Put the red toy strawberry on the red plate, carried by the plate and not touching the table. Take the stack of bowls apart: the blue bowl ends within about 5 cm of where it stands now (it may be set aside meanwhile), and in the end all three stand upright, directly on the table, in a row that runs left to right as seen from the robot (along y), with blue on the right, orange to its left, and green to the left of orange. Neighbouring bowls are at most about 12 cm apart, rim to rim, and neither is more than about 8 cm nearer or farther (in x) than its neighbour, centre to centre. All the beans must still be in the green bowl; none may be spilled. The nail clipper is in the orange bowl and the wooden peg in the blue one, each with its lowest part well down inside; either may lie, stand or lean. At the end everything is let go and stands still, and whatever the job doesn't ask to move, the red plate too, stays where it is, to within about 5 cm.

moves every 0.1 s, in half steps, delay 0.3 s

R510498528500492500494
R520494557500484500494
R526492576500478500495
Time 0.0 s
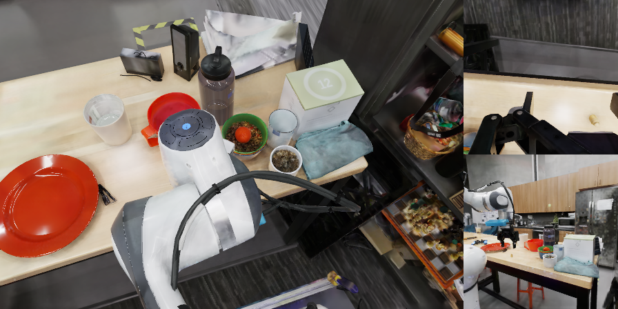C563 R492671301501600497408500461089e540589194

R533492593500476500495
R534492603500474500495
R533492601500474500495
R536492604499472498494
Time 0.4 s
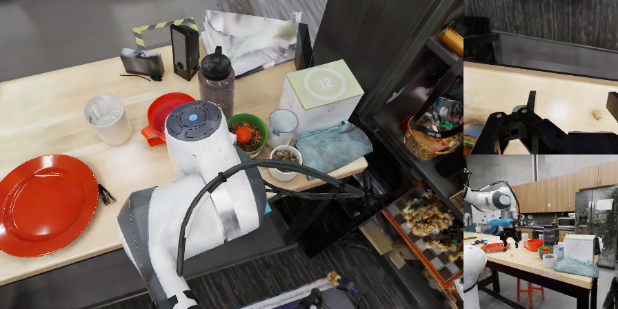C563 R494671306501600498411500455082e539587198

R537492606499472498494
R535492600499474498495
R536492604499472498494
R537490606501472498494
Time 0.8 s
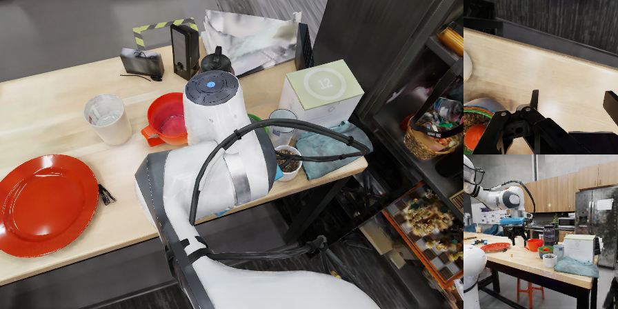C563 R498670319500600499417499444074e537582208

R536490602501472498494
R536490604501472498500
R534492603501472498500
R532492597501474498500
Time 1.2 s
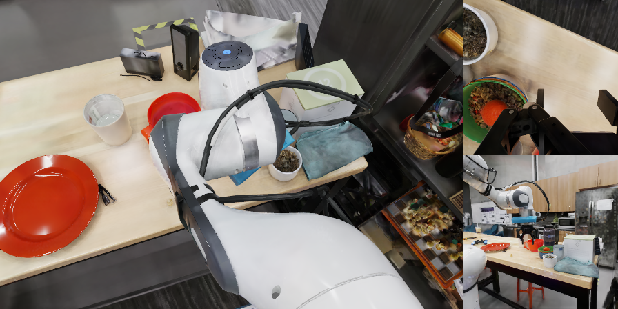C563 R503668331499600499425499434065e534578218

R522494575501480498500
R517494566501482498500
R515494558502484499500
R514492554502484499500
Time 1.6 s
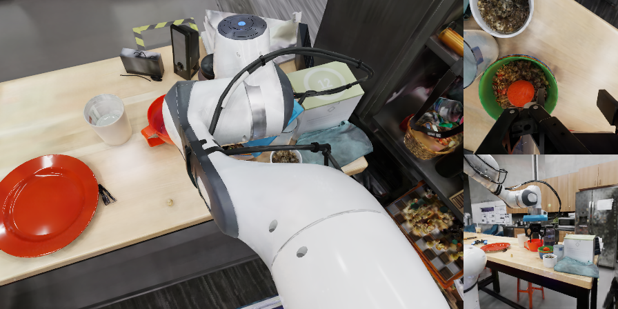C563 R508667344499600499433499426065e531576228

R512494551502486499500
R508494543502488499500
R505496538502490501500
R504494536501490502500
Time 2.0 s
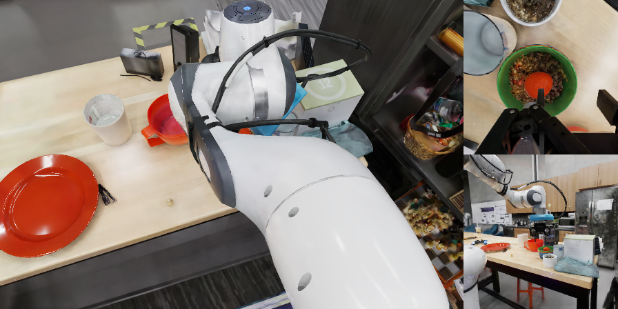C563 R510667350500600499438500421065e529576235

R504494534501492502500
R503494532501492502500
R502496529501492502500
R498496521501494502500
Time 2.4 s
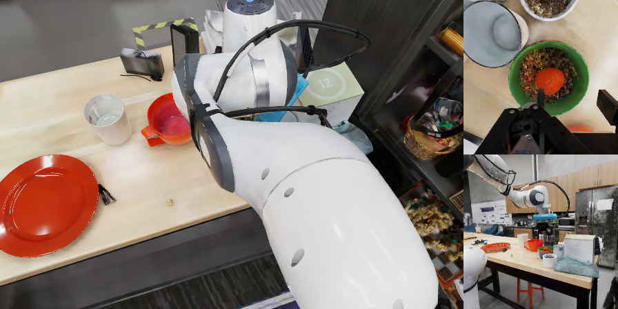C563 R512667354501600499442500419065e528576238

R496496516
R495496512
R495496510
R496496509
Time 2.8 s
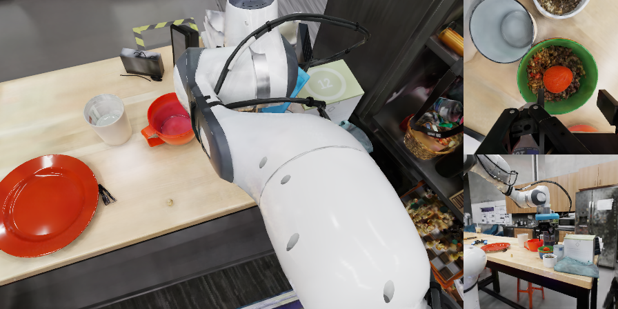C563 R513667357501600500444500417065e528576240

R496496509
R495498506
R497500503
hold
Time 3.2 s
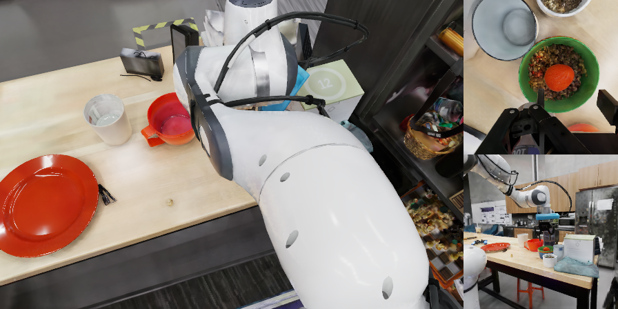C563 R513666358501600500445501417065e528576241

hold
hold
hold
hold
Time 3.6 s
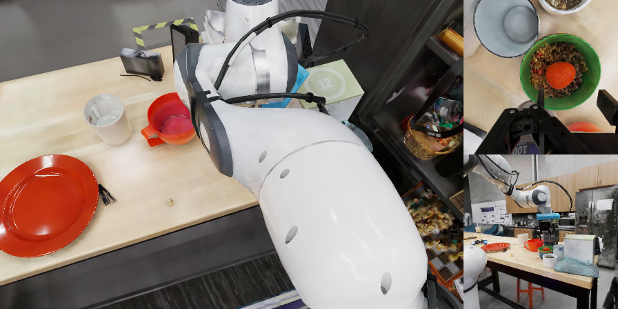C563 R512666358500600500445500417065e527576242

R502526499
R502546499
R502562501
R502554499
R501550498
R501542496
R503538495
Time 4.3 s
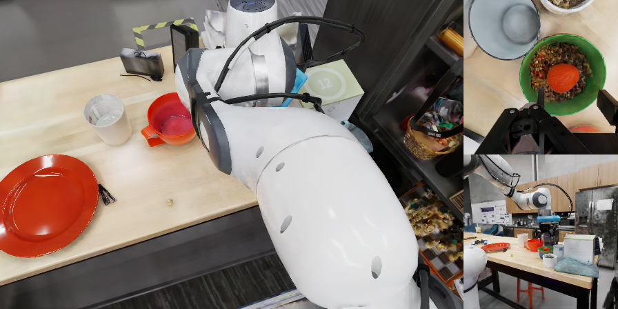C563 R512671359500600499445500417065e527576243

R503534495
R503530495
R500528494
R500528494
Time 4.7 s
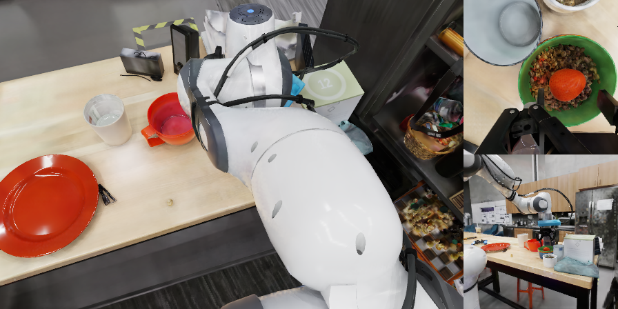C563 R513677359501600499445499417065e526576246

R500528494
R501526496
R501520496
R501514496
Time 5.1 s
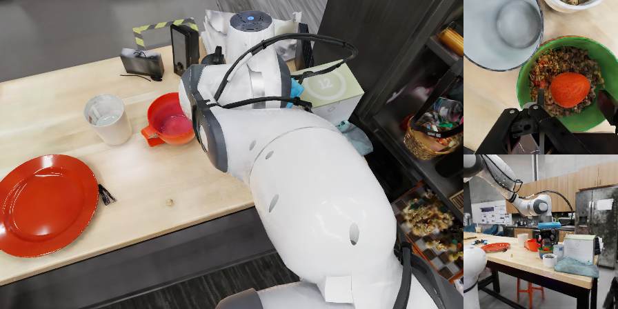C563 R513680359501600499445500417065e526576247

R500508494
R500506494
R500506494
R500502494
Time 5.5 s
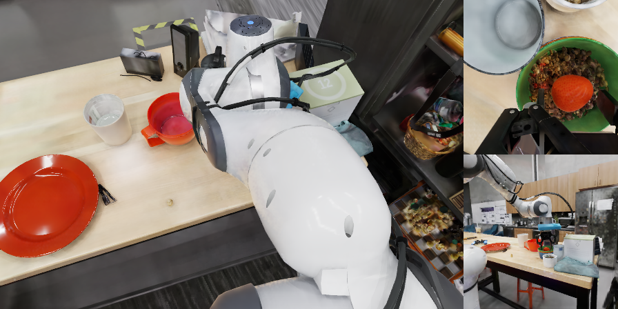C563 R513682359501600499445500417065e525576248

R500500494
R501496496
R501494496
R501494496
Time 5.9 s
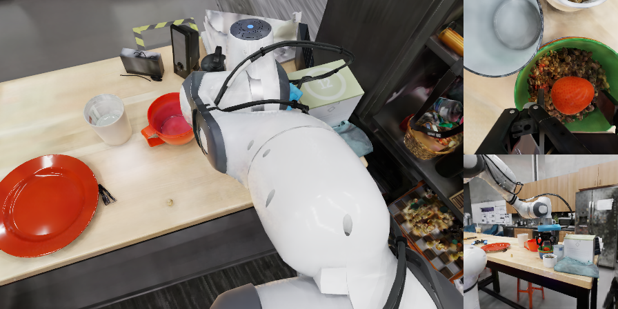C563 R513683359501600499445500417065e525576247

R501496498
hold
hold
hold
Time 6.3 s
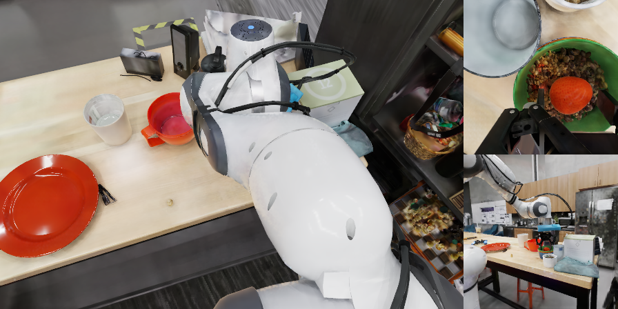C563 R513683359500600500445500417065e526576247

hold
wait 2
R500500500500500500460
R500500500500500500460
R500500500500500500460
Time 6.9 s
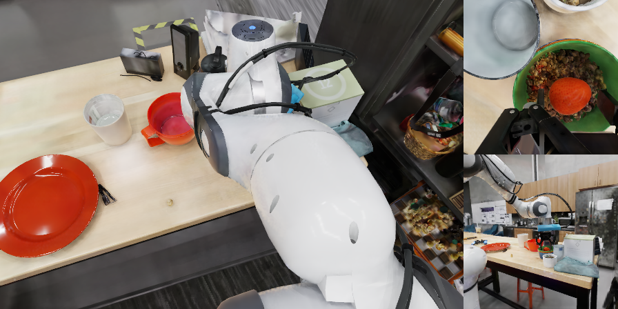C563 R513683358500600500445500417065e526576246

R498500501500500500460
R498500501500500500460
R498500501500500500460
R498500501500500500460
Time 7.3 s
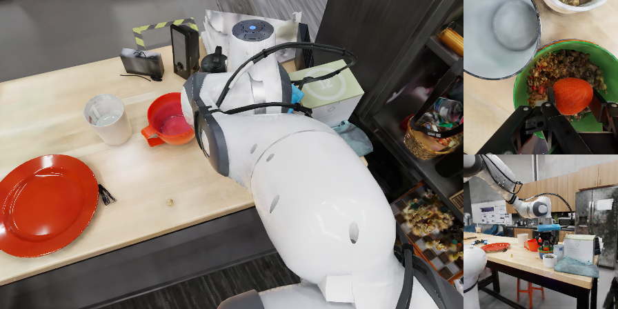C563 R513683359500600500445500417044e526576246

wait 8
R498462499
R493422498500504500490
R469394488
R450380477500508500490
R429408464499510498490
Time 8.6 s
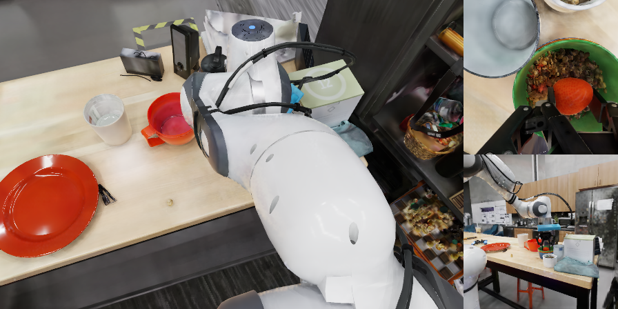C563 R513681359500600500445500417044e526576245

R418440459498510499490
R422470460498508499490
R420492461497508497490
R419504459497510497490
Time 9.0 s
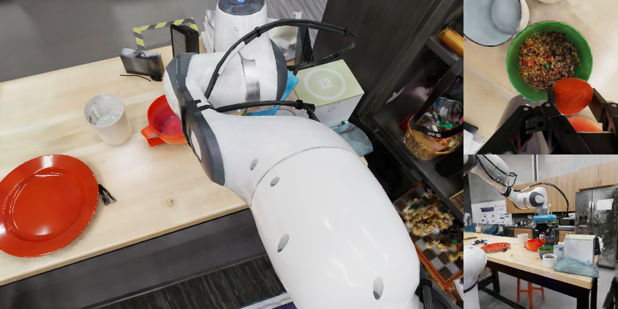C563 R505667356499600501444501417044e527576240

R423510458496510499490
R421510456498510499490
R420510454498510501490
R426508459500508500490
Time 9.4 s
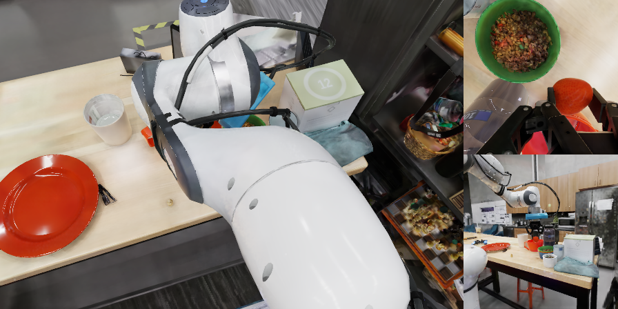C563 R493665352500600501443501418044e526576238

R421508458500508500490
R418508459502510499490
R422508462502510499490
R419510463502510499490
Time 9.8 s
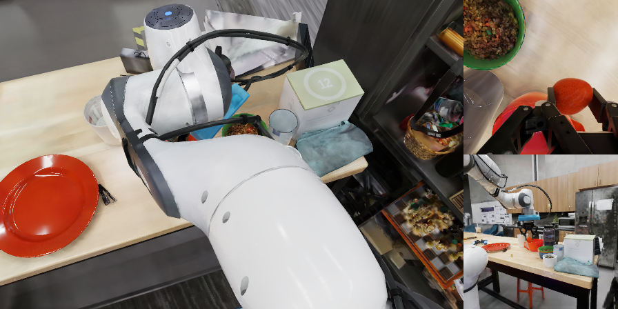C563 R481667346500600499441499419044e525576237

R417512464502508499490
R422512466500508500490
R418516467500508500490
R416518468500510500490
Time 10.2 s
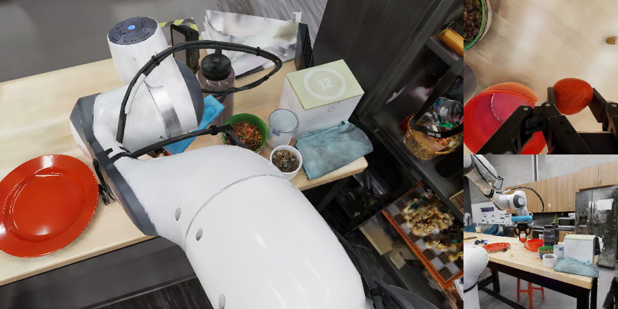C563 R469668340500600500439500420044e524576237

R419518471500510500490
R415518470500510500490
R411516472500510500490
R414512475500508500490
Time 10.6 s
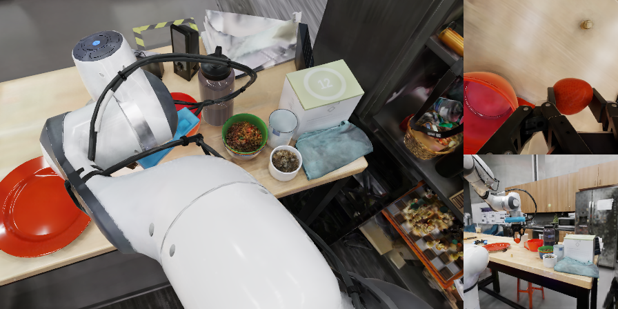C563 R459669335500600500438500421044e522576237

R409512474499508498490
R405510475499508498490
R410510478500510500490
R406512477500510500490
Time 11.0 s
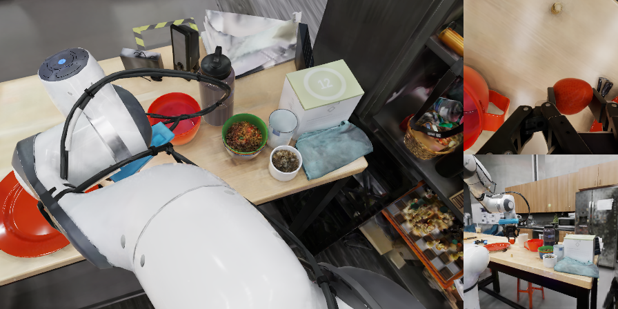C563 R446672329500600500436500423044e519576239

R404512476500510500490
R408512477499508498490
R405512475499508498490
R403512474499508498490
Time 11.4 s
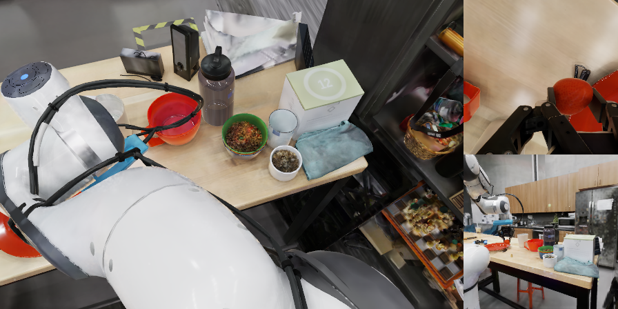C563 R434674324499600501435500424044e516576241

R408512478499508498490
R406514477499508498490
R409516480501508498490
R414516483501508498490
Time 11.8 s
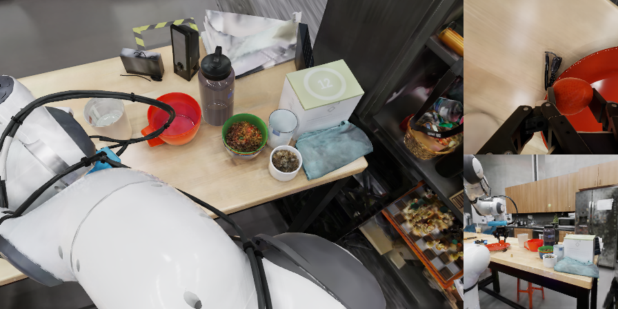C563 R423675319499600500434499425044e512577244

R435512492503508497490
R454522501503506497490
R469528507505506494490
R477534509505506494490
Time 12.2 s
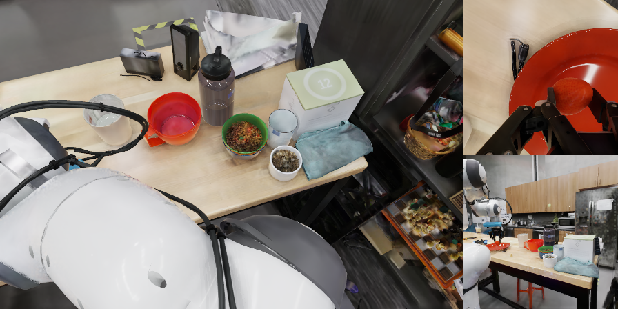C563 R410678313498600498432497427044e506578249

R479532508505506494490
R479528508505504496490
R481524507507504496490
R483520507507504496490
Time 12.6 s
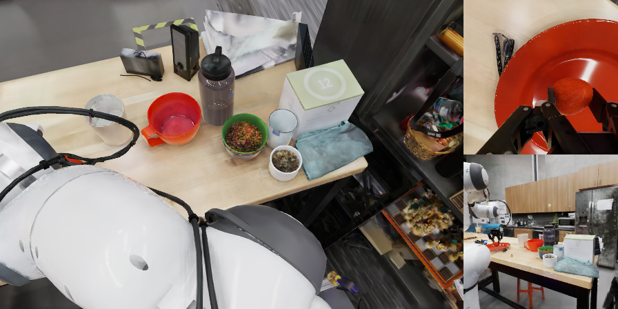C563 R406681312498600497431497428044e503579251

R485520504507504494490
R487520504507504494490
R489516505507502496490
R490512507505502496490
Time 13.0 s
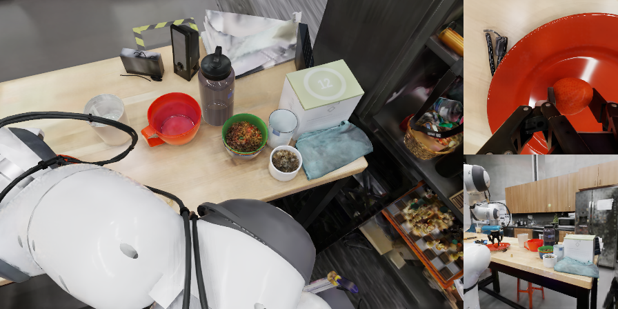C563 R404685312498600497430497428044e501580253

R492508509505502496490
R494504508505502496490
R494504508507502496490
R494502508507502496490
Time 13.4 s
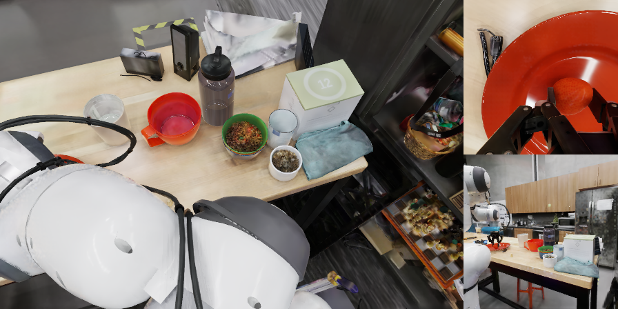C563 R403687311498600497430497429044e501581254

R495502506505502496490
R495502504
R497502505
R500500506
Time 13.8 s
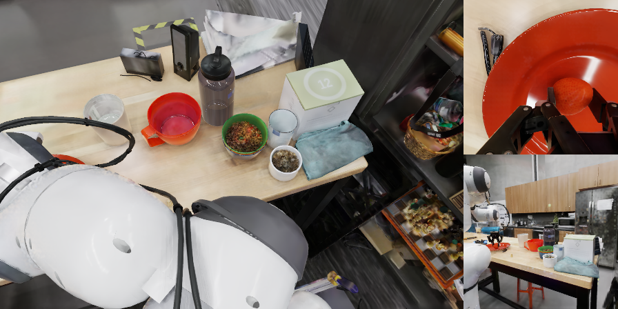C563 R403687312499600499430499429044e500581254

R501500504
hold
hold
hold
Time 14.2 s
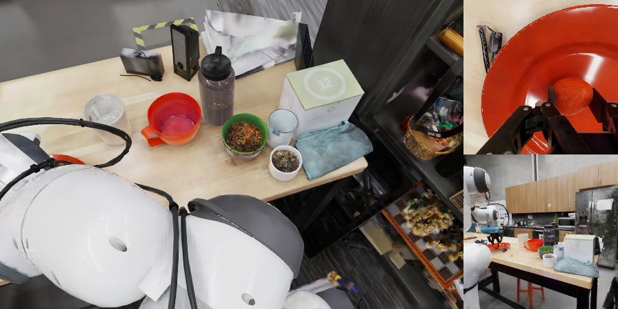C563 R402687312500600500429500429044e499581254

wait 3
R502498499499500498516
R502498499499500498516
R502498499499500498516
R502500499499500498510
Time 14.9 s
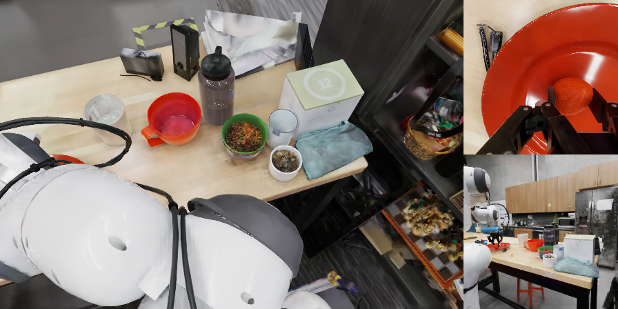C563 R402687313500600500429500429044e499581254

hold
hold
hold
hold
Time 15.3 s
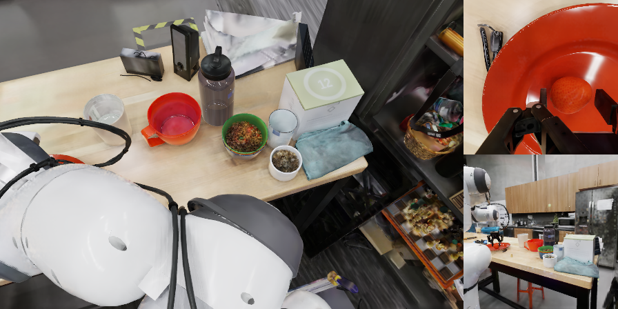C563 R402687313500600500429500429060e499581254

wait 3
R504460501
R509418502
R532390510
R557376517
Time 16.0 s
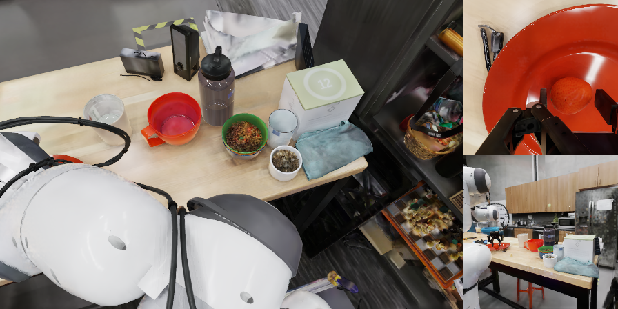C563 R403687313501600500429500429060e500581254

R581402520
R596432522
R592460517495496506500
R596486514495496506500
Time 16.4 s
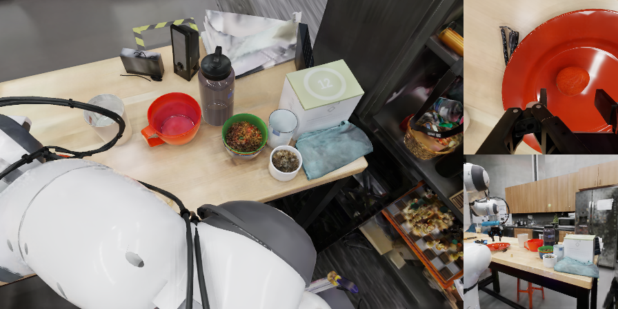C563 R404676314502600501429502430060e502580252

R599498511495496506500
R596504508495496506500
R598502507496496507500
R600502509496496509500
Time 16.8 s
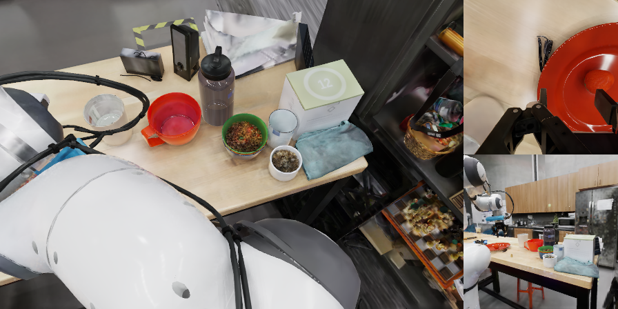C563 R418666321503600502428504431060e509578247

R593500506496496509500
R594500508496496509489
R595502510498496509489
R588502508498494509492
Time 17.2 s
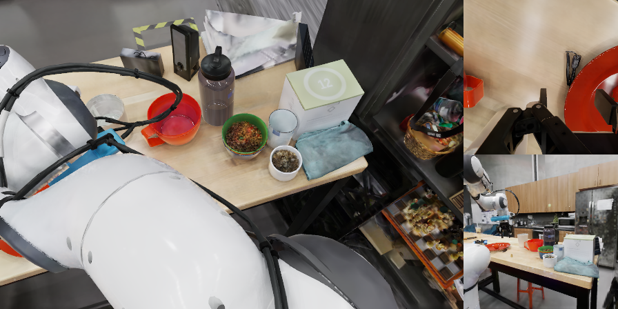C563 R431667326504600501428504431060e514576244

R590504509499494511493
R593504511499494511493
R589504512501496510494
R589502514501496510493
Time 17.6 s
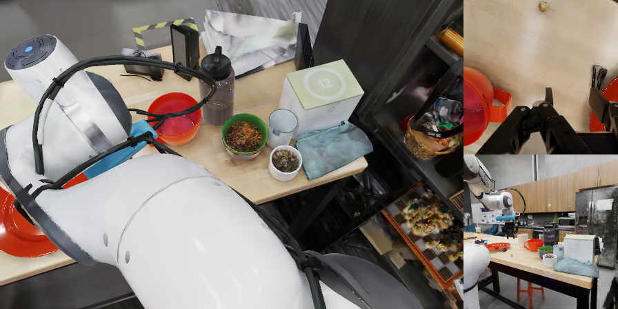C563 R445667330504600500428503431048e519576240

R589502514500496508493
R584504516502494508494
R588504516502494508493
R590504518504494507493
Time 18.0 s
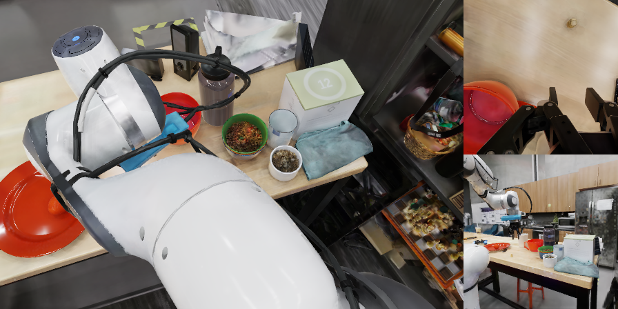C563 R458667334503600499427502431037e522576238

R588504518504494505494
R591504520506494505492
R593504519506494505492
R588504518506494505492
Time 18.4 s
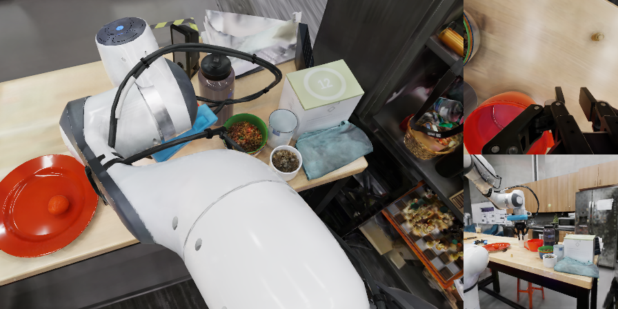C563 R470667338502600498427500431027e525576236

R591504520506494505500
R592504522506492505500
R585504519506492505500
R580516519506492505500
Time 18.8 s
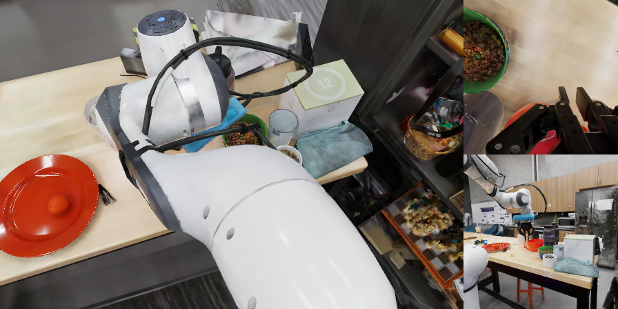C563 R483667342502600498427500432018e527576235

R571526517506494505500
R563532515506494505500
R549532513506494505500
R531536508505494503500
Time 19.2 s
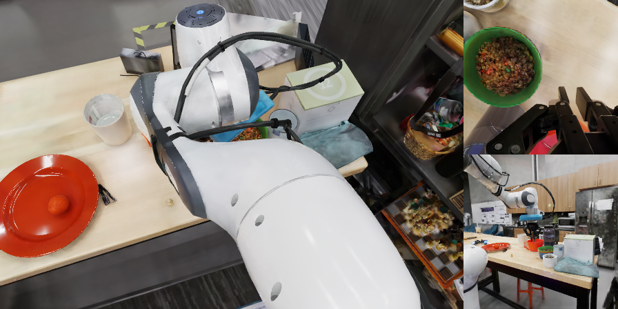C563 R496667346502600498427500431019e528576235

R518538505505492503500
R509538504505492503500
R507536502505494503500
R507534502505494503500
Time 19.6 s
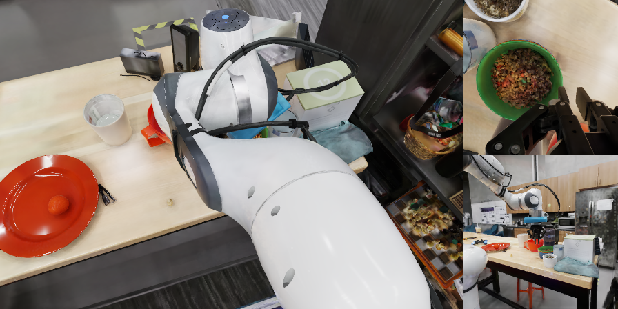C563 R503671348501600498427499432019e529576235

R507530502505494503500
R509530502505494503500
R509528504505494503500
R509522504505494503500
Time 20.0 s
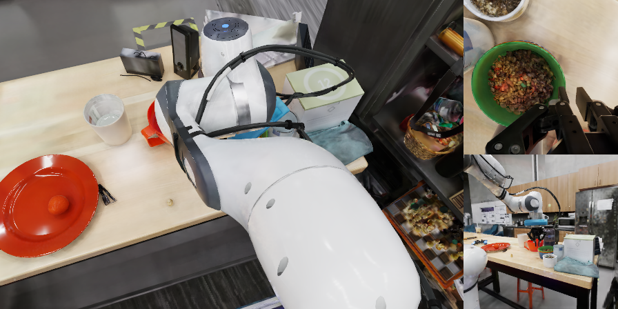C563 R503675348501600498427499431019e528576237

R509516502505494503500
R509512502505494503500
R507508502505494503500
R507508502506494505500
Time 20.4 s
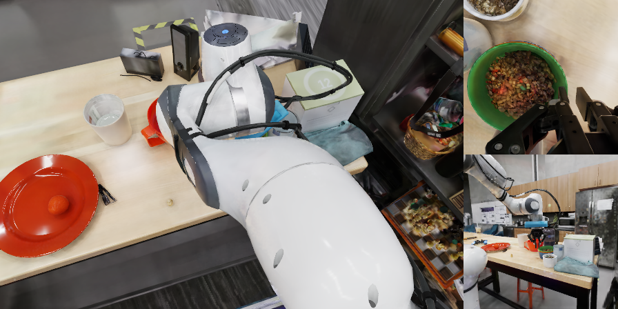C563 R503677348501600498428499431019e528576238

R507508502506494505500
R506508498505496503500
R503504495
R498500494
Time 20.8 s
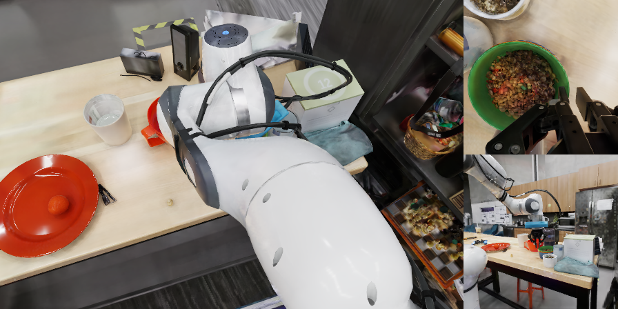C563 R504678349501600499428500430019e528576238

R496494495
R494492495
R495494497
R497498497
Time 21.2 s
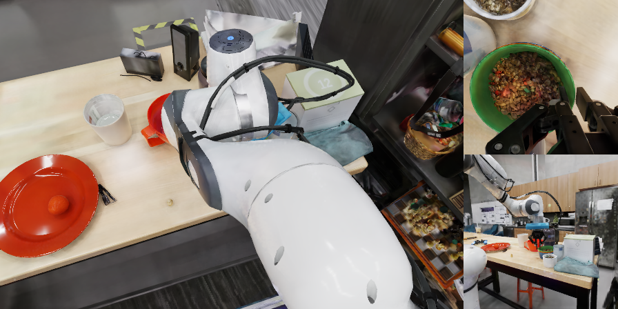C563 R505679349501600500429500429019e528576237

hold
hold
hold
hold
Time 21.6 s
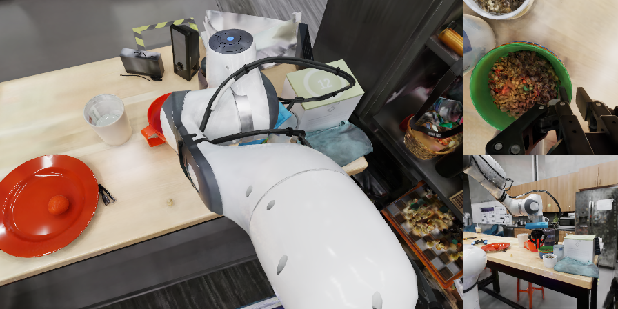C563 R504678348500600501430501429019e528576236

hold
R498500501498502501481
R498500501498502501481
R499500502498502501484
R499500502498500501495
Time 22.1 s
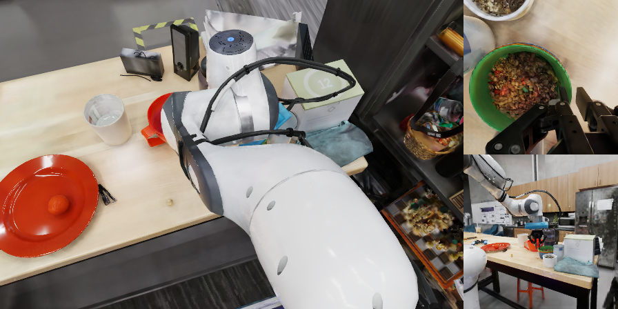C563 R505679348500600501430501429017e528576236

hold
hold
hold
hold
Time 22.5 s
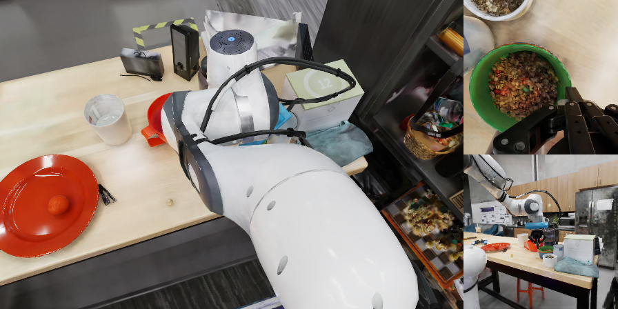C563 R504679348500600501429500429002e528576236

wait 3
R501482502
R500466500
R501424502
R501388502
R500402500
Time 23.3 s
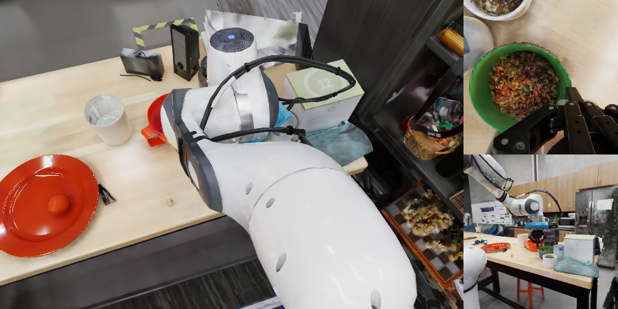C563 R504678348500600499429499430002e528576236

R499430496
R500466494
R502488491
R502494493
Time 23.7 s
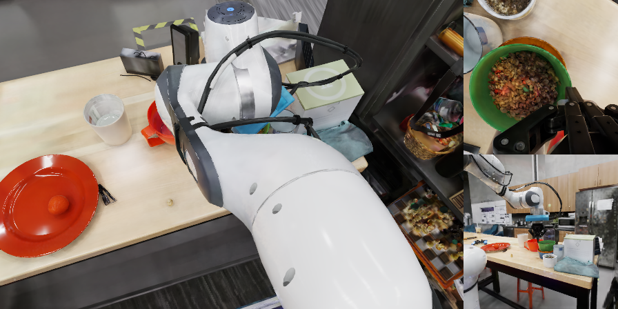C563 R504667349500600499429499429002e528576235

R502494493
R502494493
R502494493
R502496493
R502498493
R503502495
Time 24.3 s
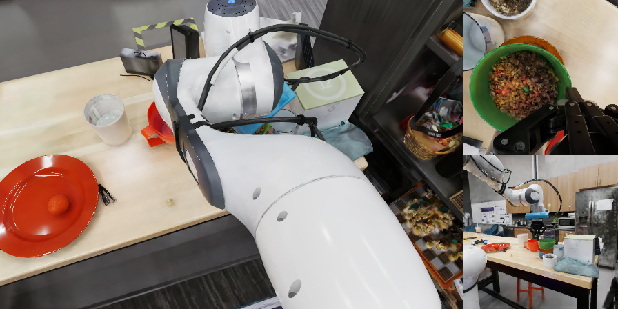C563 R504664349500600499429499429002e529576234

R501502496
R502504499
hold
hold
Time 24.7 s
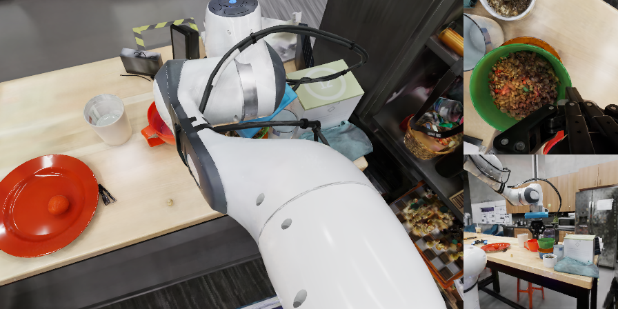C563 R504663348499600500429499429002e529576233

R501500504
R501500504
R501500504
R501500504
R501500504
R501500504
R501500504
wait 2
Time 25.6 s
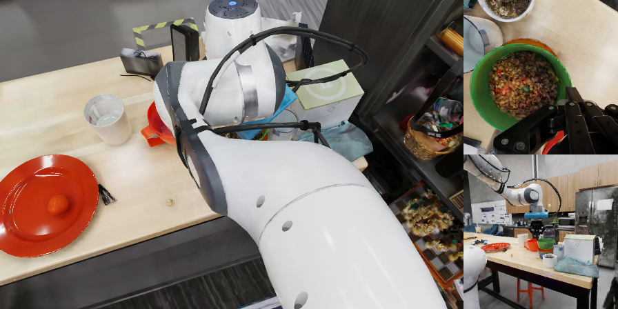C563 R504664348500600499429499429002e530576232

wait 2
R493476491
R486450481
R468454455
R458466433
R456482427
R453502418
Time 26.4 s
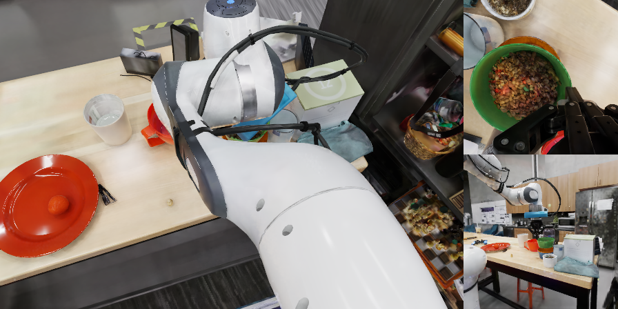C563 R504663348500600500430500429002e530576232

R454516411498506501498
R459518416496506501498
R452520418499506502498
R442520421499506502498
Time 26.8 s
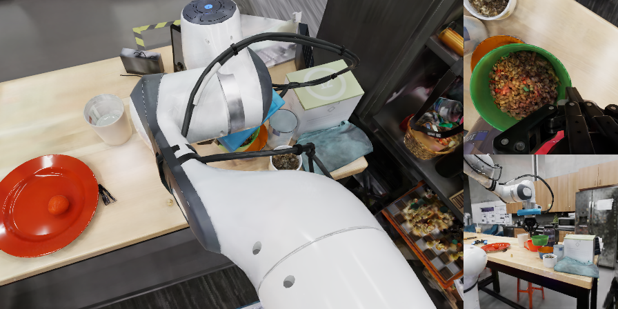C563 R497658341500600501431501428002e531577226

R442518429499506504498
R428520439500506506498
R419524448498506507498
R423522456498506507498
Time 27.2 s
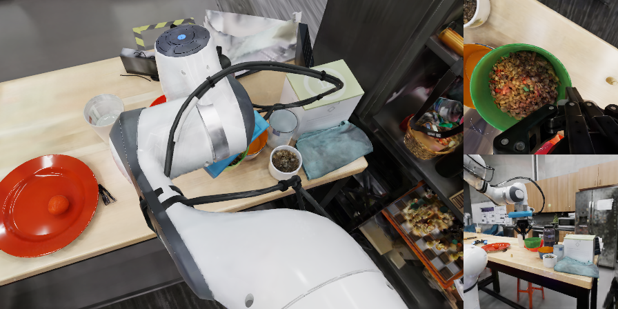C563 R490662329503600501431502427002e534578219

R416524468498506507498
R408524478497508505498
R413522486495508506498
R407526495493506506498
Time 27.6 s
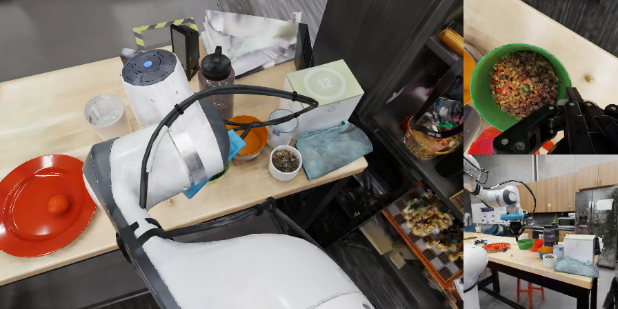C563 R481664323503600502431503427002e534579216

R402526505493506504498
R408520512493506504498
R401522516493508504498
R401522518493508504498
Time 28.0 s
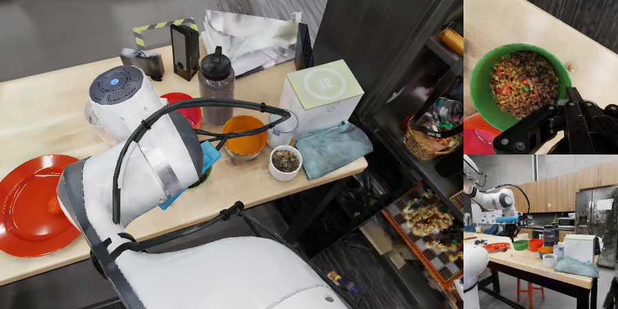C563 R469668320502600503431503427002e532578219

R405522517493508504498
R427518513491506505498
R444524508491506505498
R460528505493506504498
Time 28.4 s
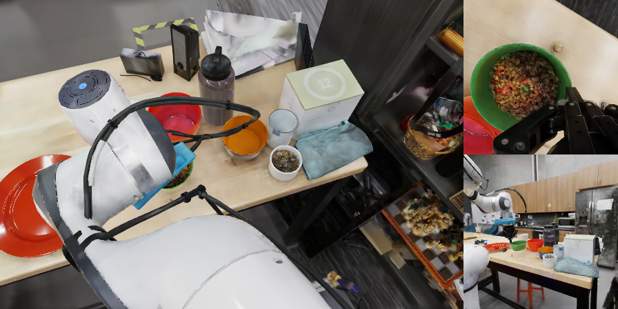C563 R459671321502600504431504427002e528577225

R468532503493508504498
R471530500493508504498
R475528499493506504498
R476524496493506504498
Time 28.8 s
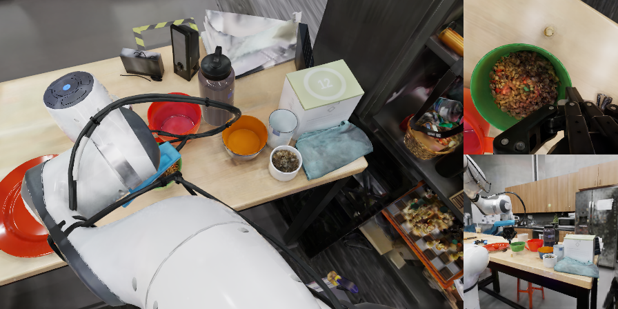C563 R451675323501600503431503427002e523576231

R478522496495506504498
R478522496495506504498
R478524496495508504498
R482520495495508504498
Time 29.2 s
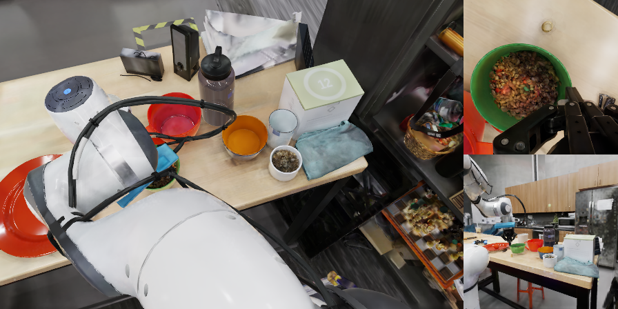C563 R450678324502600502431503427002e521576234

R486514494495508504498
R488510493495506504498
R488506493495506504498
R488506493495506504498
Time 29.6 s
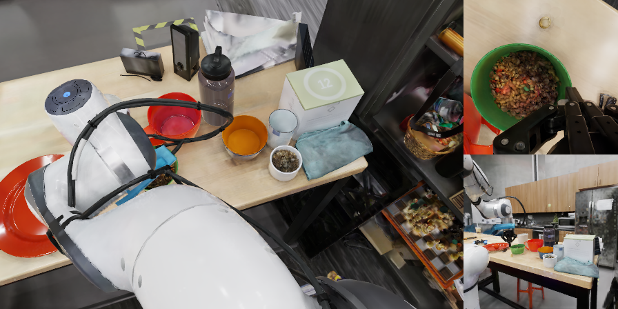C563 R448681324501600502431503427002e520576235

R488506493495506504498
R490506493495506504498
R493504496
R493502498
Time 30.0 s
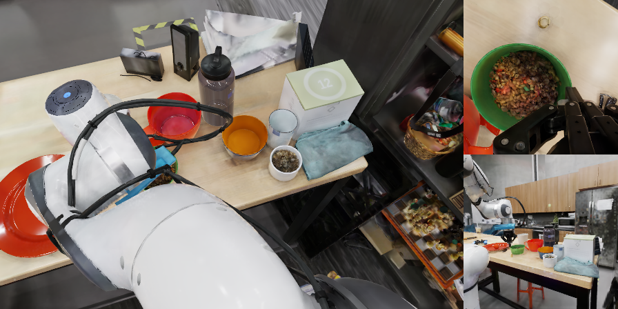C563 R448681324501600502431502428002e520576236

R496502499
hold
hold
hold
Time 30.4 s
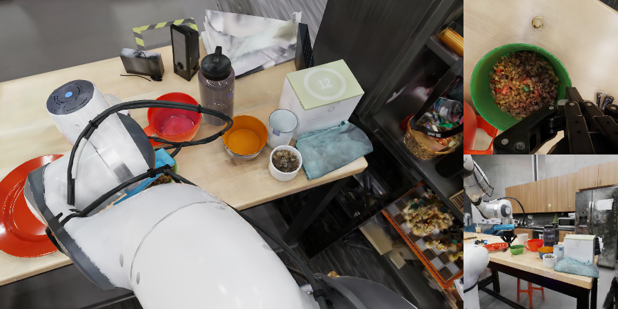C563 R447681323500600501429500429002e520576236

hold
hold
hold
hold
hold
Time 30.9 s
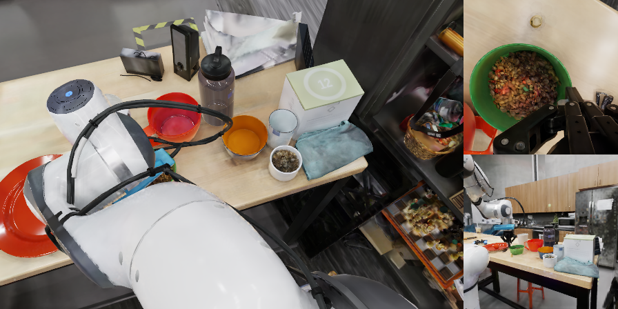C563 R447681323500600500429500430002e520576236

hold
R502500499500500500514
R502500499500500500510
R502500499500500500508
R504496501
R502494501
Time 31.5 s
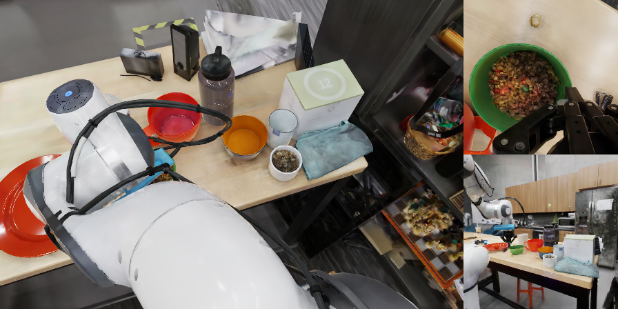C563 R446682323500600500429500430003e520576237

R502494501
R502494501
R502494499
R504494499
R504496499
R504496499
R513460502
R524422505
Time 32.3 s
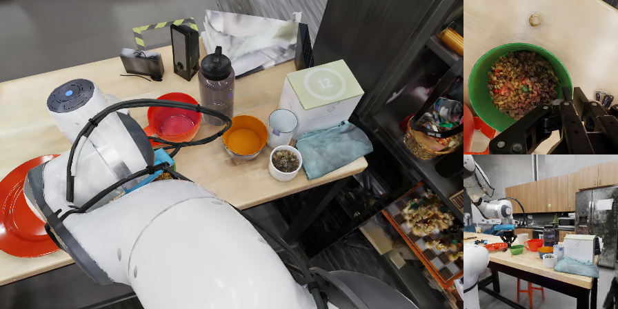C563 R446682323499600500429499430012e519576237

R549422517
R571436530
R580464533
R590486537
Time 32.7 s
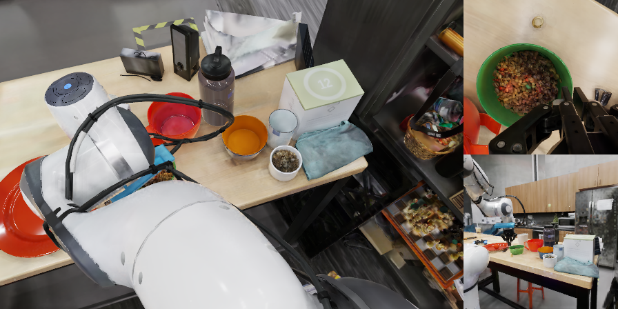C563 R448677324499600500428499430012e521576235

R595500539501496496500
R594506537500496494500
R598508536502496493500
R600506536502496493500
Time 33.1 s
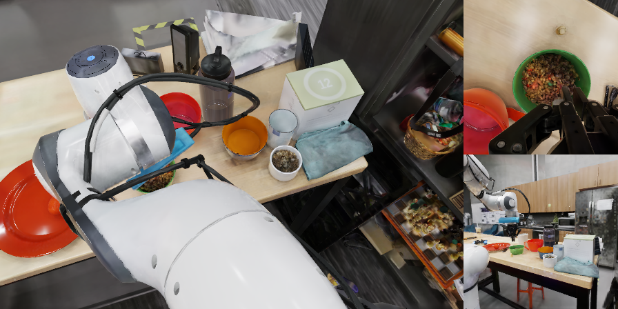C563 R458669329497600500428498431012e525576232

R597506533503494495500
R599504532503494495500
R601504533503496495500
R599504532502496493500
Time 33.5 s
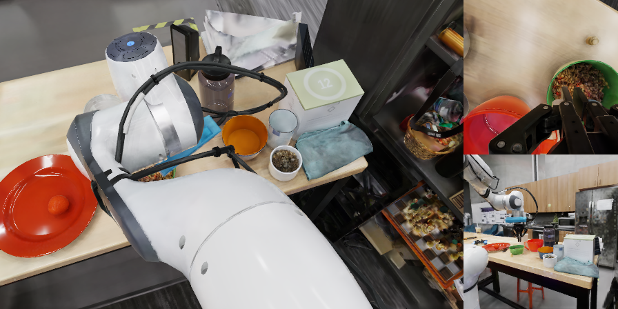C563 R468669334498600499428498431012e526576232

R599504532500496494500
R601506533500496494500
R595504533500496494500
R591514534500496494504
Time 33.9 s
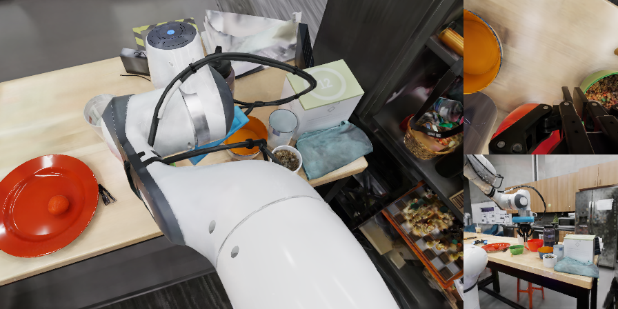C563 R483669340497600500428498431012e528576231

R582524533500496494500
R571530531502496493500
R559534531502496493500
R541540526502496493500
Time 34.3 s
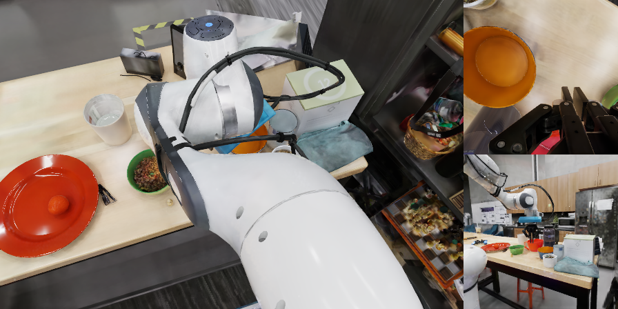C563 R495669344497600499428497431014e529576232

R529544521502494493500
R521544515502494493500
R518540513502496493500
R518538513502496493500
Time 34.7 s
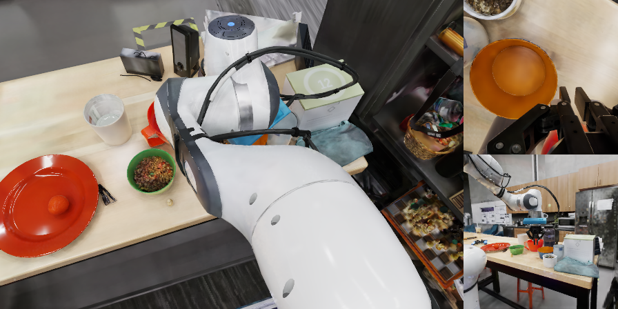C563 R502672347497600499428497431016e529576234

R518534513505496494500
R520534513505496494500
R520532511505496494500
R519526509503496495500
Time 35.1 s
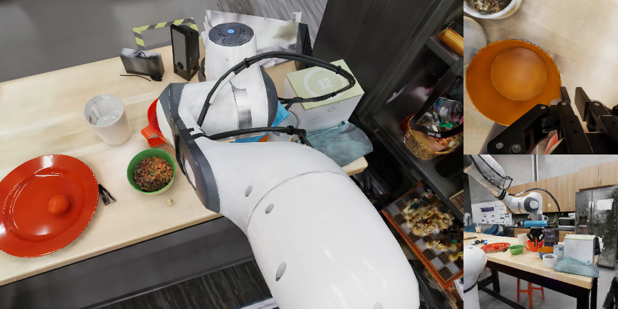C563 R502676347497600498428497431016e528576236

R517522510503496495500
R518516512503496495500
R518516512503496495500
R518514512503496495500
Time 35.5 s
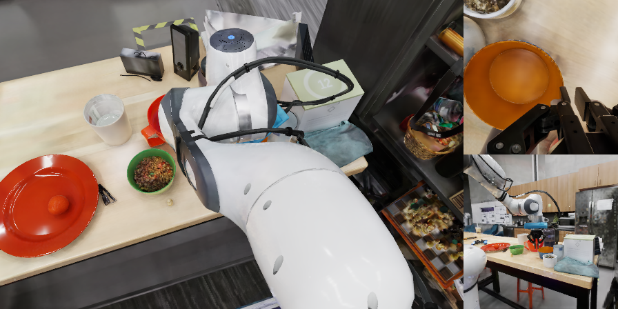C563 R502679347497600499428497431016e528576236

R516514512503496495500
R515514508503496495500
R508510506
R502506501
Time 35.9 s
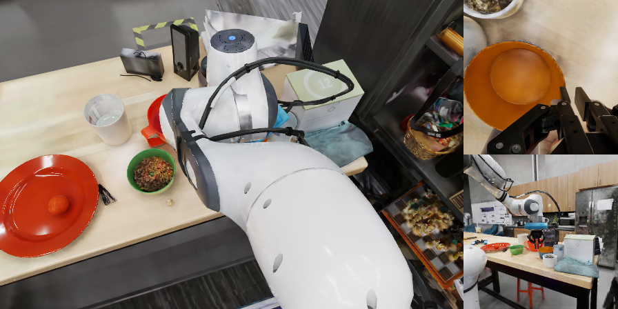C563 R503679348498600499428498430016e528576237

hold
hold
hold
hold
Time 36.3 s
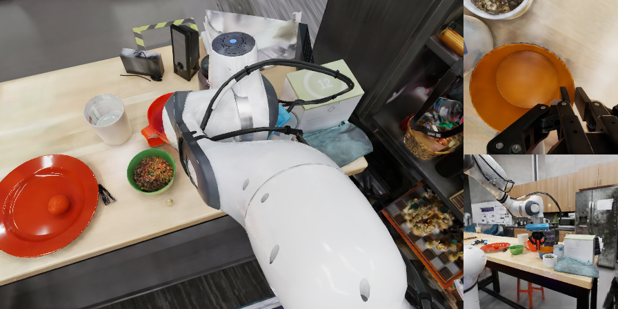C563 R505681349500600500429500429016e527576238

hold
hold
hold
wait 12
R500500500500502500484
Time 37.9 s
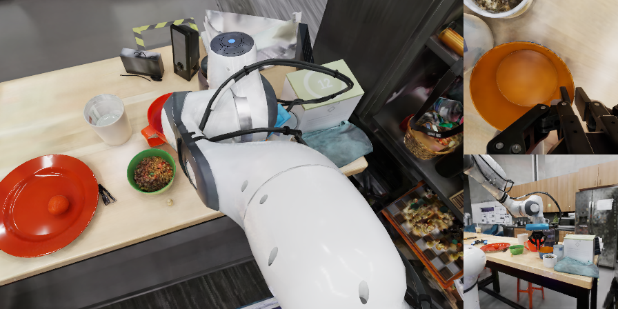C563 R504681349500600500430500429016e527576237

R500500500500502500484
R500500500500502500487
hold
hold
hold
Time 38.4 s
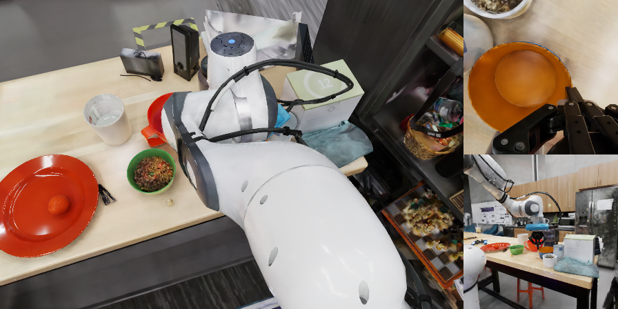C563 R504681349500600500430500429003e527576237

hold
hold
hold
hold
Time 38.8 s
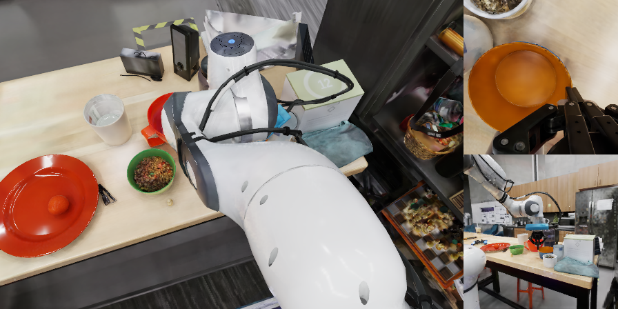C563 R504681349500600500429500429003e527576237

R500482500
R500464500
R500422500
R500386500
R501400502
R501432502
R501468502
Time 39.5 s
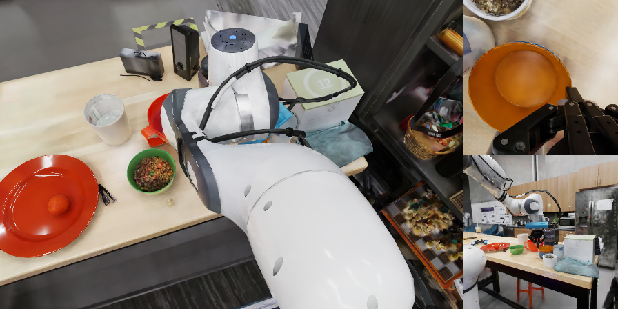C563 R504676348499600501429500430003e528576235

R501492502
R499498504
R499498504
R498498507
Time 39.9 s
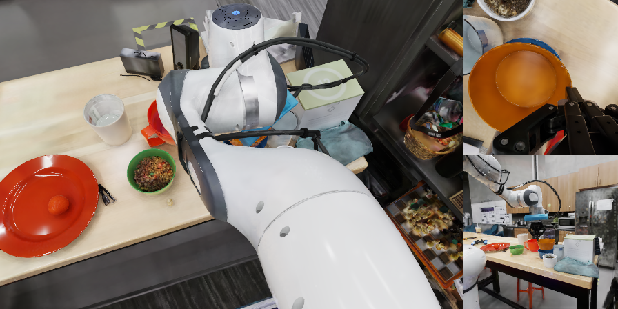C563 R504666348498600502429500430003e529576231

R498498509
R498498509
R500500506
hold
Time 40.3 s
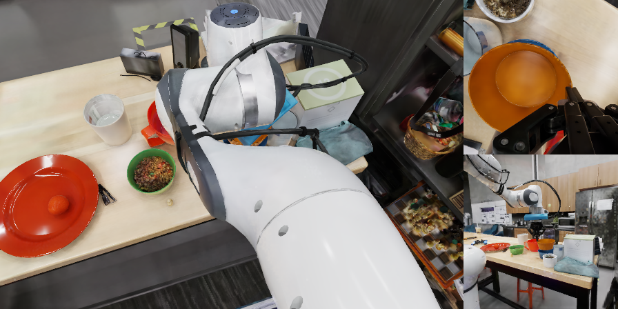C563 R504666348499600501429500430003e529576231

hold
hold
hold
hold
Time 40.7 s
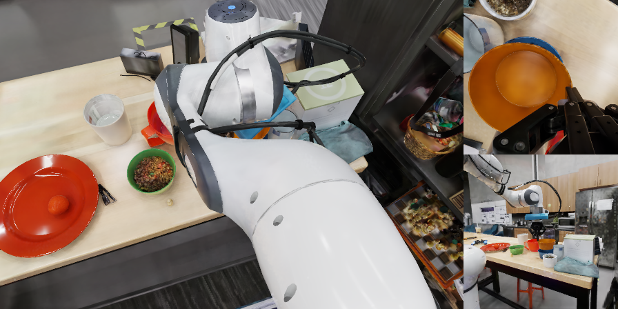C563 R504666349500600500429500430003e528576233

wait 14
R491496469
R481490441
R482490445
R473484435
R466484426
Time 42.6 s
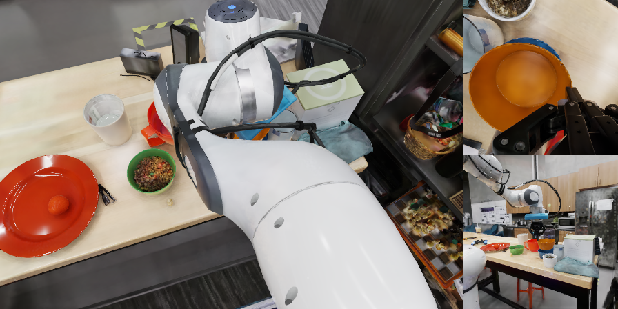C563 R504665348500600500429500430003e528576233

R463486429
R449484431
R433482434
R434486444
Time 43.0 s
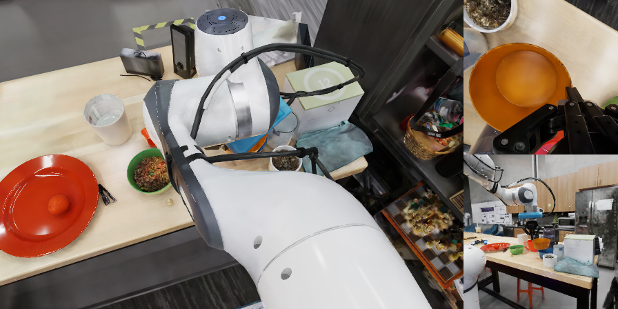C563 R501663339500600499429500429003e531577224

R421502456
R413520467
R422526477498502507497
R434552488498502507497
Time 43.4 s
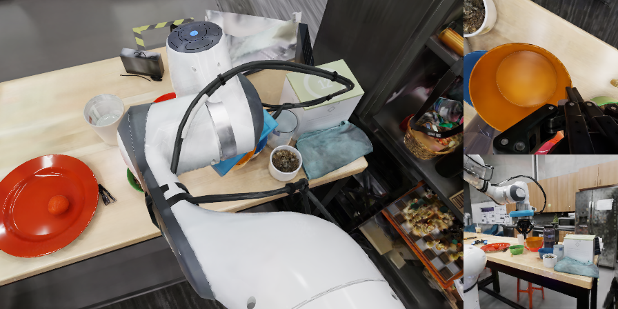C563 R494660330502600501430502429003e532578218

R447568497500502506497
R457578502498502507497
R463562502498502507497
R468554505498502507497
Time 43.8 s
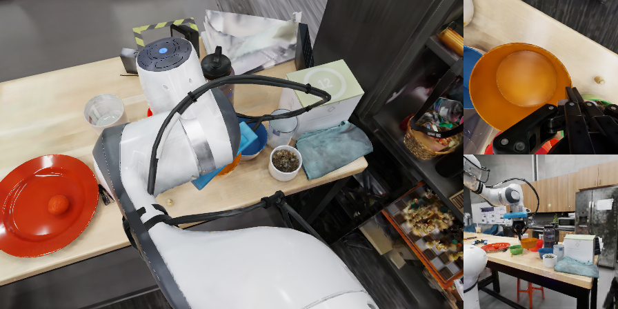C563 R485664326503600501430503429003e532579217

R471546506500502506497
R470542504500502508497
R472540504500502508497
R472534504500502506497
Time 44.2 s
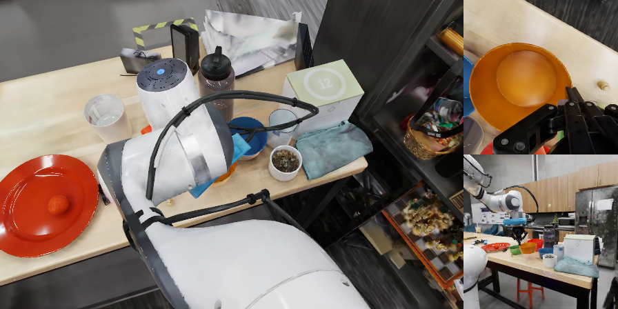C563 R484672325503600500430502429003e531578219

R474530503500502506497
R472528504500502506497
R474528505500502506497
R474528505498502507497
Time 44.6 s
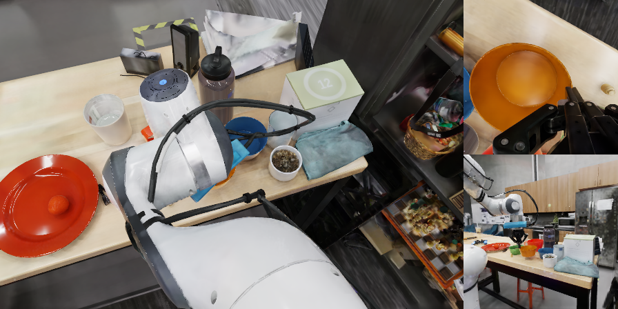C563 R484677325503600501430502429003e531578220

R474524505498502507497
R474518505500502506497
R474514505500502508497
R474510505500502508497
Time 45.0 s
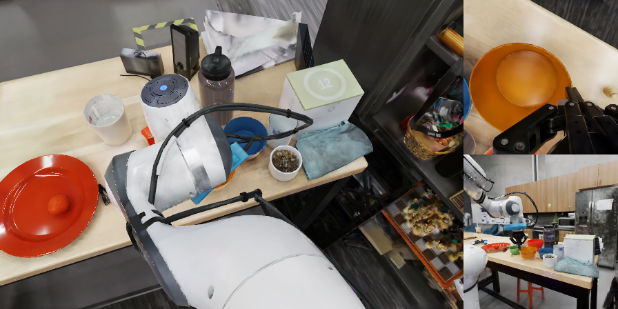C563 R483680325503600500430502429003e530577221

R474508505500502506497
R474508505500502506497
R478508504
R487506504
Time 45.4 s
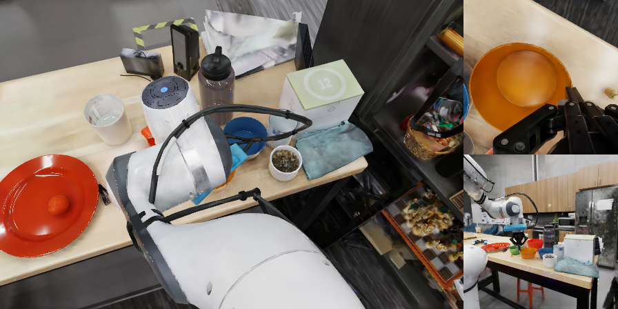C563 R483681325503600500429502429003e530577222

R492502502
R499500502
hold
hold
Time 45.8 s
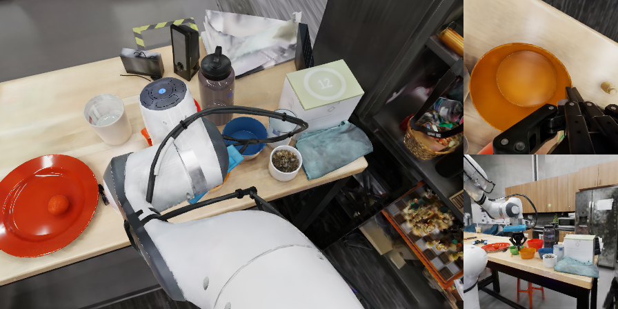C563 R480682326501600501429501430003e529577223

R500500500498498501514
R500500500498498501509
R500500500498498501508
hold
R501496502
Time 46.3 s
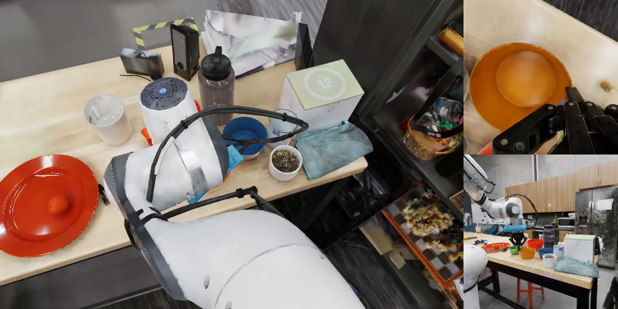C563 R480682326500600501429501430003e530577223

R501494502
R502496501
R502498499
hold
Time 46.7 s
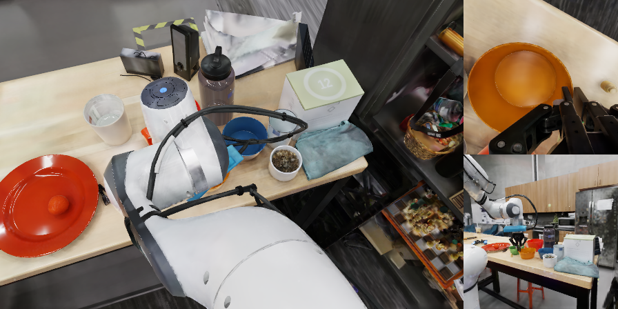C563 R480682326500600500429500430011e529577224

hold
hold
R486466494500506500500
R469434488500510500500
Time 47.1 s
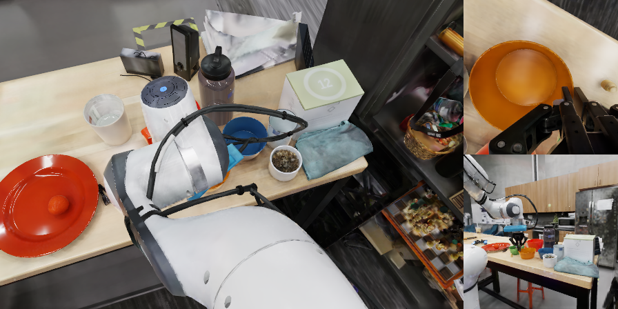C563 R480682326500600500429500429011e529577224

R443438481500514500500
R421452473502516499500
R418476469501514498500
R416492468501516496508
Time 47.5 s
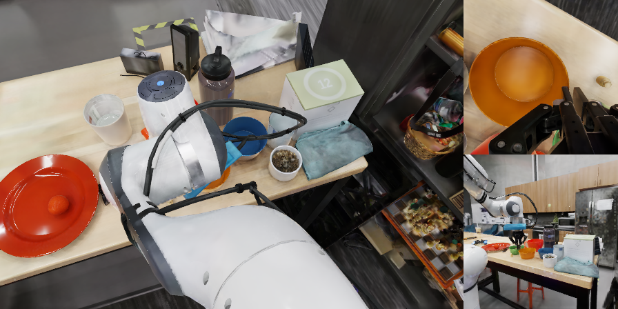C563 R478678326499600499429499430011e529577224

R415498470501516496508
R418500476499516496506
R414502477499516498509
R412502477499518498509
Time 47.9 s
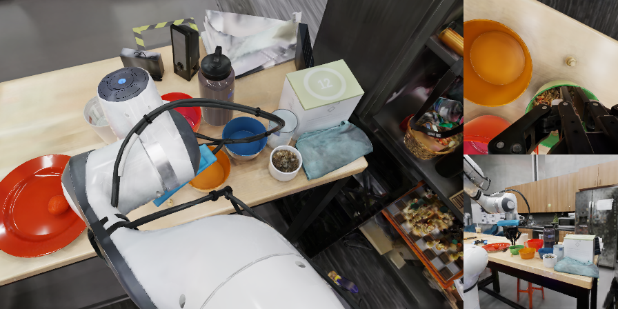C563 R467673322498600500426499433013e529577223

R415502481499518498507
R413510479499518498507
R413516481501516498507
R418518484501516498506
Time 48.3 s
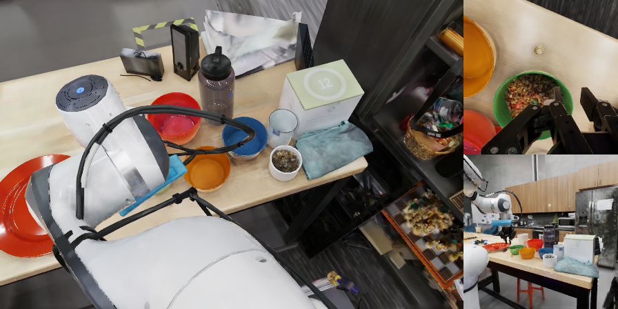C563 R453673317499600500422499437029e525576226

R439516490501514498500
R456526498502512499500
R470532503502512499500
R478538502502512499500
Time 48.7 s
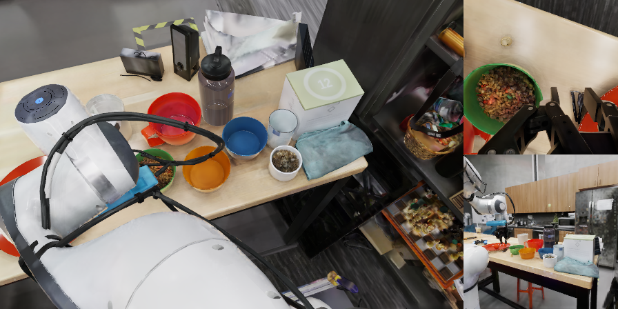C563 R441674314500600499419499441036e521576230

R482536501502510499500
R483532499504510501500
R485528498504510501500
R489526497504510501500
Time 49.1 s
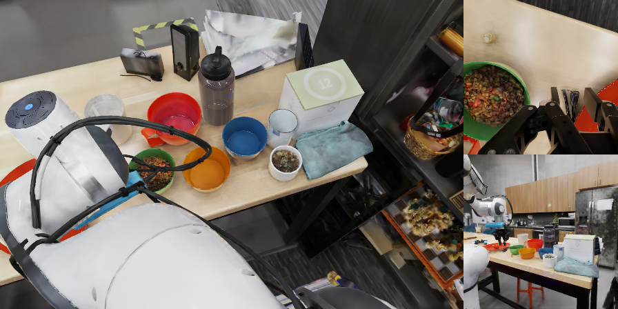C563 R438678313500600498417499444036e519576233

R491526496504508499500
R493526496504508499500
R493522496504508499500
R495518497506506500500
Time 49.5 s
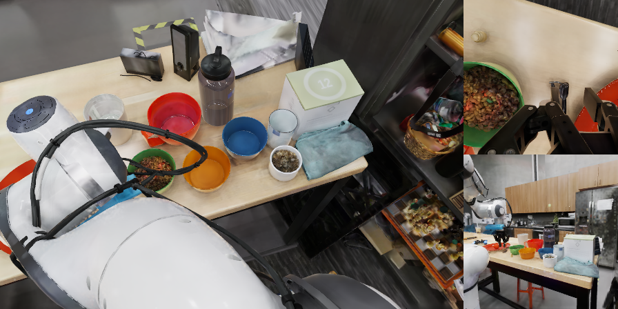C563 R435681313500600498416499445036e517576236

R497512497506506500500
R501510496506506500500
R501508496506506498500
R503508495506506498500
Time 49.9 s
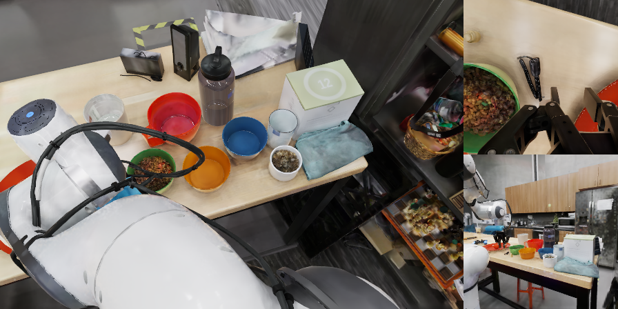C563 R434683313500600498416498446036e516576237

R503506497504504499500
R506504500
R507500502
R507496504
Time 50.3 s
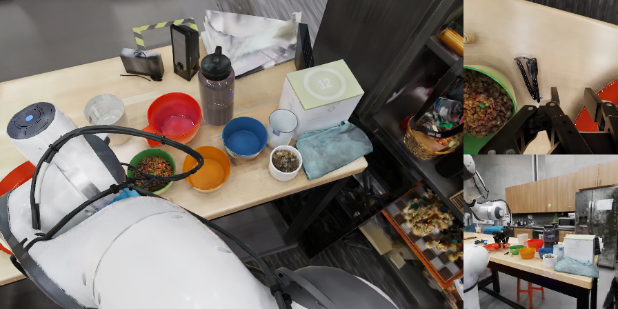C563 R434684313499600498415499448036e516576237

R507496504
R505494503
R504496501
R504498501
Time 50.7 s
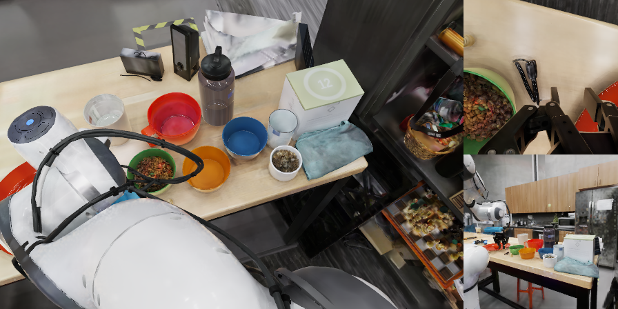C563 R434685313500600499414499448036e516576237

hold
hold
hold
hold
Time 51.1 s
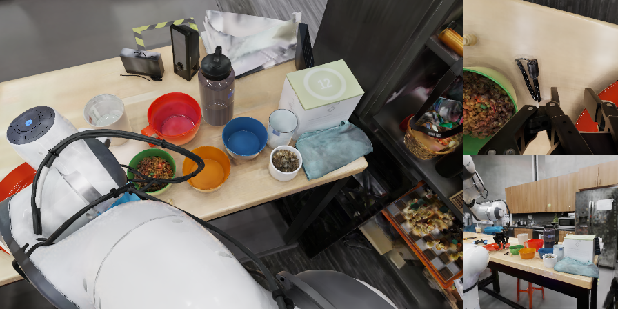C563 R434684313500600500415500448036e516576236

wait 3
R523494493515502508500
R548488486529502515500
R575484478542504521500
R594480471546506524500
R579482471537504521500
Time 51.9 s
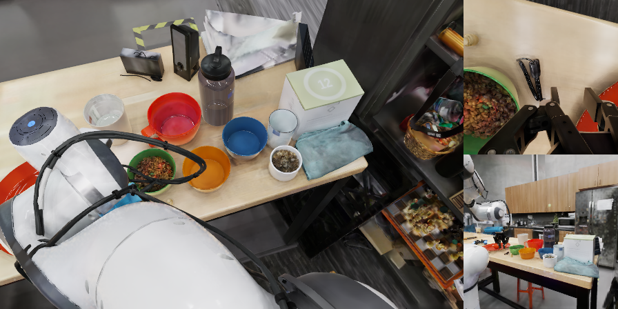C563 R435685313498600502414500449036e518576234

R567500481537504521500
R547516491535504521500
R534526496531504520500
R517530501524504518500
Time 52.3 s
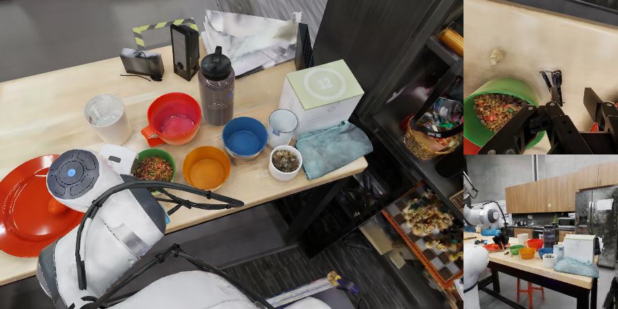C563 R445683312489597522413502450036e528578218

R504526507521504515500
R495520510516502512500
R491518513513502509500
R489516513513502509500
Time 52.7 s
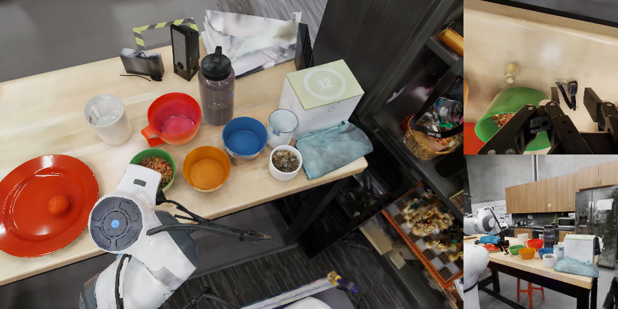C563 R451687311481591537412501452036e533581209

R485518515510502507500
R485520513509502508500
R485520513508502506500
R486516510504502505500
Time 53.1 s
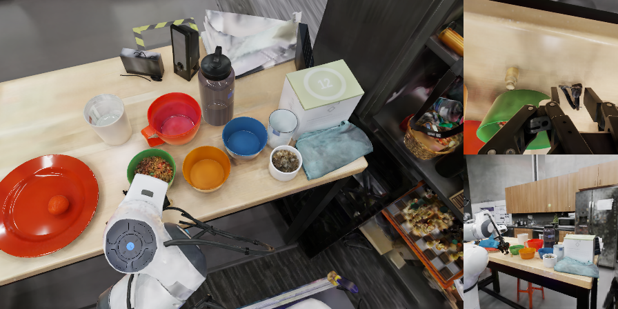C563 R451689313477587544412501453036e531581208

R487512506
R487506504
R487504504
R487502504
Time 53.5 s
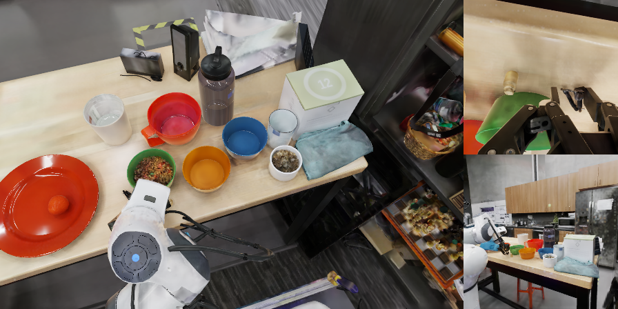C563 R451691314476584548412502453036e527581208

R487504504
R488504503
R491502505
R493500504
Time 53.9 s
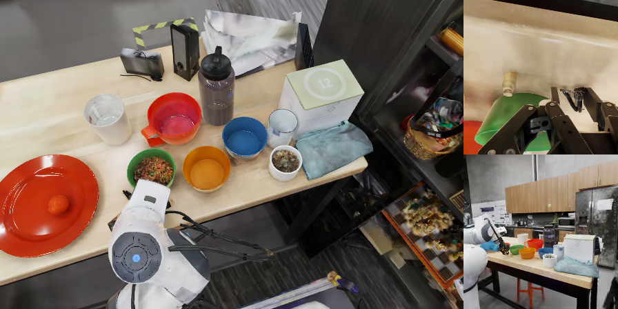C563 R450692314476584548411501454036e527580209

R493498504
R495496504
R499498502
hold
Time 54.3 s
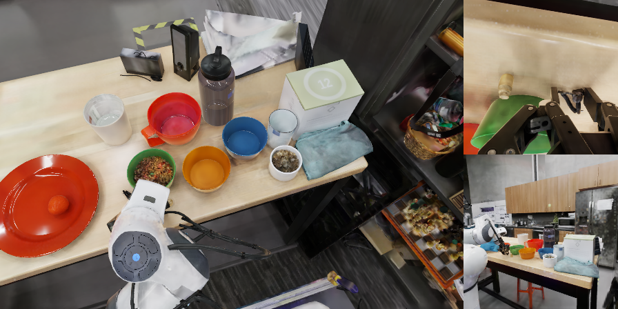C563 R449692314475584548411500454036e526580211

hold
hold
R502502499
R500504500
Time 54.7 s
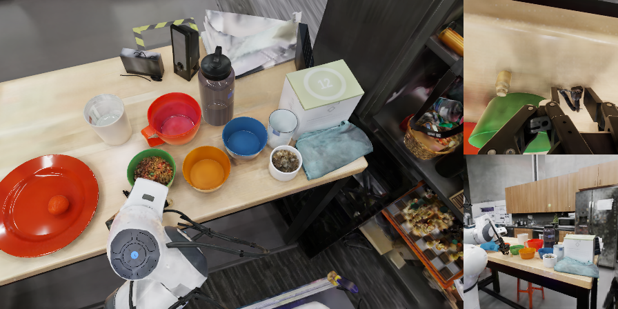C563 R449692314475584548411500454036e525580211

R500504500500500500464
R500502500500500500464
R500502500500500500467
R500502500500500500471
R500502500500500500471
R500502500500500500471
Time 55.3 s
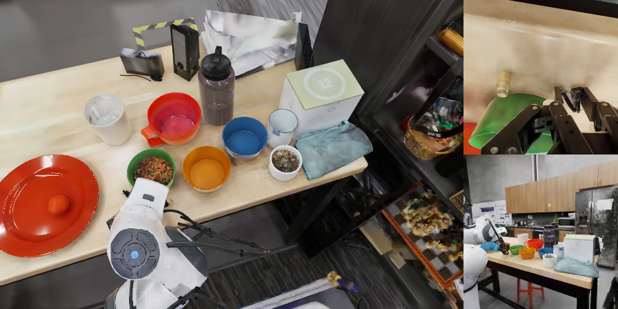C563 R449692315475584548411500454029e525580211

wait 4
R502480493
R507460488
R514416477
R519374465
R515386465
R513416467503496503490
R513456471503494503490
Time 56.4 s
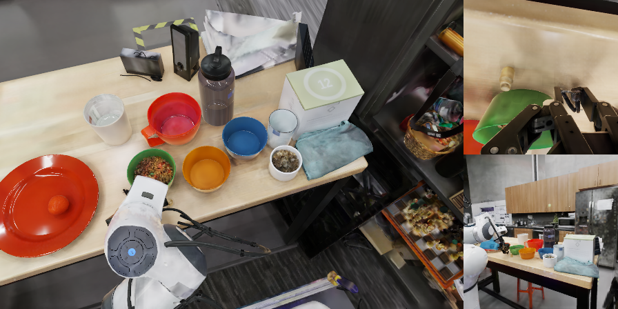C563 R449689314477585547411500455029e528581209

R510484478
R509498481496496501490
R507500481496496501490
R504496484496496501490
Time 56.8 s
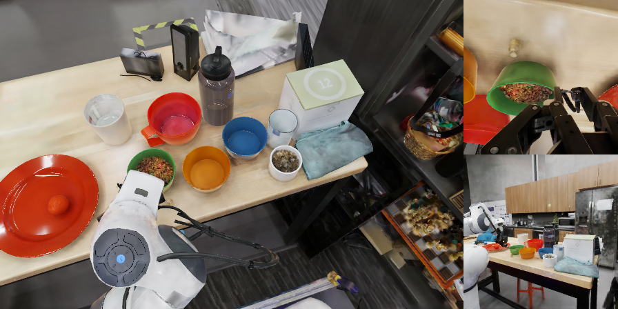C563 R450676313476583550411501455029e538586199

R503494489
R502494493
R501496498
hold
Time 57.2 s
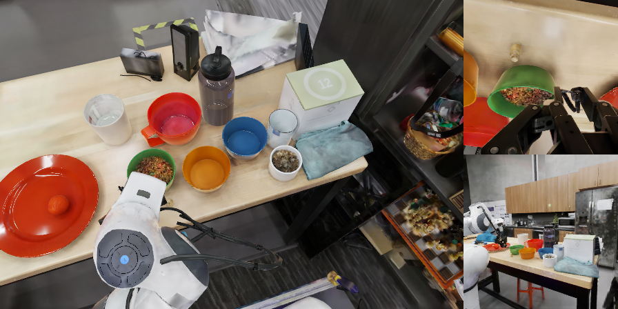C563 R451677311476584548411501454029e539587198

hold
hold
hold
hold
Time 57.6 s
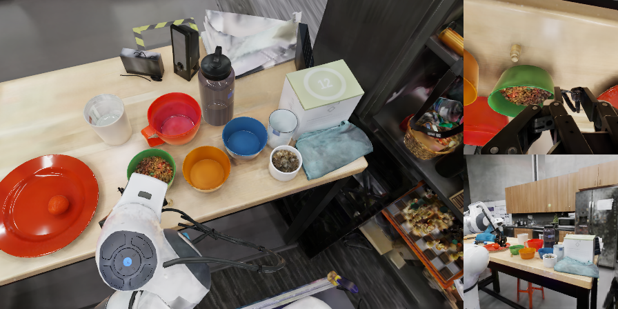C563 R451676310475584548411500453029e541588197

hold
hold
hold
hold
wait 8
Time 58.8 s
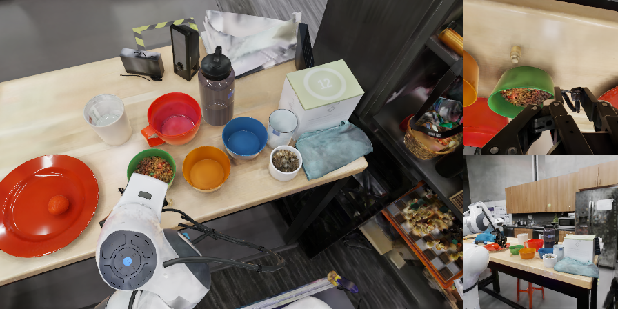C563 R451676310475584548411500453029e541588197

R525490514
R552484522
R571478530
R588474531495500497490
R597472526492498494490
R594474523490498493490
R594470523487498489490
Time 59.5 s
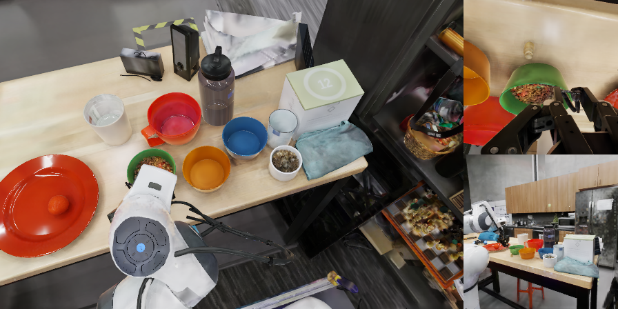C563 R457675314475585547411499454029e542589197

R595470527486498487490
R591472528486498487490
R593482534486498487490
R593494536483498486490
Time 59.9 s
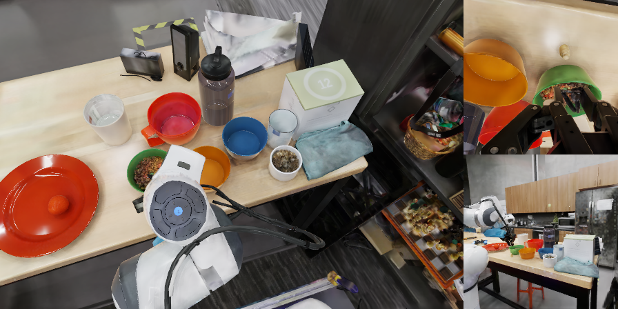C563 R468672317477588541411498454029e545591194

R587502535483498486490
R576528541483498484490
R562550542481498485490
R551562541481498485490
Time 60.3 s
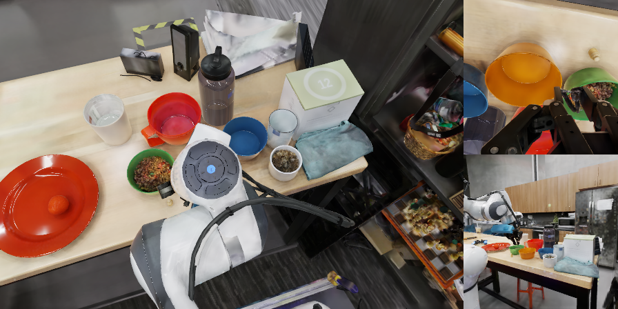C563 R482669322481592533411497454029e544590195

R536552531485498485490
R523546529492498488490
R514542525498498492490
R510538522502498493490
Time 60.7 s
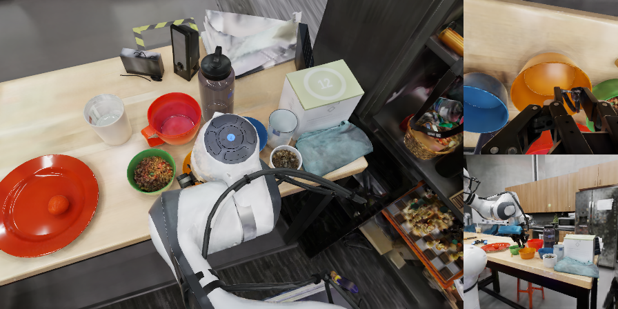C563 R491675327484596524411497454029e541586202

R511536518
R510532514
R510528512
R510526507
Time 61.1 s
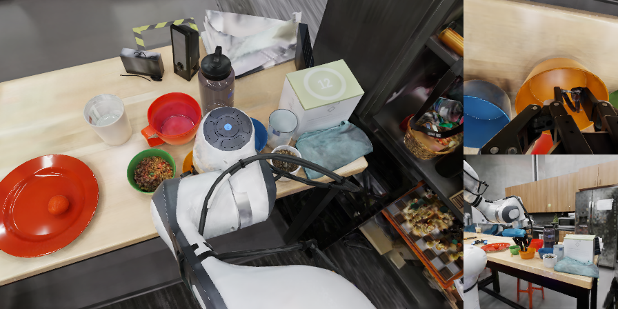C563 R491681329487597521411498454029e538582209

R510526507
R510526505
R509524504
R509518502
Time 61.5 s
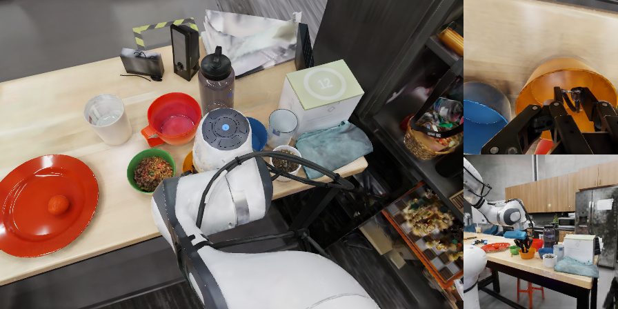C563 R491684331487597521411498454029e536580213

R510514499
R510508499
R510506499
R510506499
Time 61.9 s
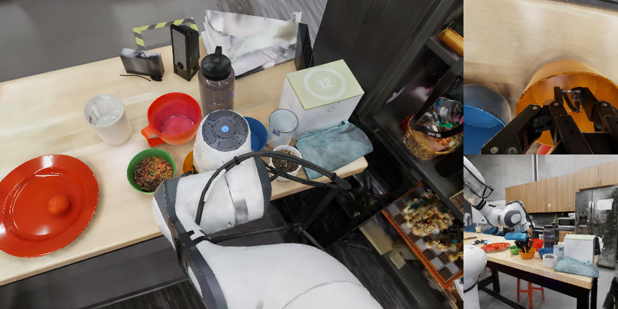C563 R491686332488597521411498455029e535580215

R510506499
R508506498
R503504495
R501500496
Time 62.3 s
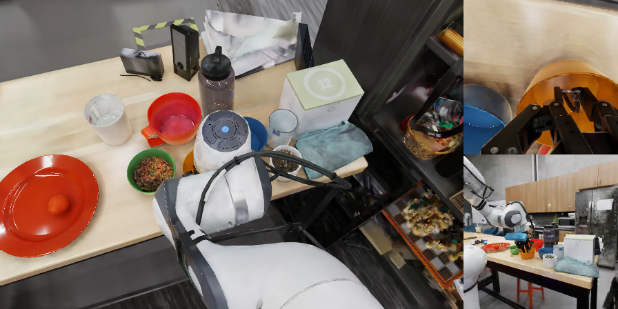C563 R492687332488597521411499454029e535579215

R498498494
R498498494
R498498494
R499498496
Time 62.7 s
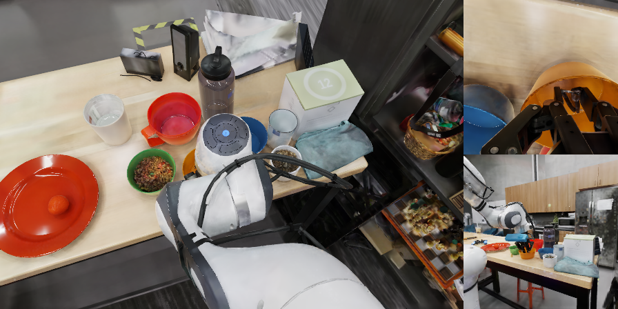C563 R493687332489597522412501453029e536580215

hold
hold
hold
hold
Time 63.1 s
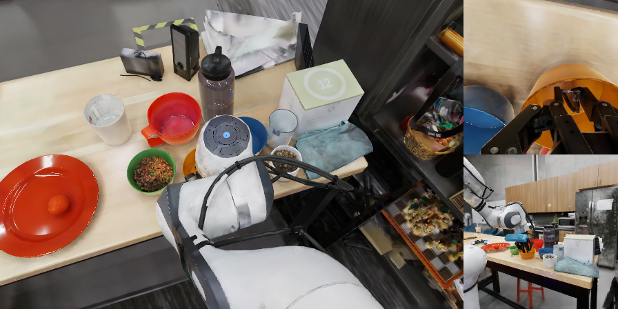C563 R493687332489597523412501453029e536580214

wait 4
R498500501498502501514
R498500501498500501511
R498500501498500501511
hold
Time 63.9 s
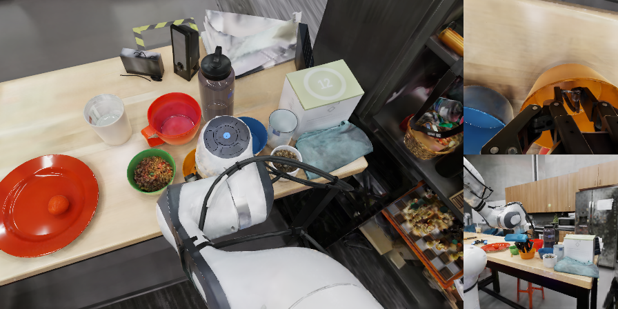C563 R493687332489597523412501453029e536580214

hold
hold
hold
hold
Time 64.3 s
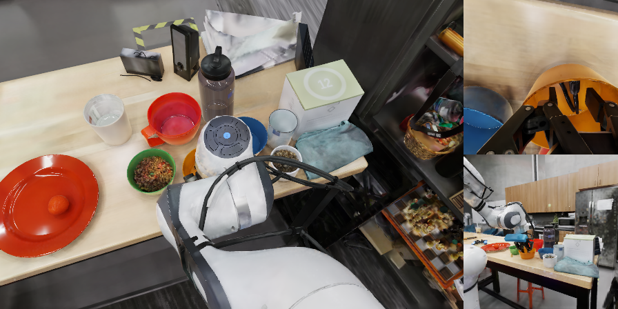C563 R493687331488597522412500453040e536580214

hold
hold
hold
R501458489493498498500
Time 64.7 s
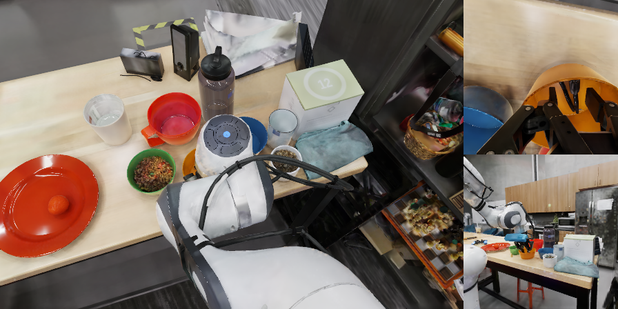C563 R493687332488597522412500453040e537580214

R504412476488494493500
R474390462485492490500
R445386447485490490500
R422434447487490489494
R411484453487492491494
R414522462487494491500
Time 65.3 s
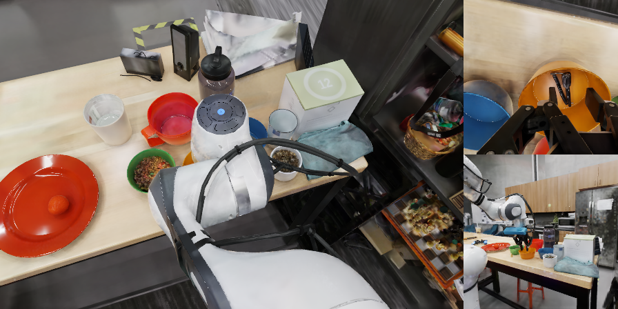C563 R493680329491598515412499452040e538581212

R437534476488498495500
R446536486488500495500
R452534491491500496500
R453530495491500496500
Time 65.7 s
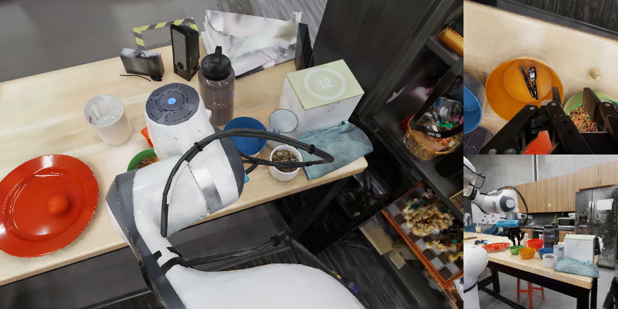C563 R480672321496600509415501447034e538581211

R455526494493500498500
R462522496494500500500
R466520497
R470516498496500501500
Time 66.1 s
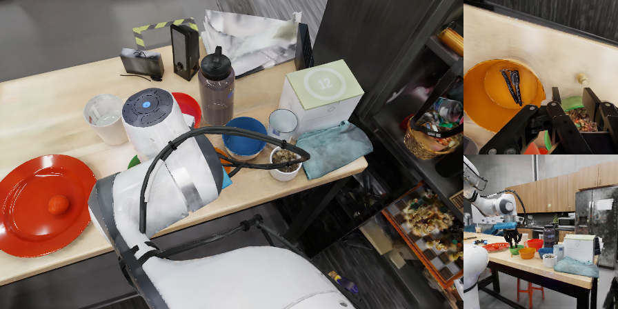C563 R474676319499600504416501446034e535579216

R470516498
R470516498498500501500
R470516498
R475514499
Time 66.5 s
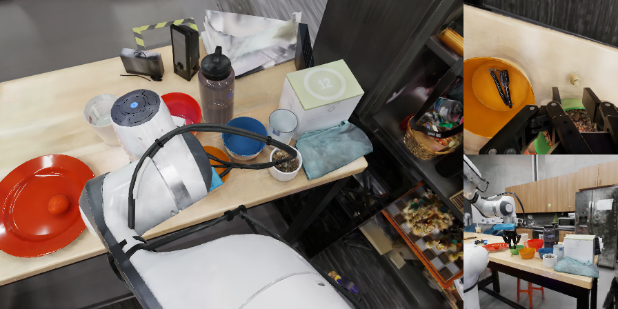C563 R471679318500600502417501445034e533578220

R480510502
R482508503
R485506504
R485506504
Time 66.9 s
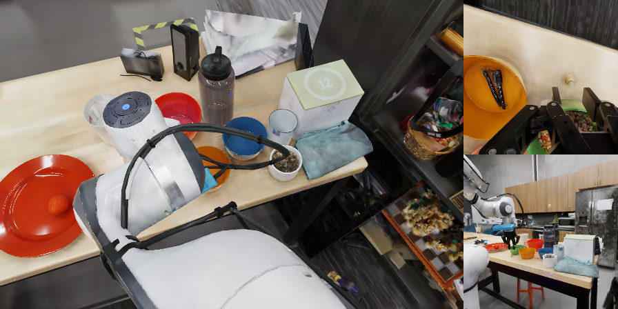C563 R469680317501600500417501444034e532577221

R484506503
R488506503
R494504502
hold
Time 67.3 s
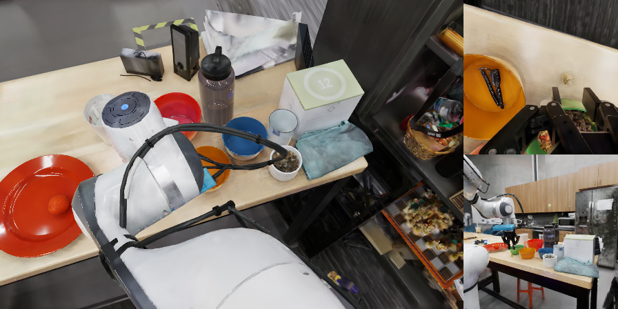C563 R468680317500600500417501444034e531577222

R503500503
R505500503
R505500503
hold
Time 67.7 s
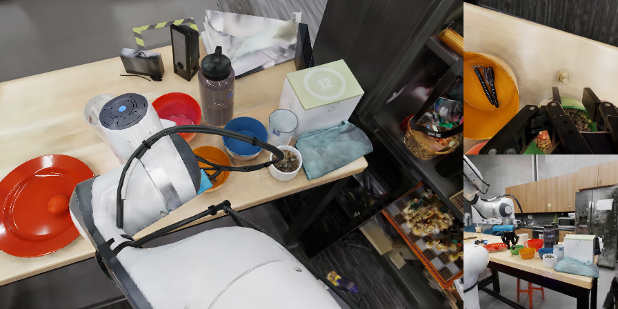C563 R467681317499600501417500445034e531577222

hold
hold
hold
R501518498
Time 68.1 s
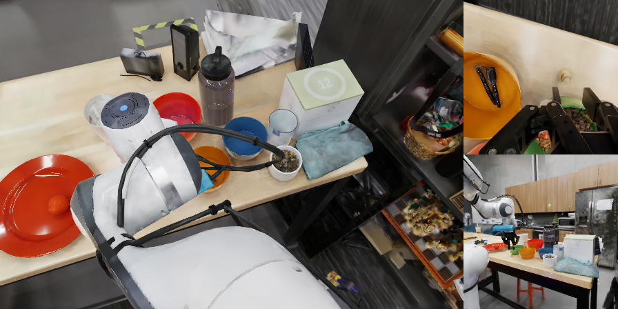C563 R467681318500600501416500445034e531577222

R503532495
R504544493
R506548492
R506542492
R506534492
R506528492
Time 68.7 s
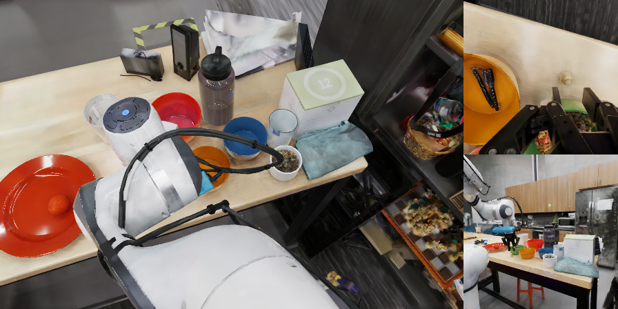C563 R467684317500600501416500445034e530577223

R504524493
R504524493
R504524493
R505520494
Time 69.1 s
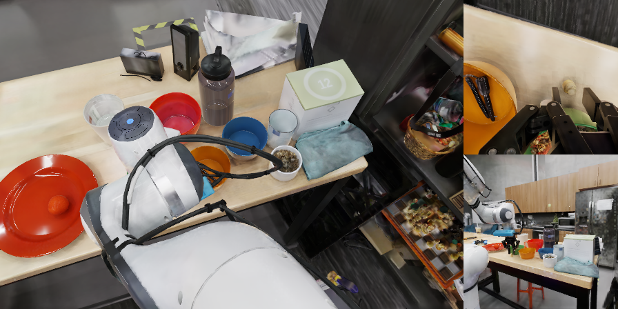C563 R467689317500600501416500445034e529577225

R505514494
R505510494
R503506495
R503506495
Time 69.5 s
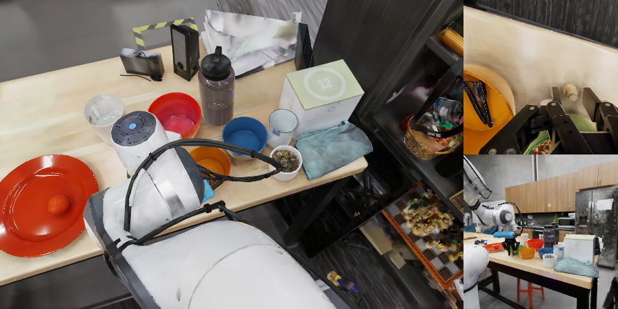C563 R468691317500600501416500445034e528576226

R503506495
R503504495
R503502497
hold
hold
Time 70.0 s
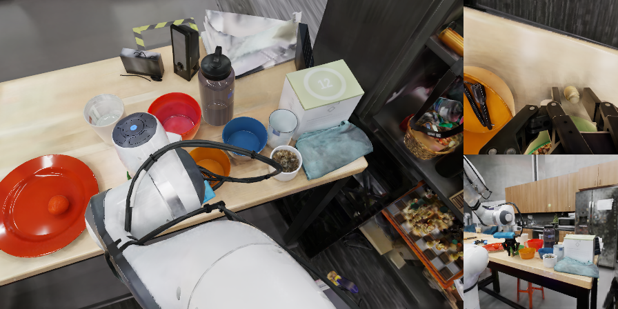C563 R468692316500600501416500445034e528576226

hold
hold
R500498500498498501466
R500498500498498501466
R500498500498500501469
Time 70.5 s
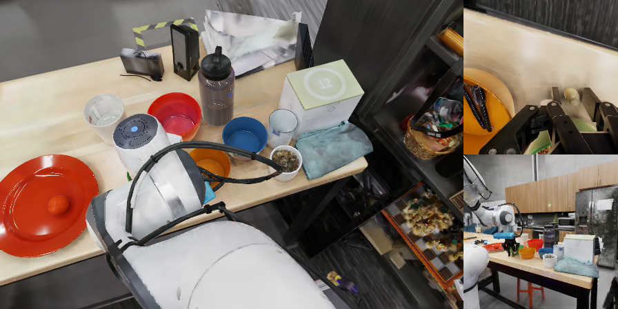C563 R468693316500600501416500445034e528576226

R502498499499500498480
R502498499499500498487
R502498499499500498487
R502498499499500498487
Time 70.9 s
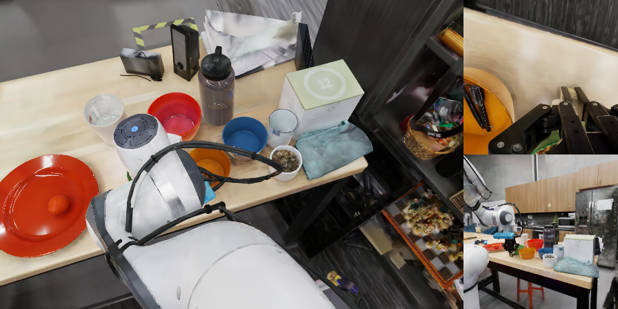C563 R468693316499600500417500445013e528576226

hold
hold
hold
hold
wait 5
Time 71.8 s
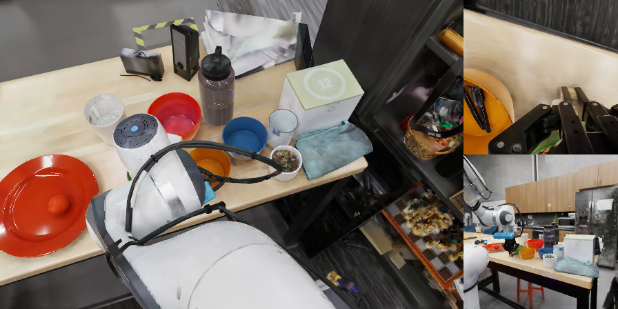C563 R468693316500600500417500445013e528576226

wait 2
R505460503500496500490
R507420504500492500490
R527392515501490502490
R548382524502488501490
R572410533501488502490
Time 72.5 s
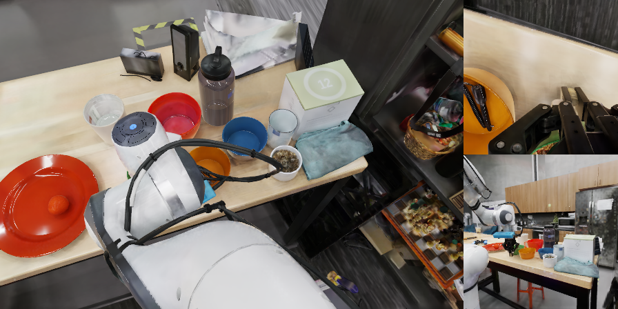C563 R468692316500600500417500445013e528576226

R583444536501488502490
R579472536501488502490
R578494538499488502490
R577504542498488501490
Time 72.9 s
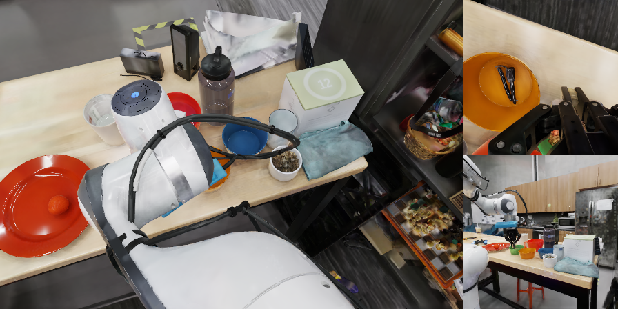C563 R475674319501600500420501440013e533578219

R570506542498488501490
R569508551498488501490
R567508560498488501490
R562510563498488501490
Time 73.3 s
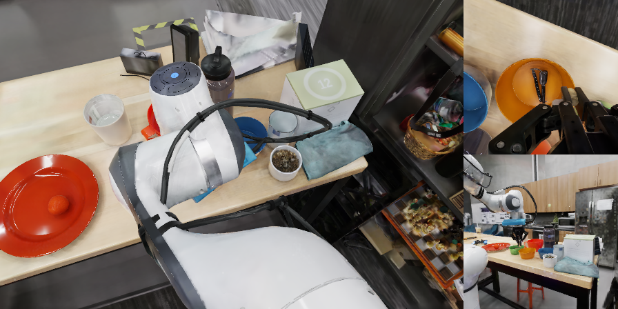C563 R487672325500600501423501437013e535579218

R557512575498488501490
R553514585498488501490
R548514586500490500490
R546520595500490500490
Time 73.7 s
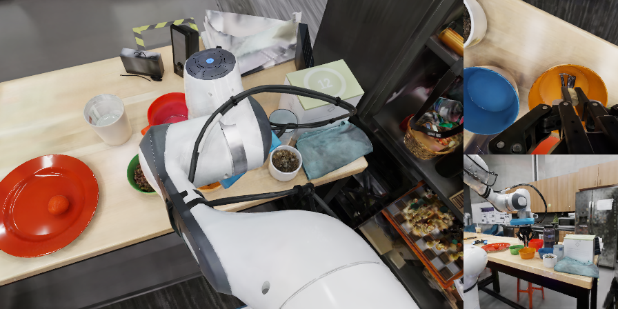C563 R498671331500600501426500433013e535578220

R545524599500488500490
R540524597499488498490
R537544593499488498490
R531558587502488499490
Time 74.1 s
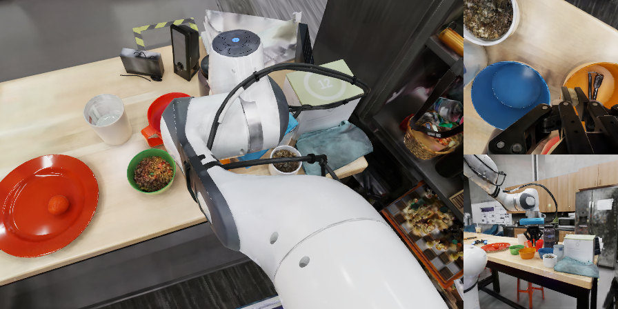C563 R506672341499600500428499430013e533577227

R525566578502490499490
R515554558501492502490
R506552542501494502490
R499548532501494504490
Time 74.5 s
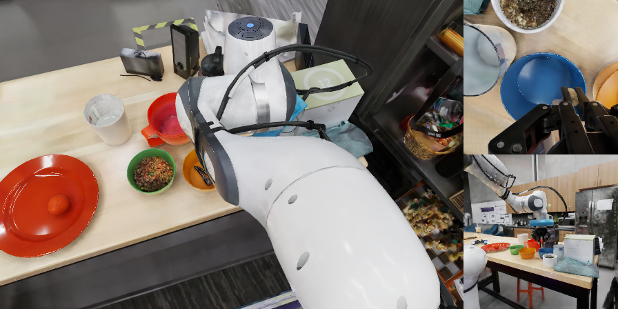C563 R513676351501600500432500427013e530576237

R495548524502496506490
R493546521502496508490
R493542519502496508490
R492540517502498508490
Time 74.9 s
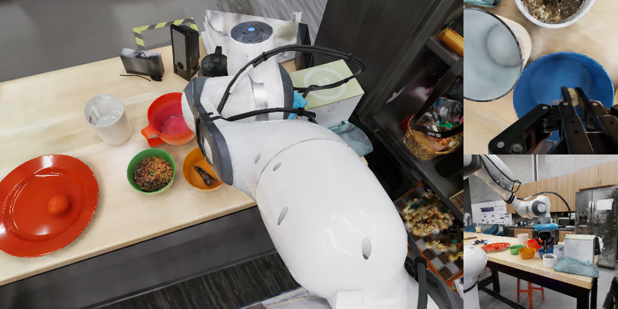C563 R515682356503600499434501424013e527576244

R493538512504498505490
R493538512504498505490
R493538510504498505490
R492534509502498508490
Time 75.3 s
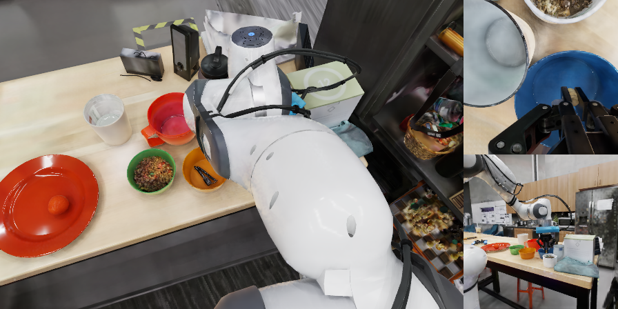C563 R515686357503600499436501423013e526576247

R494528508502498508490
R493522506502498508490
R493520506504500507490
R491518507504500507490
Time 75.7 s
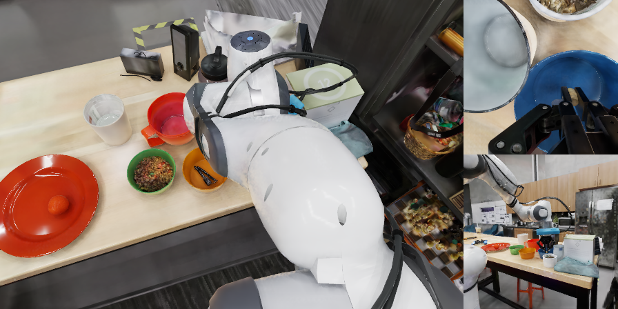C563 R515689358503600499436501423013e525577249

R491518507504500507490
R495516504
R497512503
R497506503
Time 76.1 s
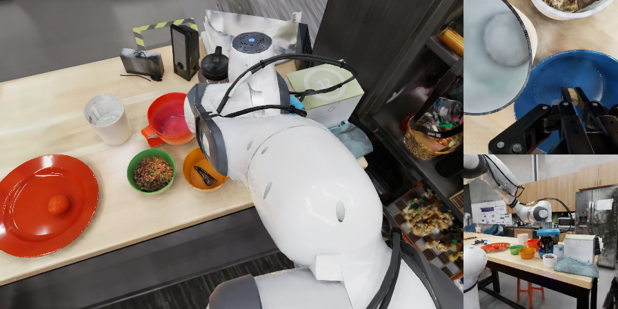C563 R515690358501600499436500423013e525577249

hold
hold
hold
hold
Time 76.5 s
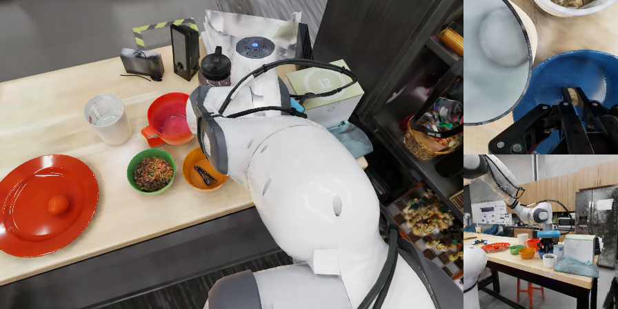C563 R515692358500600500436500423013e525577250

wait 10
R502498499500500500516
R502498499499500498516
R501498498499500498516
R501498498499500498507
hold
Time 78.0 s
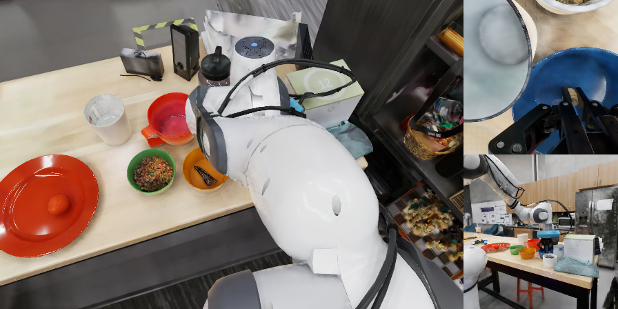C563 R514692359500600500437500423017e525577250

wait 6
R501458498
R502418499
R500382500
R498364501
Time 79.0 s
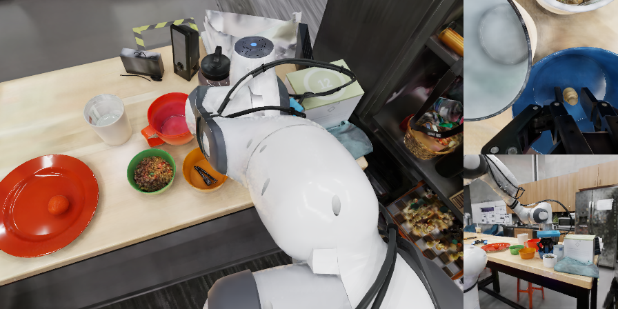C563 R514691359500600500437500422029e525577249

R498362499502502501540
R497366497501502502540
R498410499500502500540
R496452501499502498540
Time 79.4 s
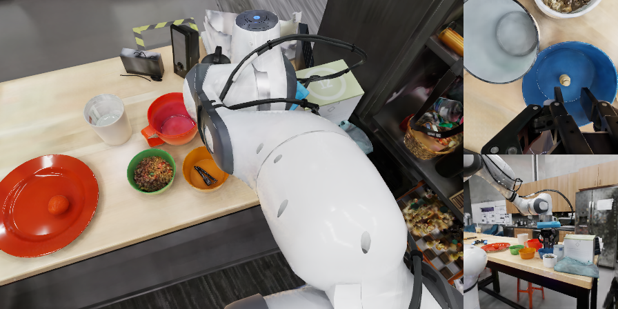C563 R515676359500600500437500422030e527576245

R497488503499502498537
R495506504499500498528
R497510503499500498518
R497510505499500498508
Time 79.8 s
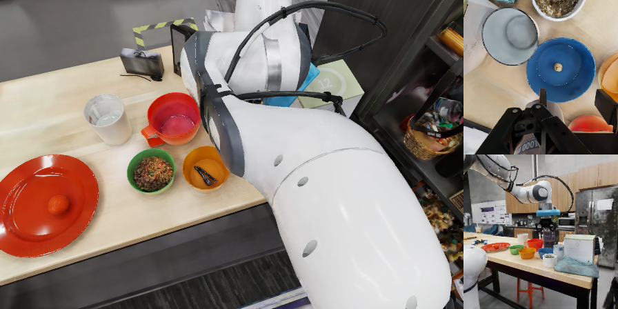C563 R515660358499600501437500422065e529576240

R497510505
R499508504
R499504504
R502502506
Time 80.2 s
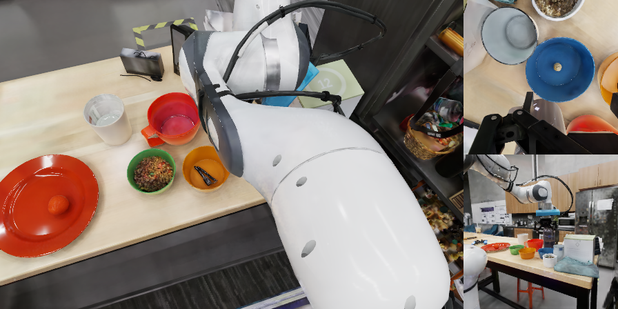C563 R515660358499600500437500422089e529576240

R504498505
R504498505
R504498505
R501498504
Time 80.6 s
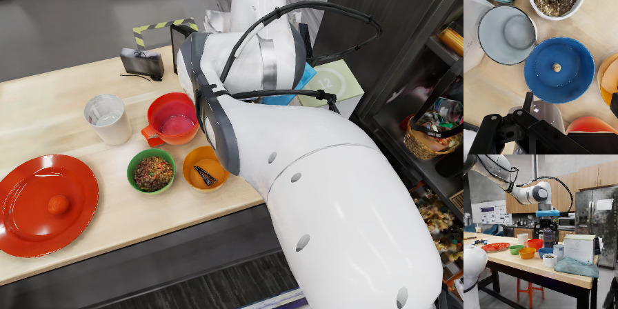C563 R514662358500600499437499422089e528576241

hold
hold
hold
hold
hold
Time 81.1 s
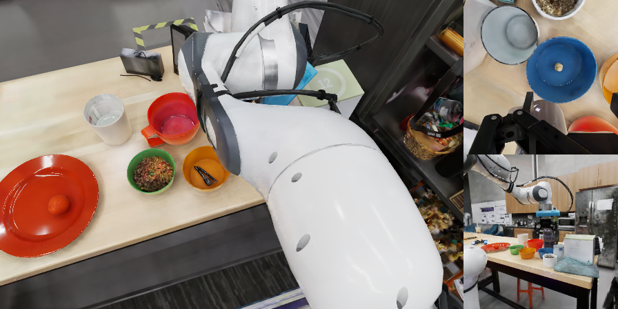C563 R514662359500600500437500423089e528576240

hold
hold
hold
hold
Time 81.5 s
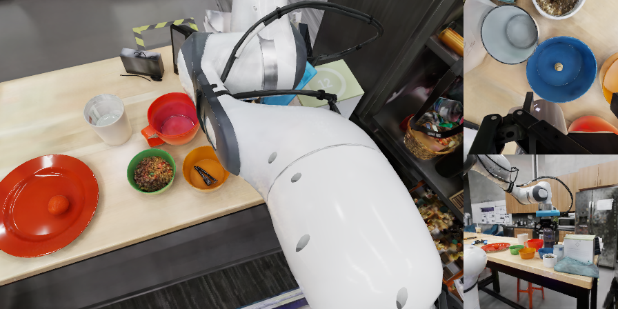C563 R514661359500600500437500423089e528576240

hold
hold
hold
hold
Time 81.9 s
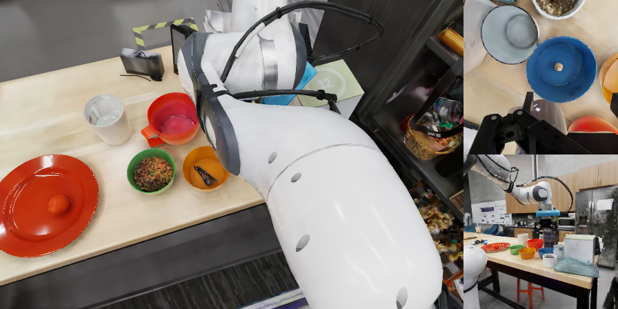C563 R514661359500600500437500423089e528576240

hold
hold
hold
hold
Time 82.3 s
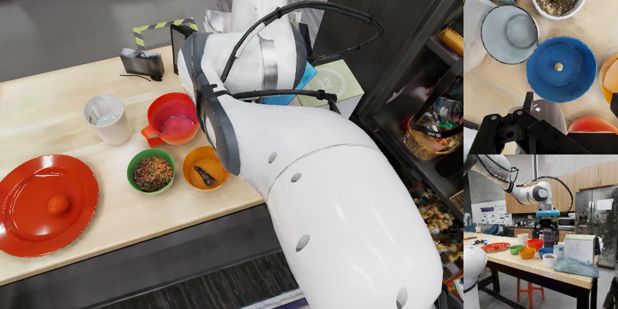C563 R514661359500600500437500423089e528576240

done
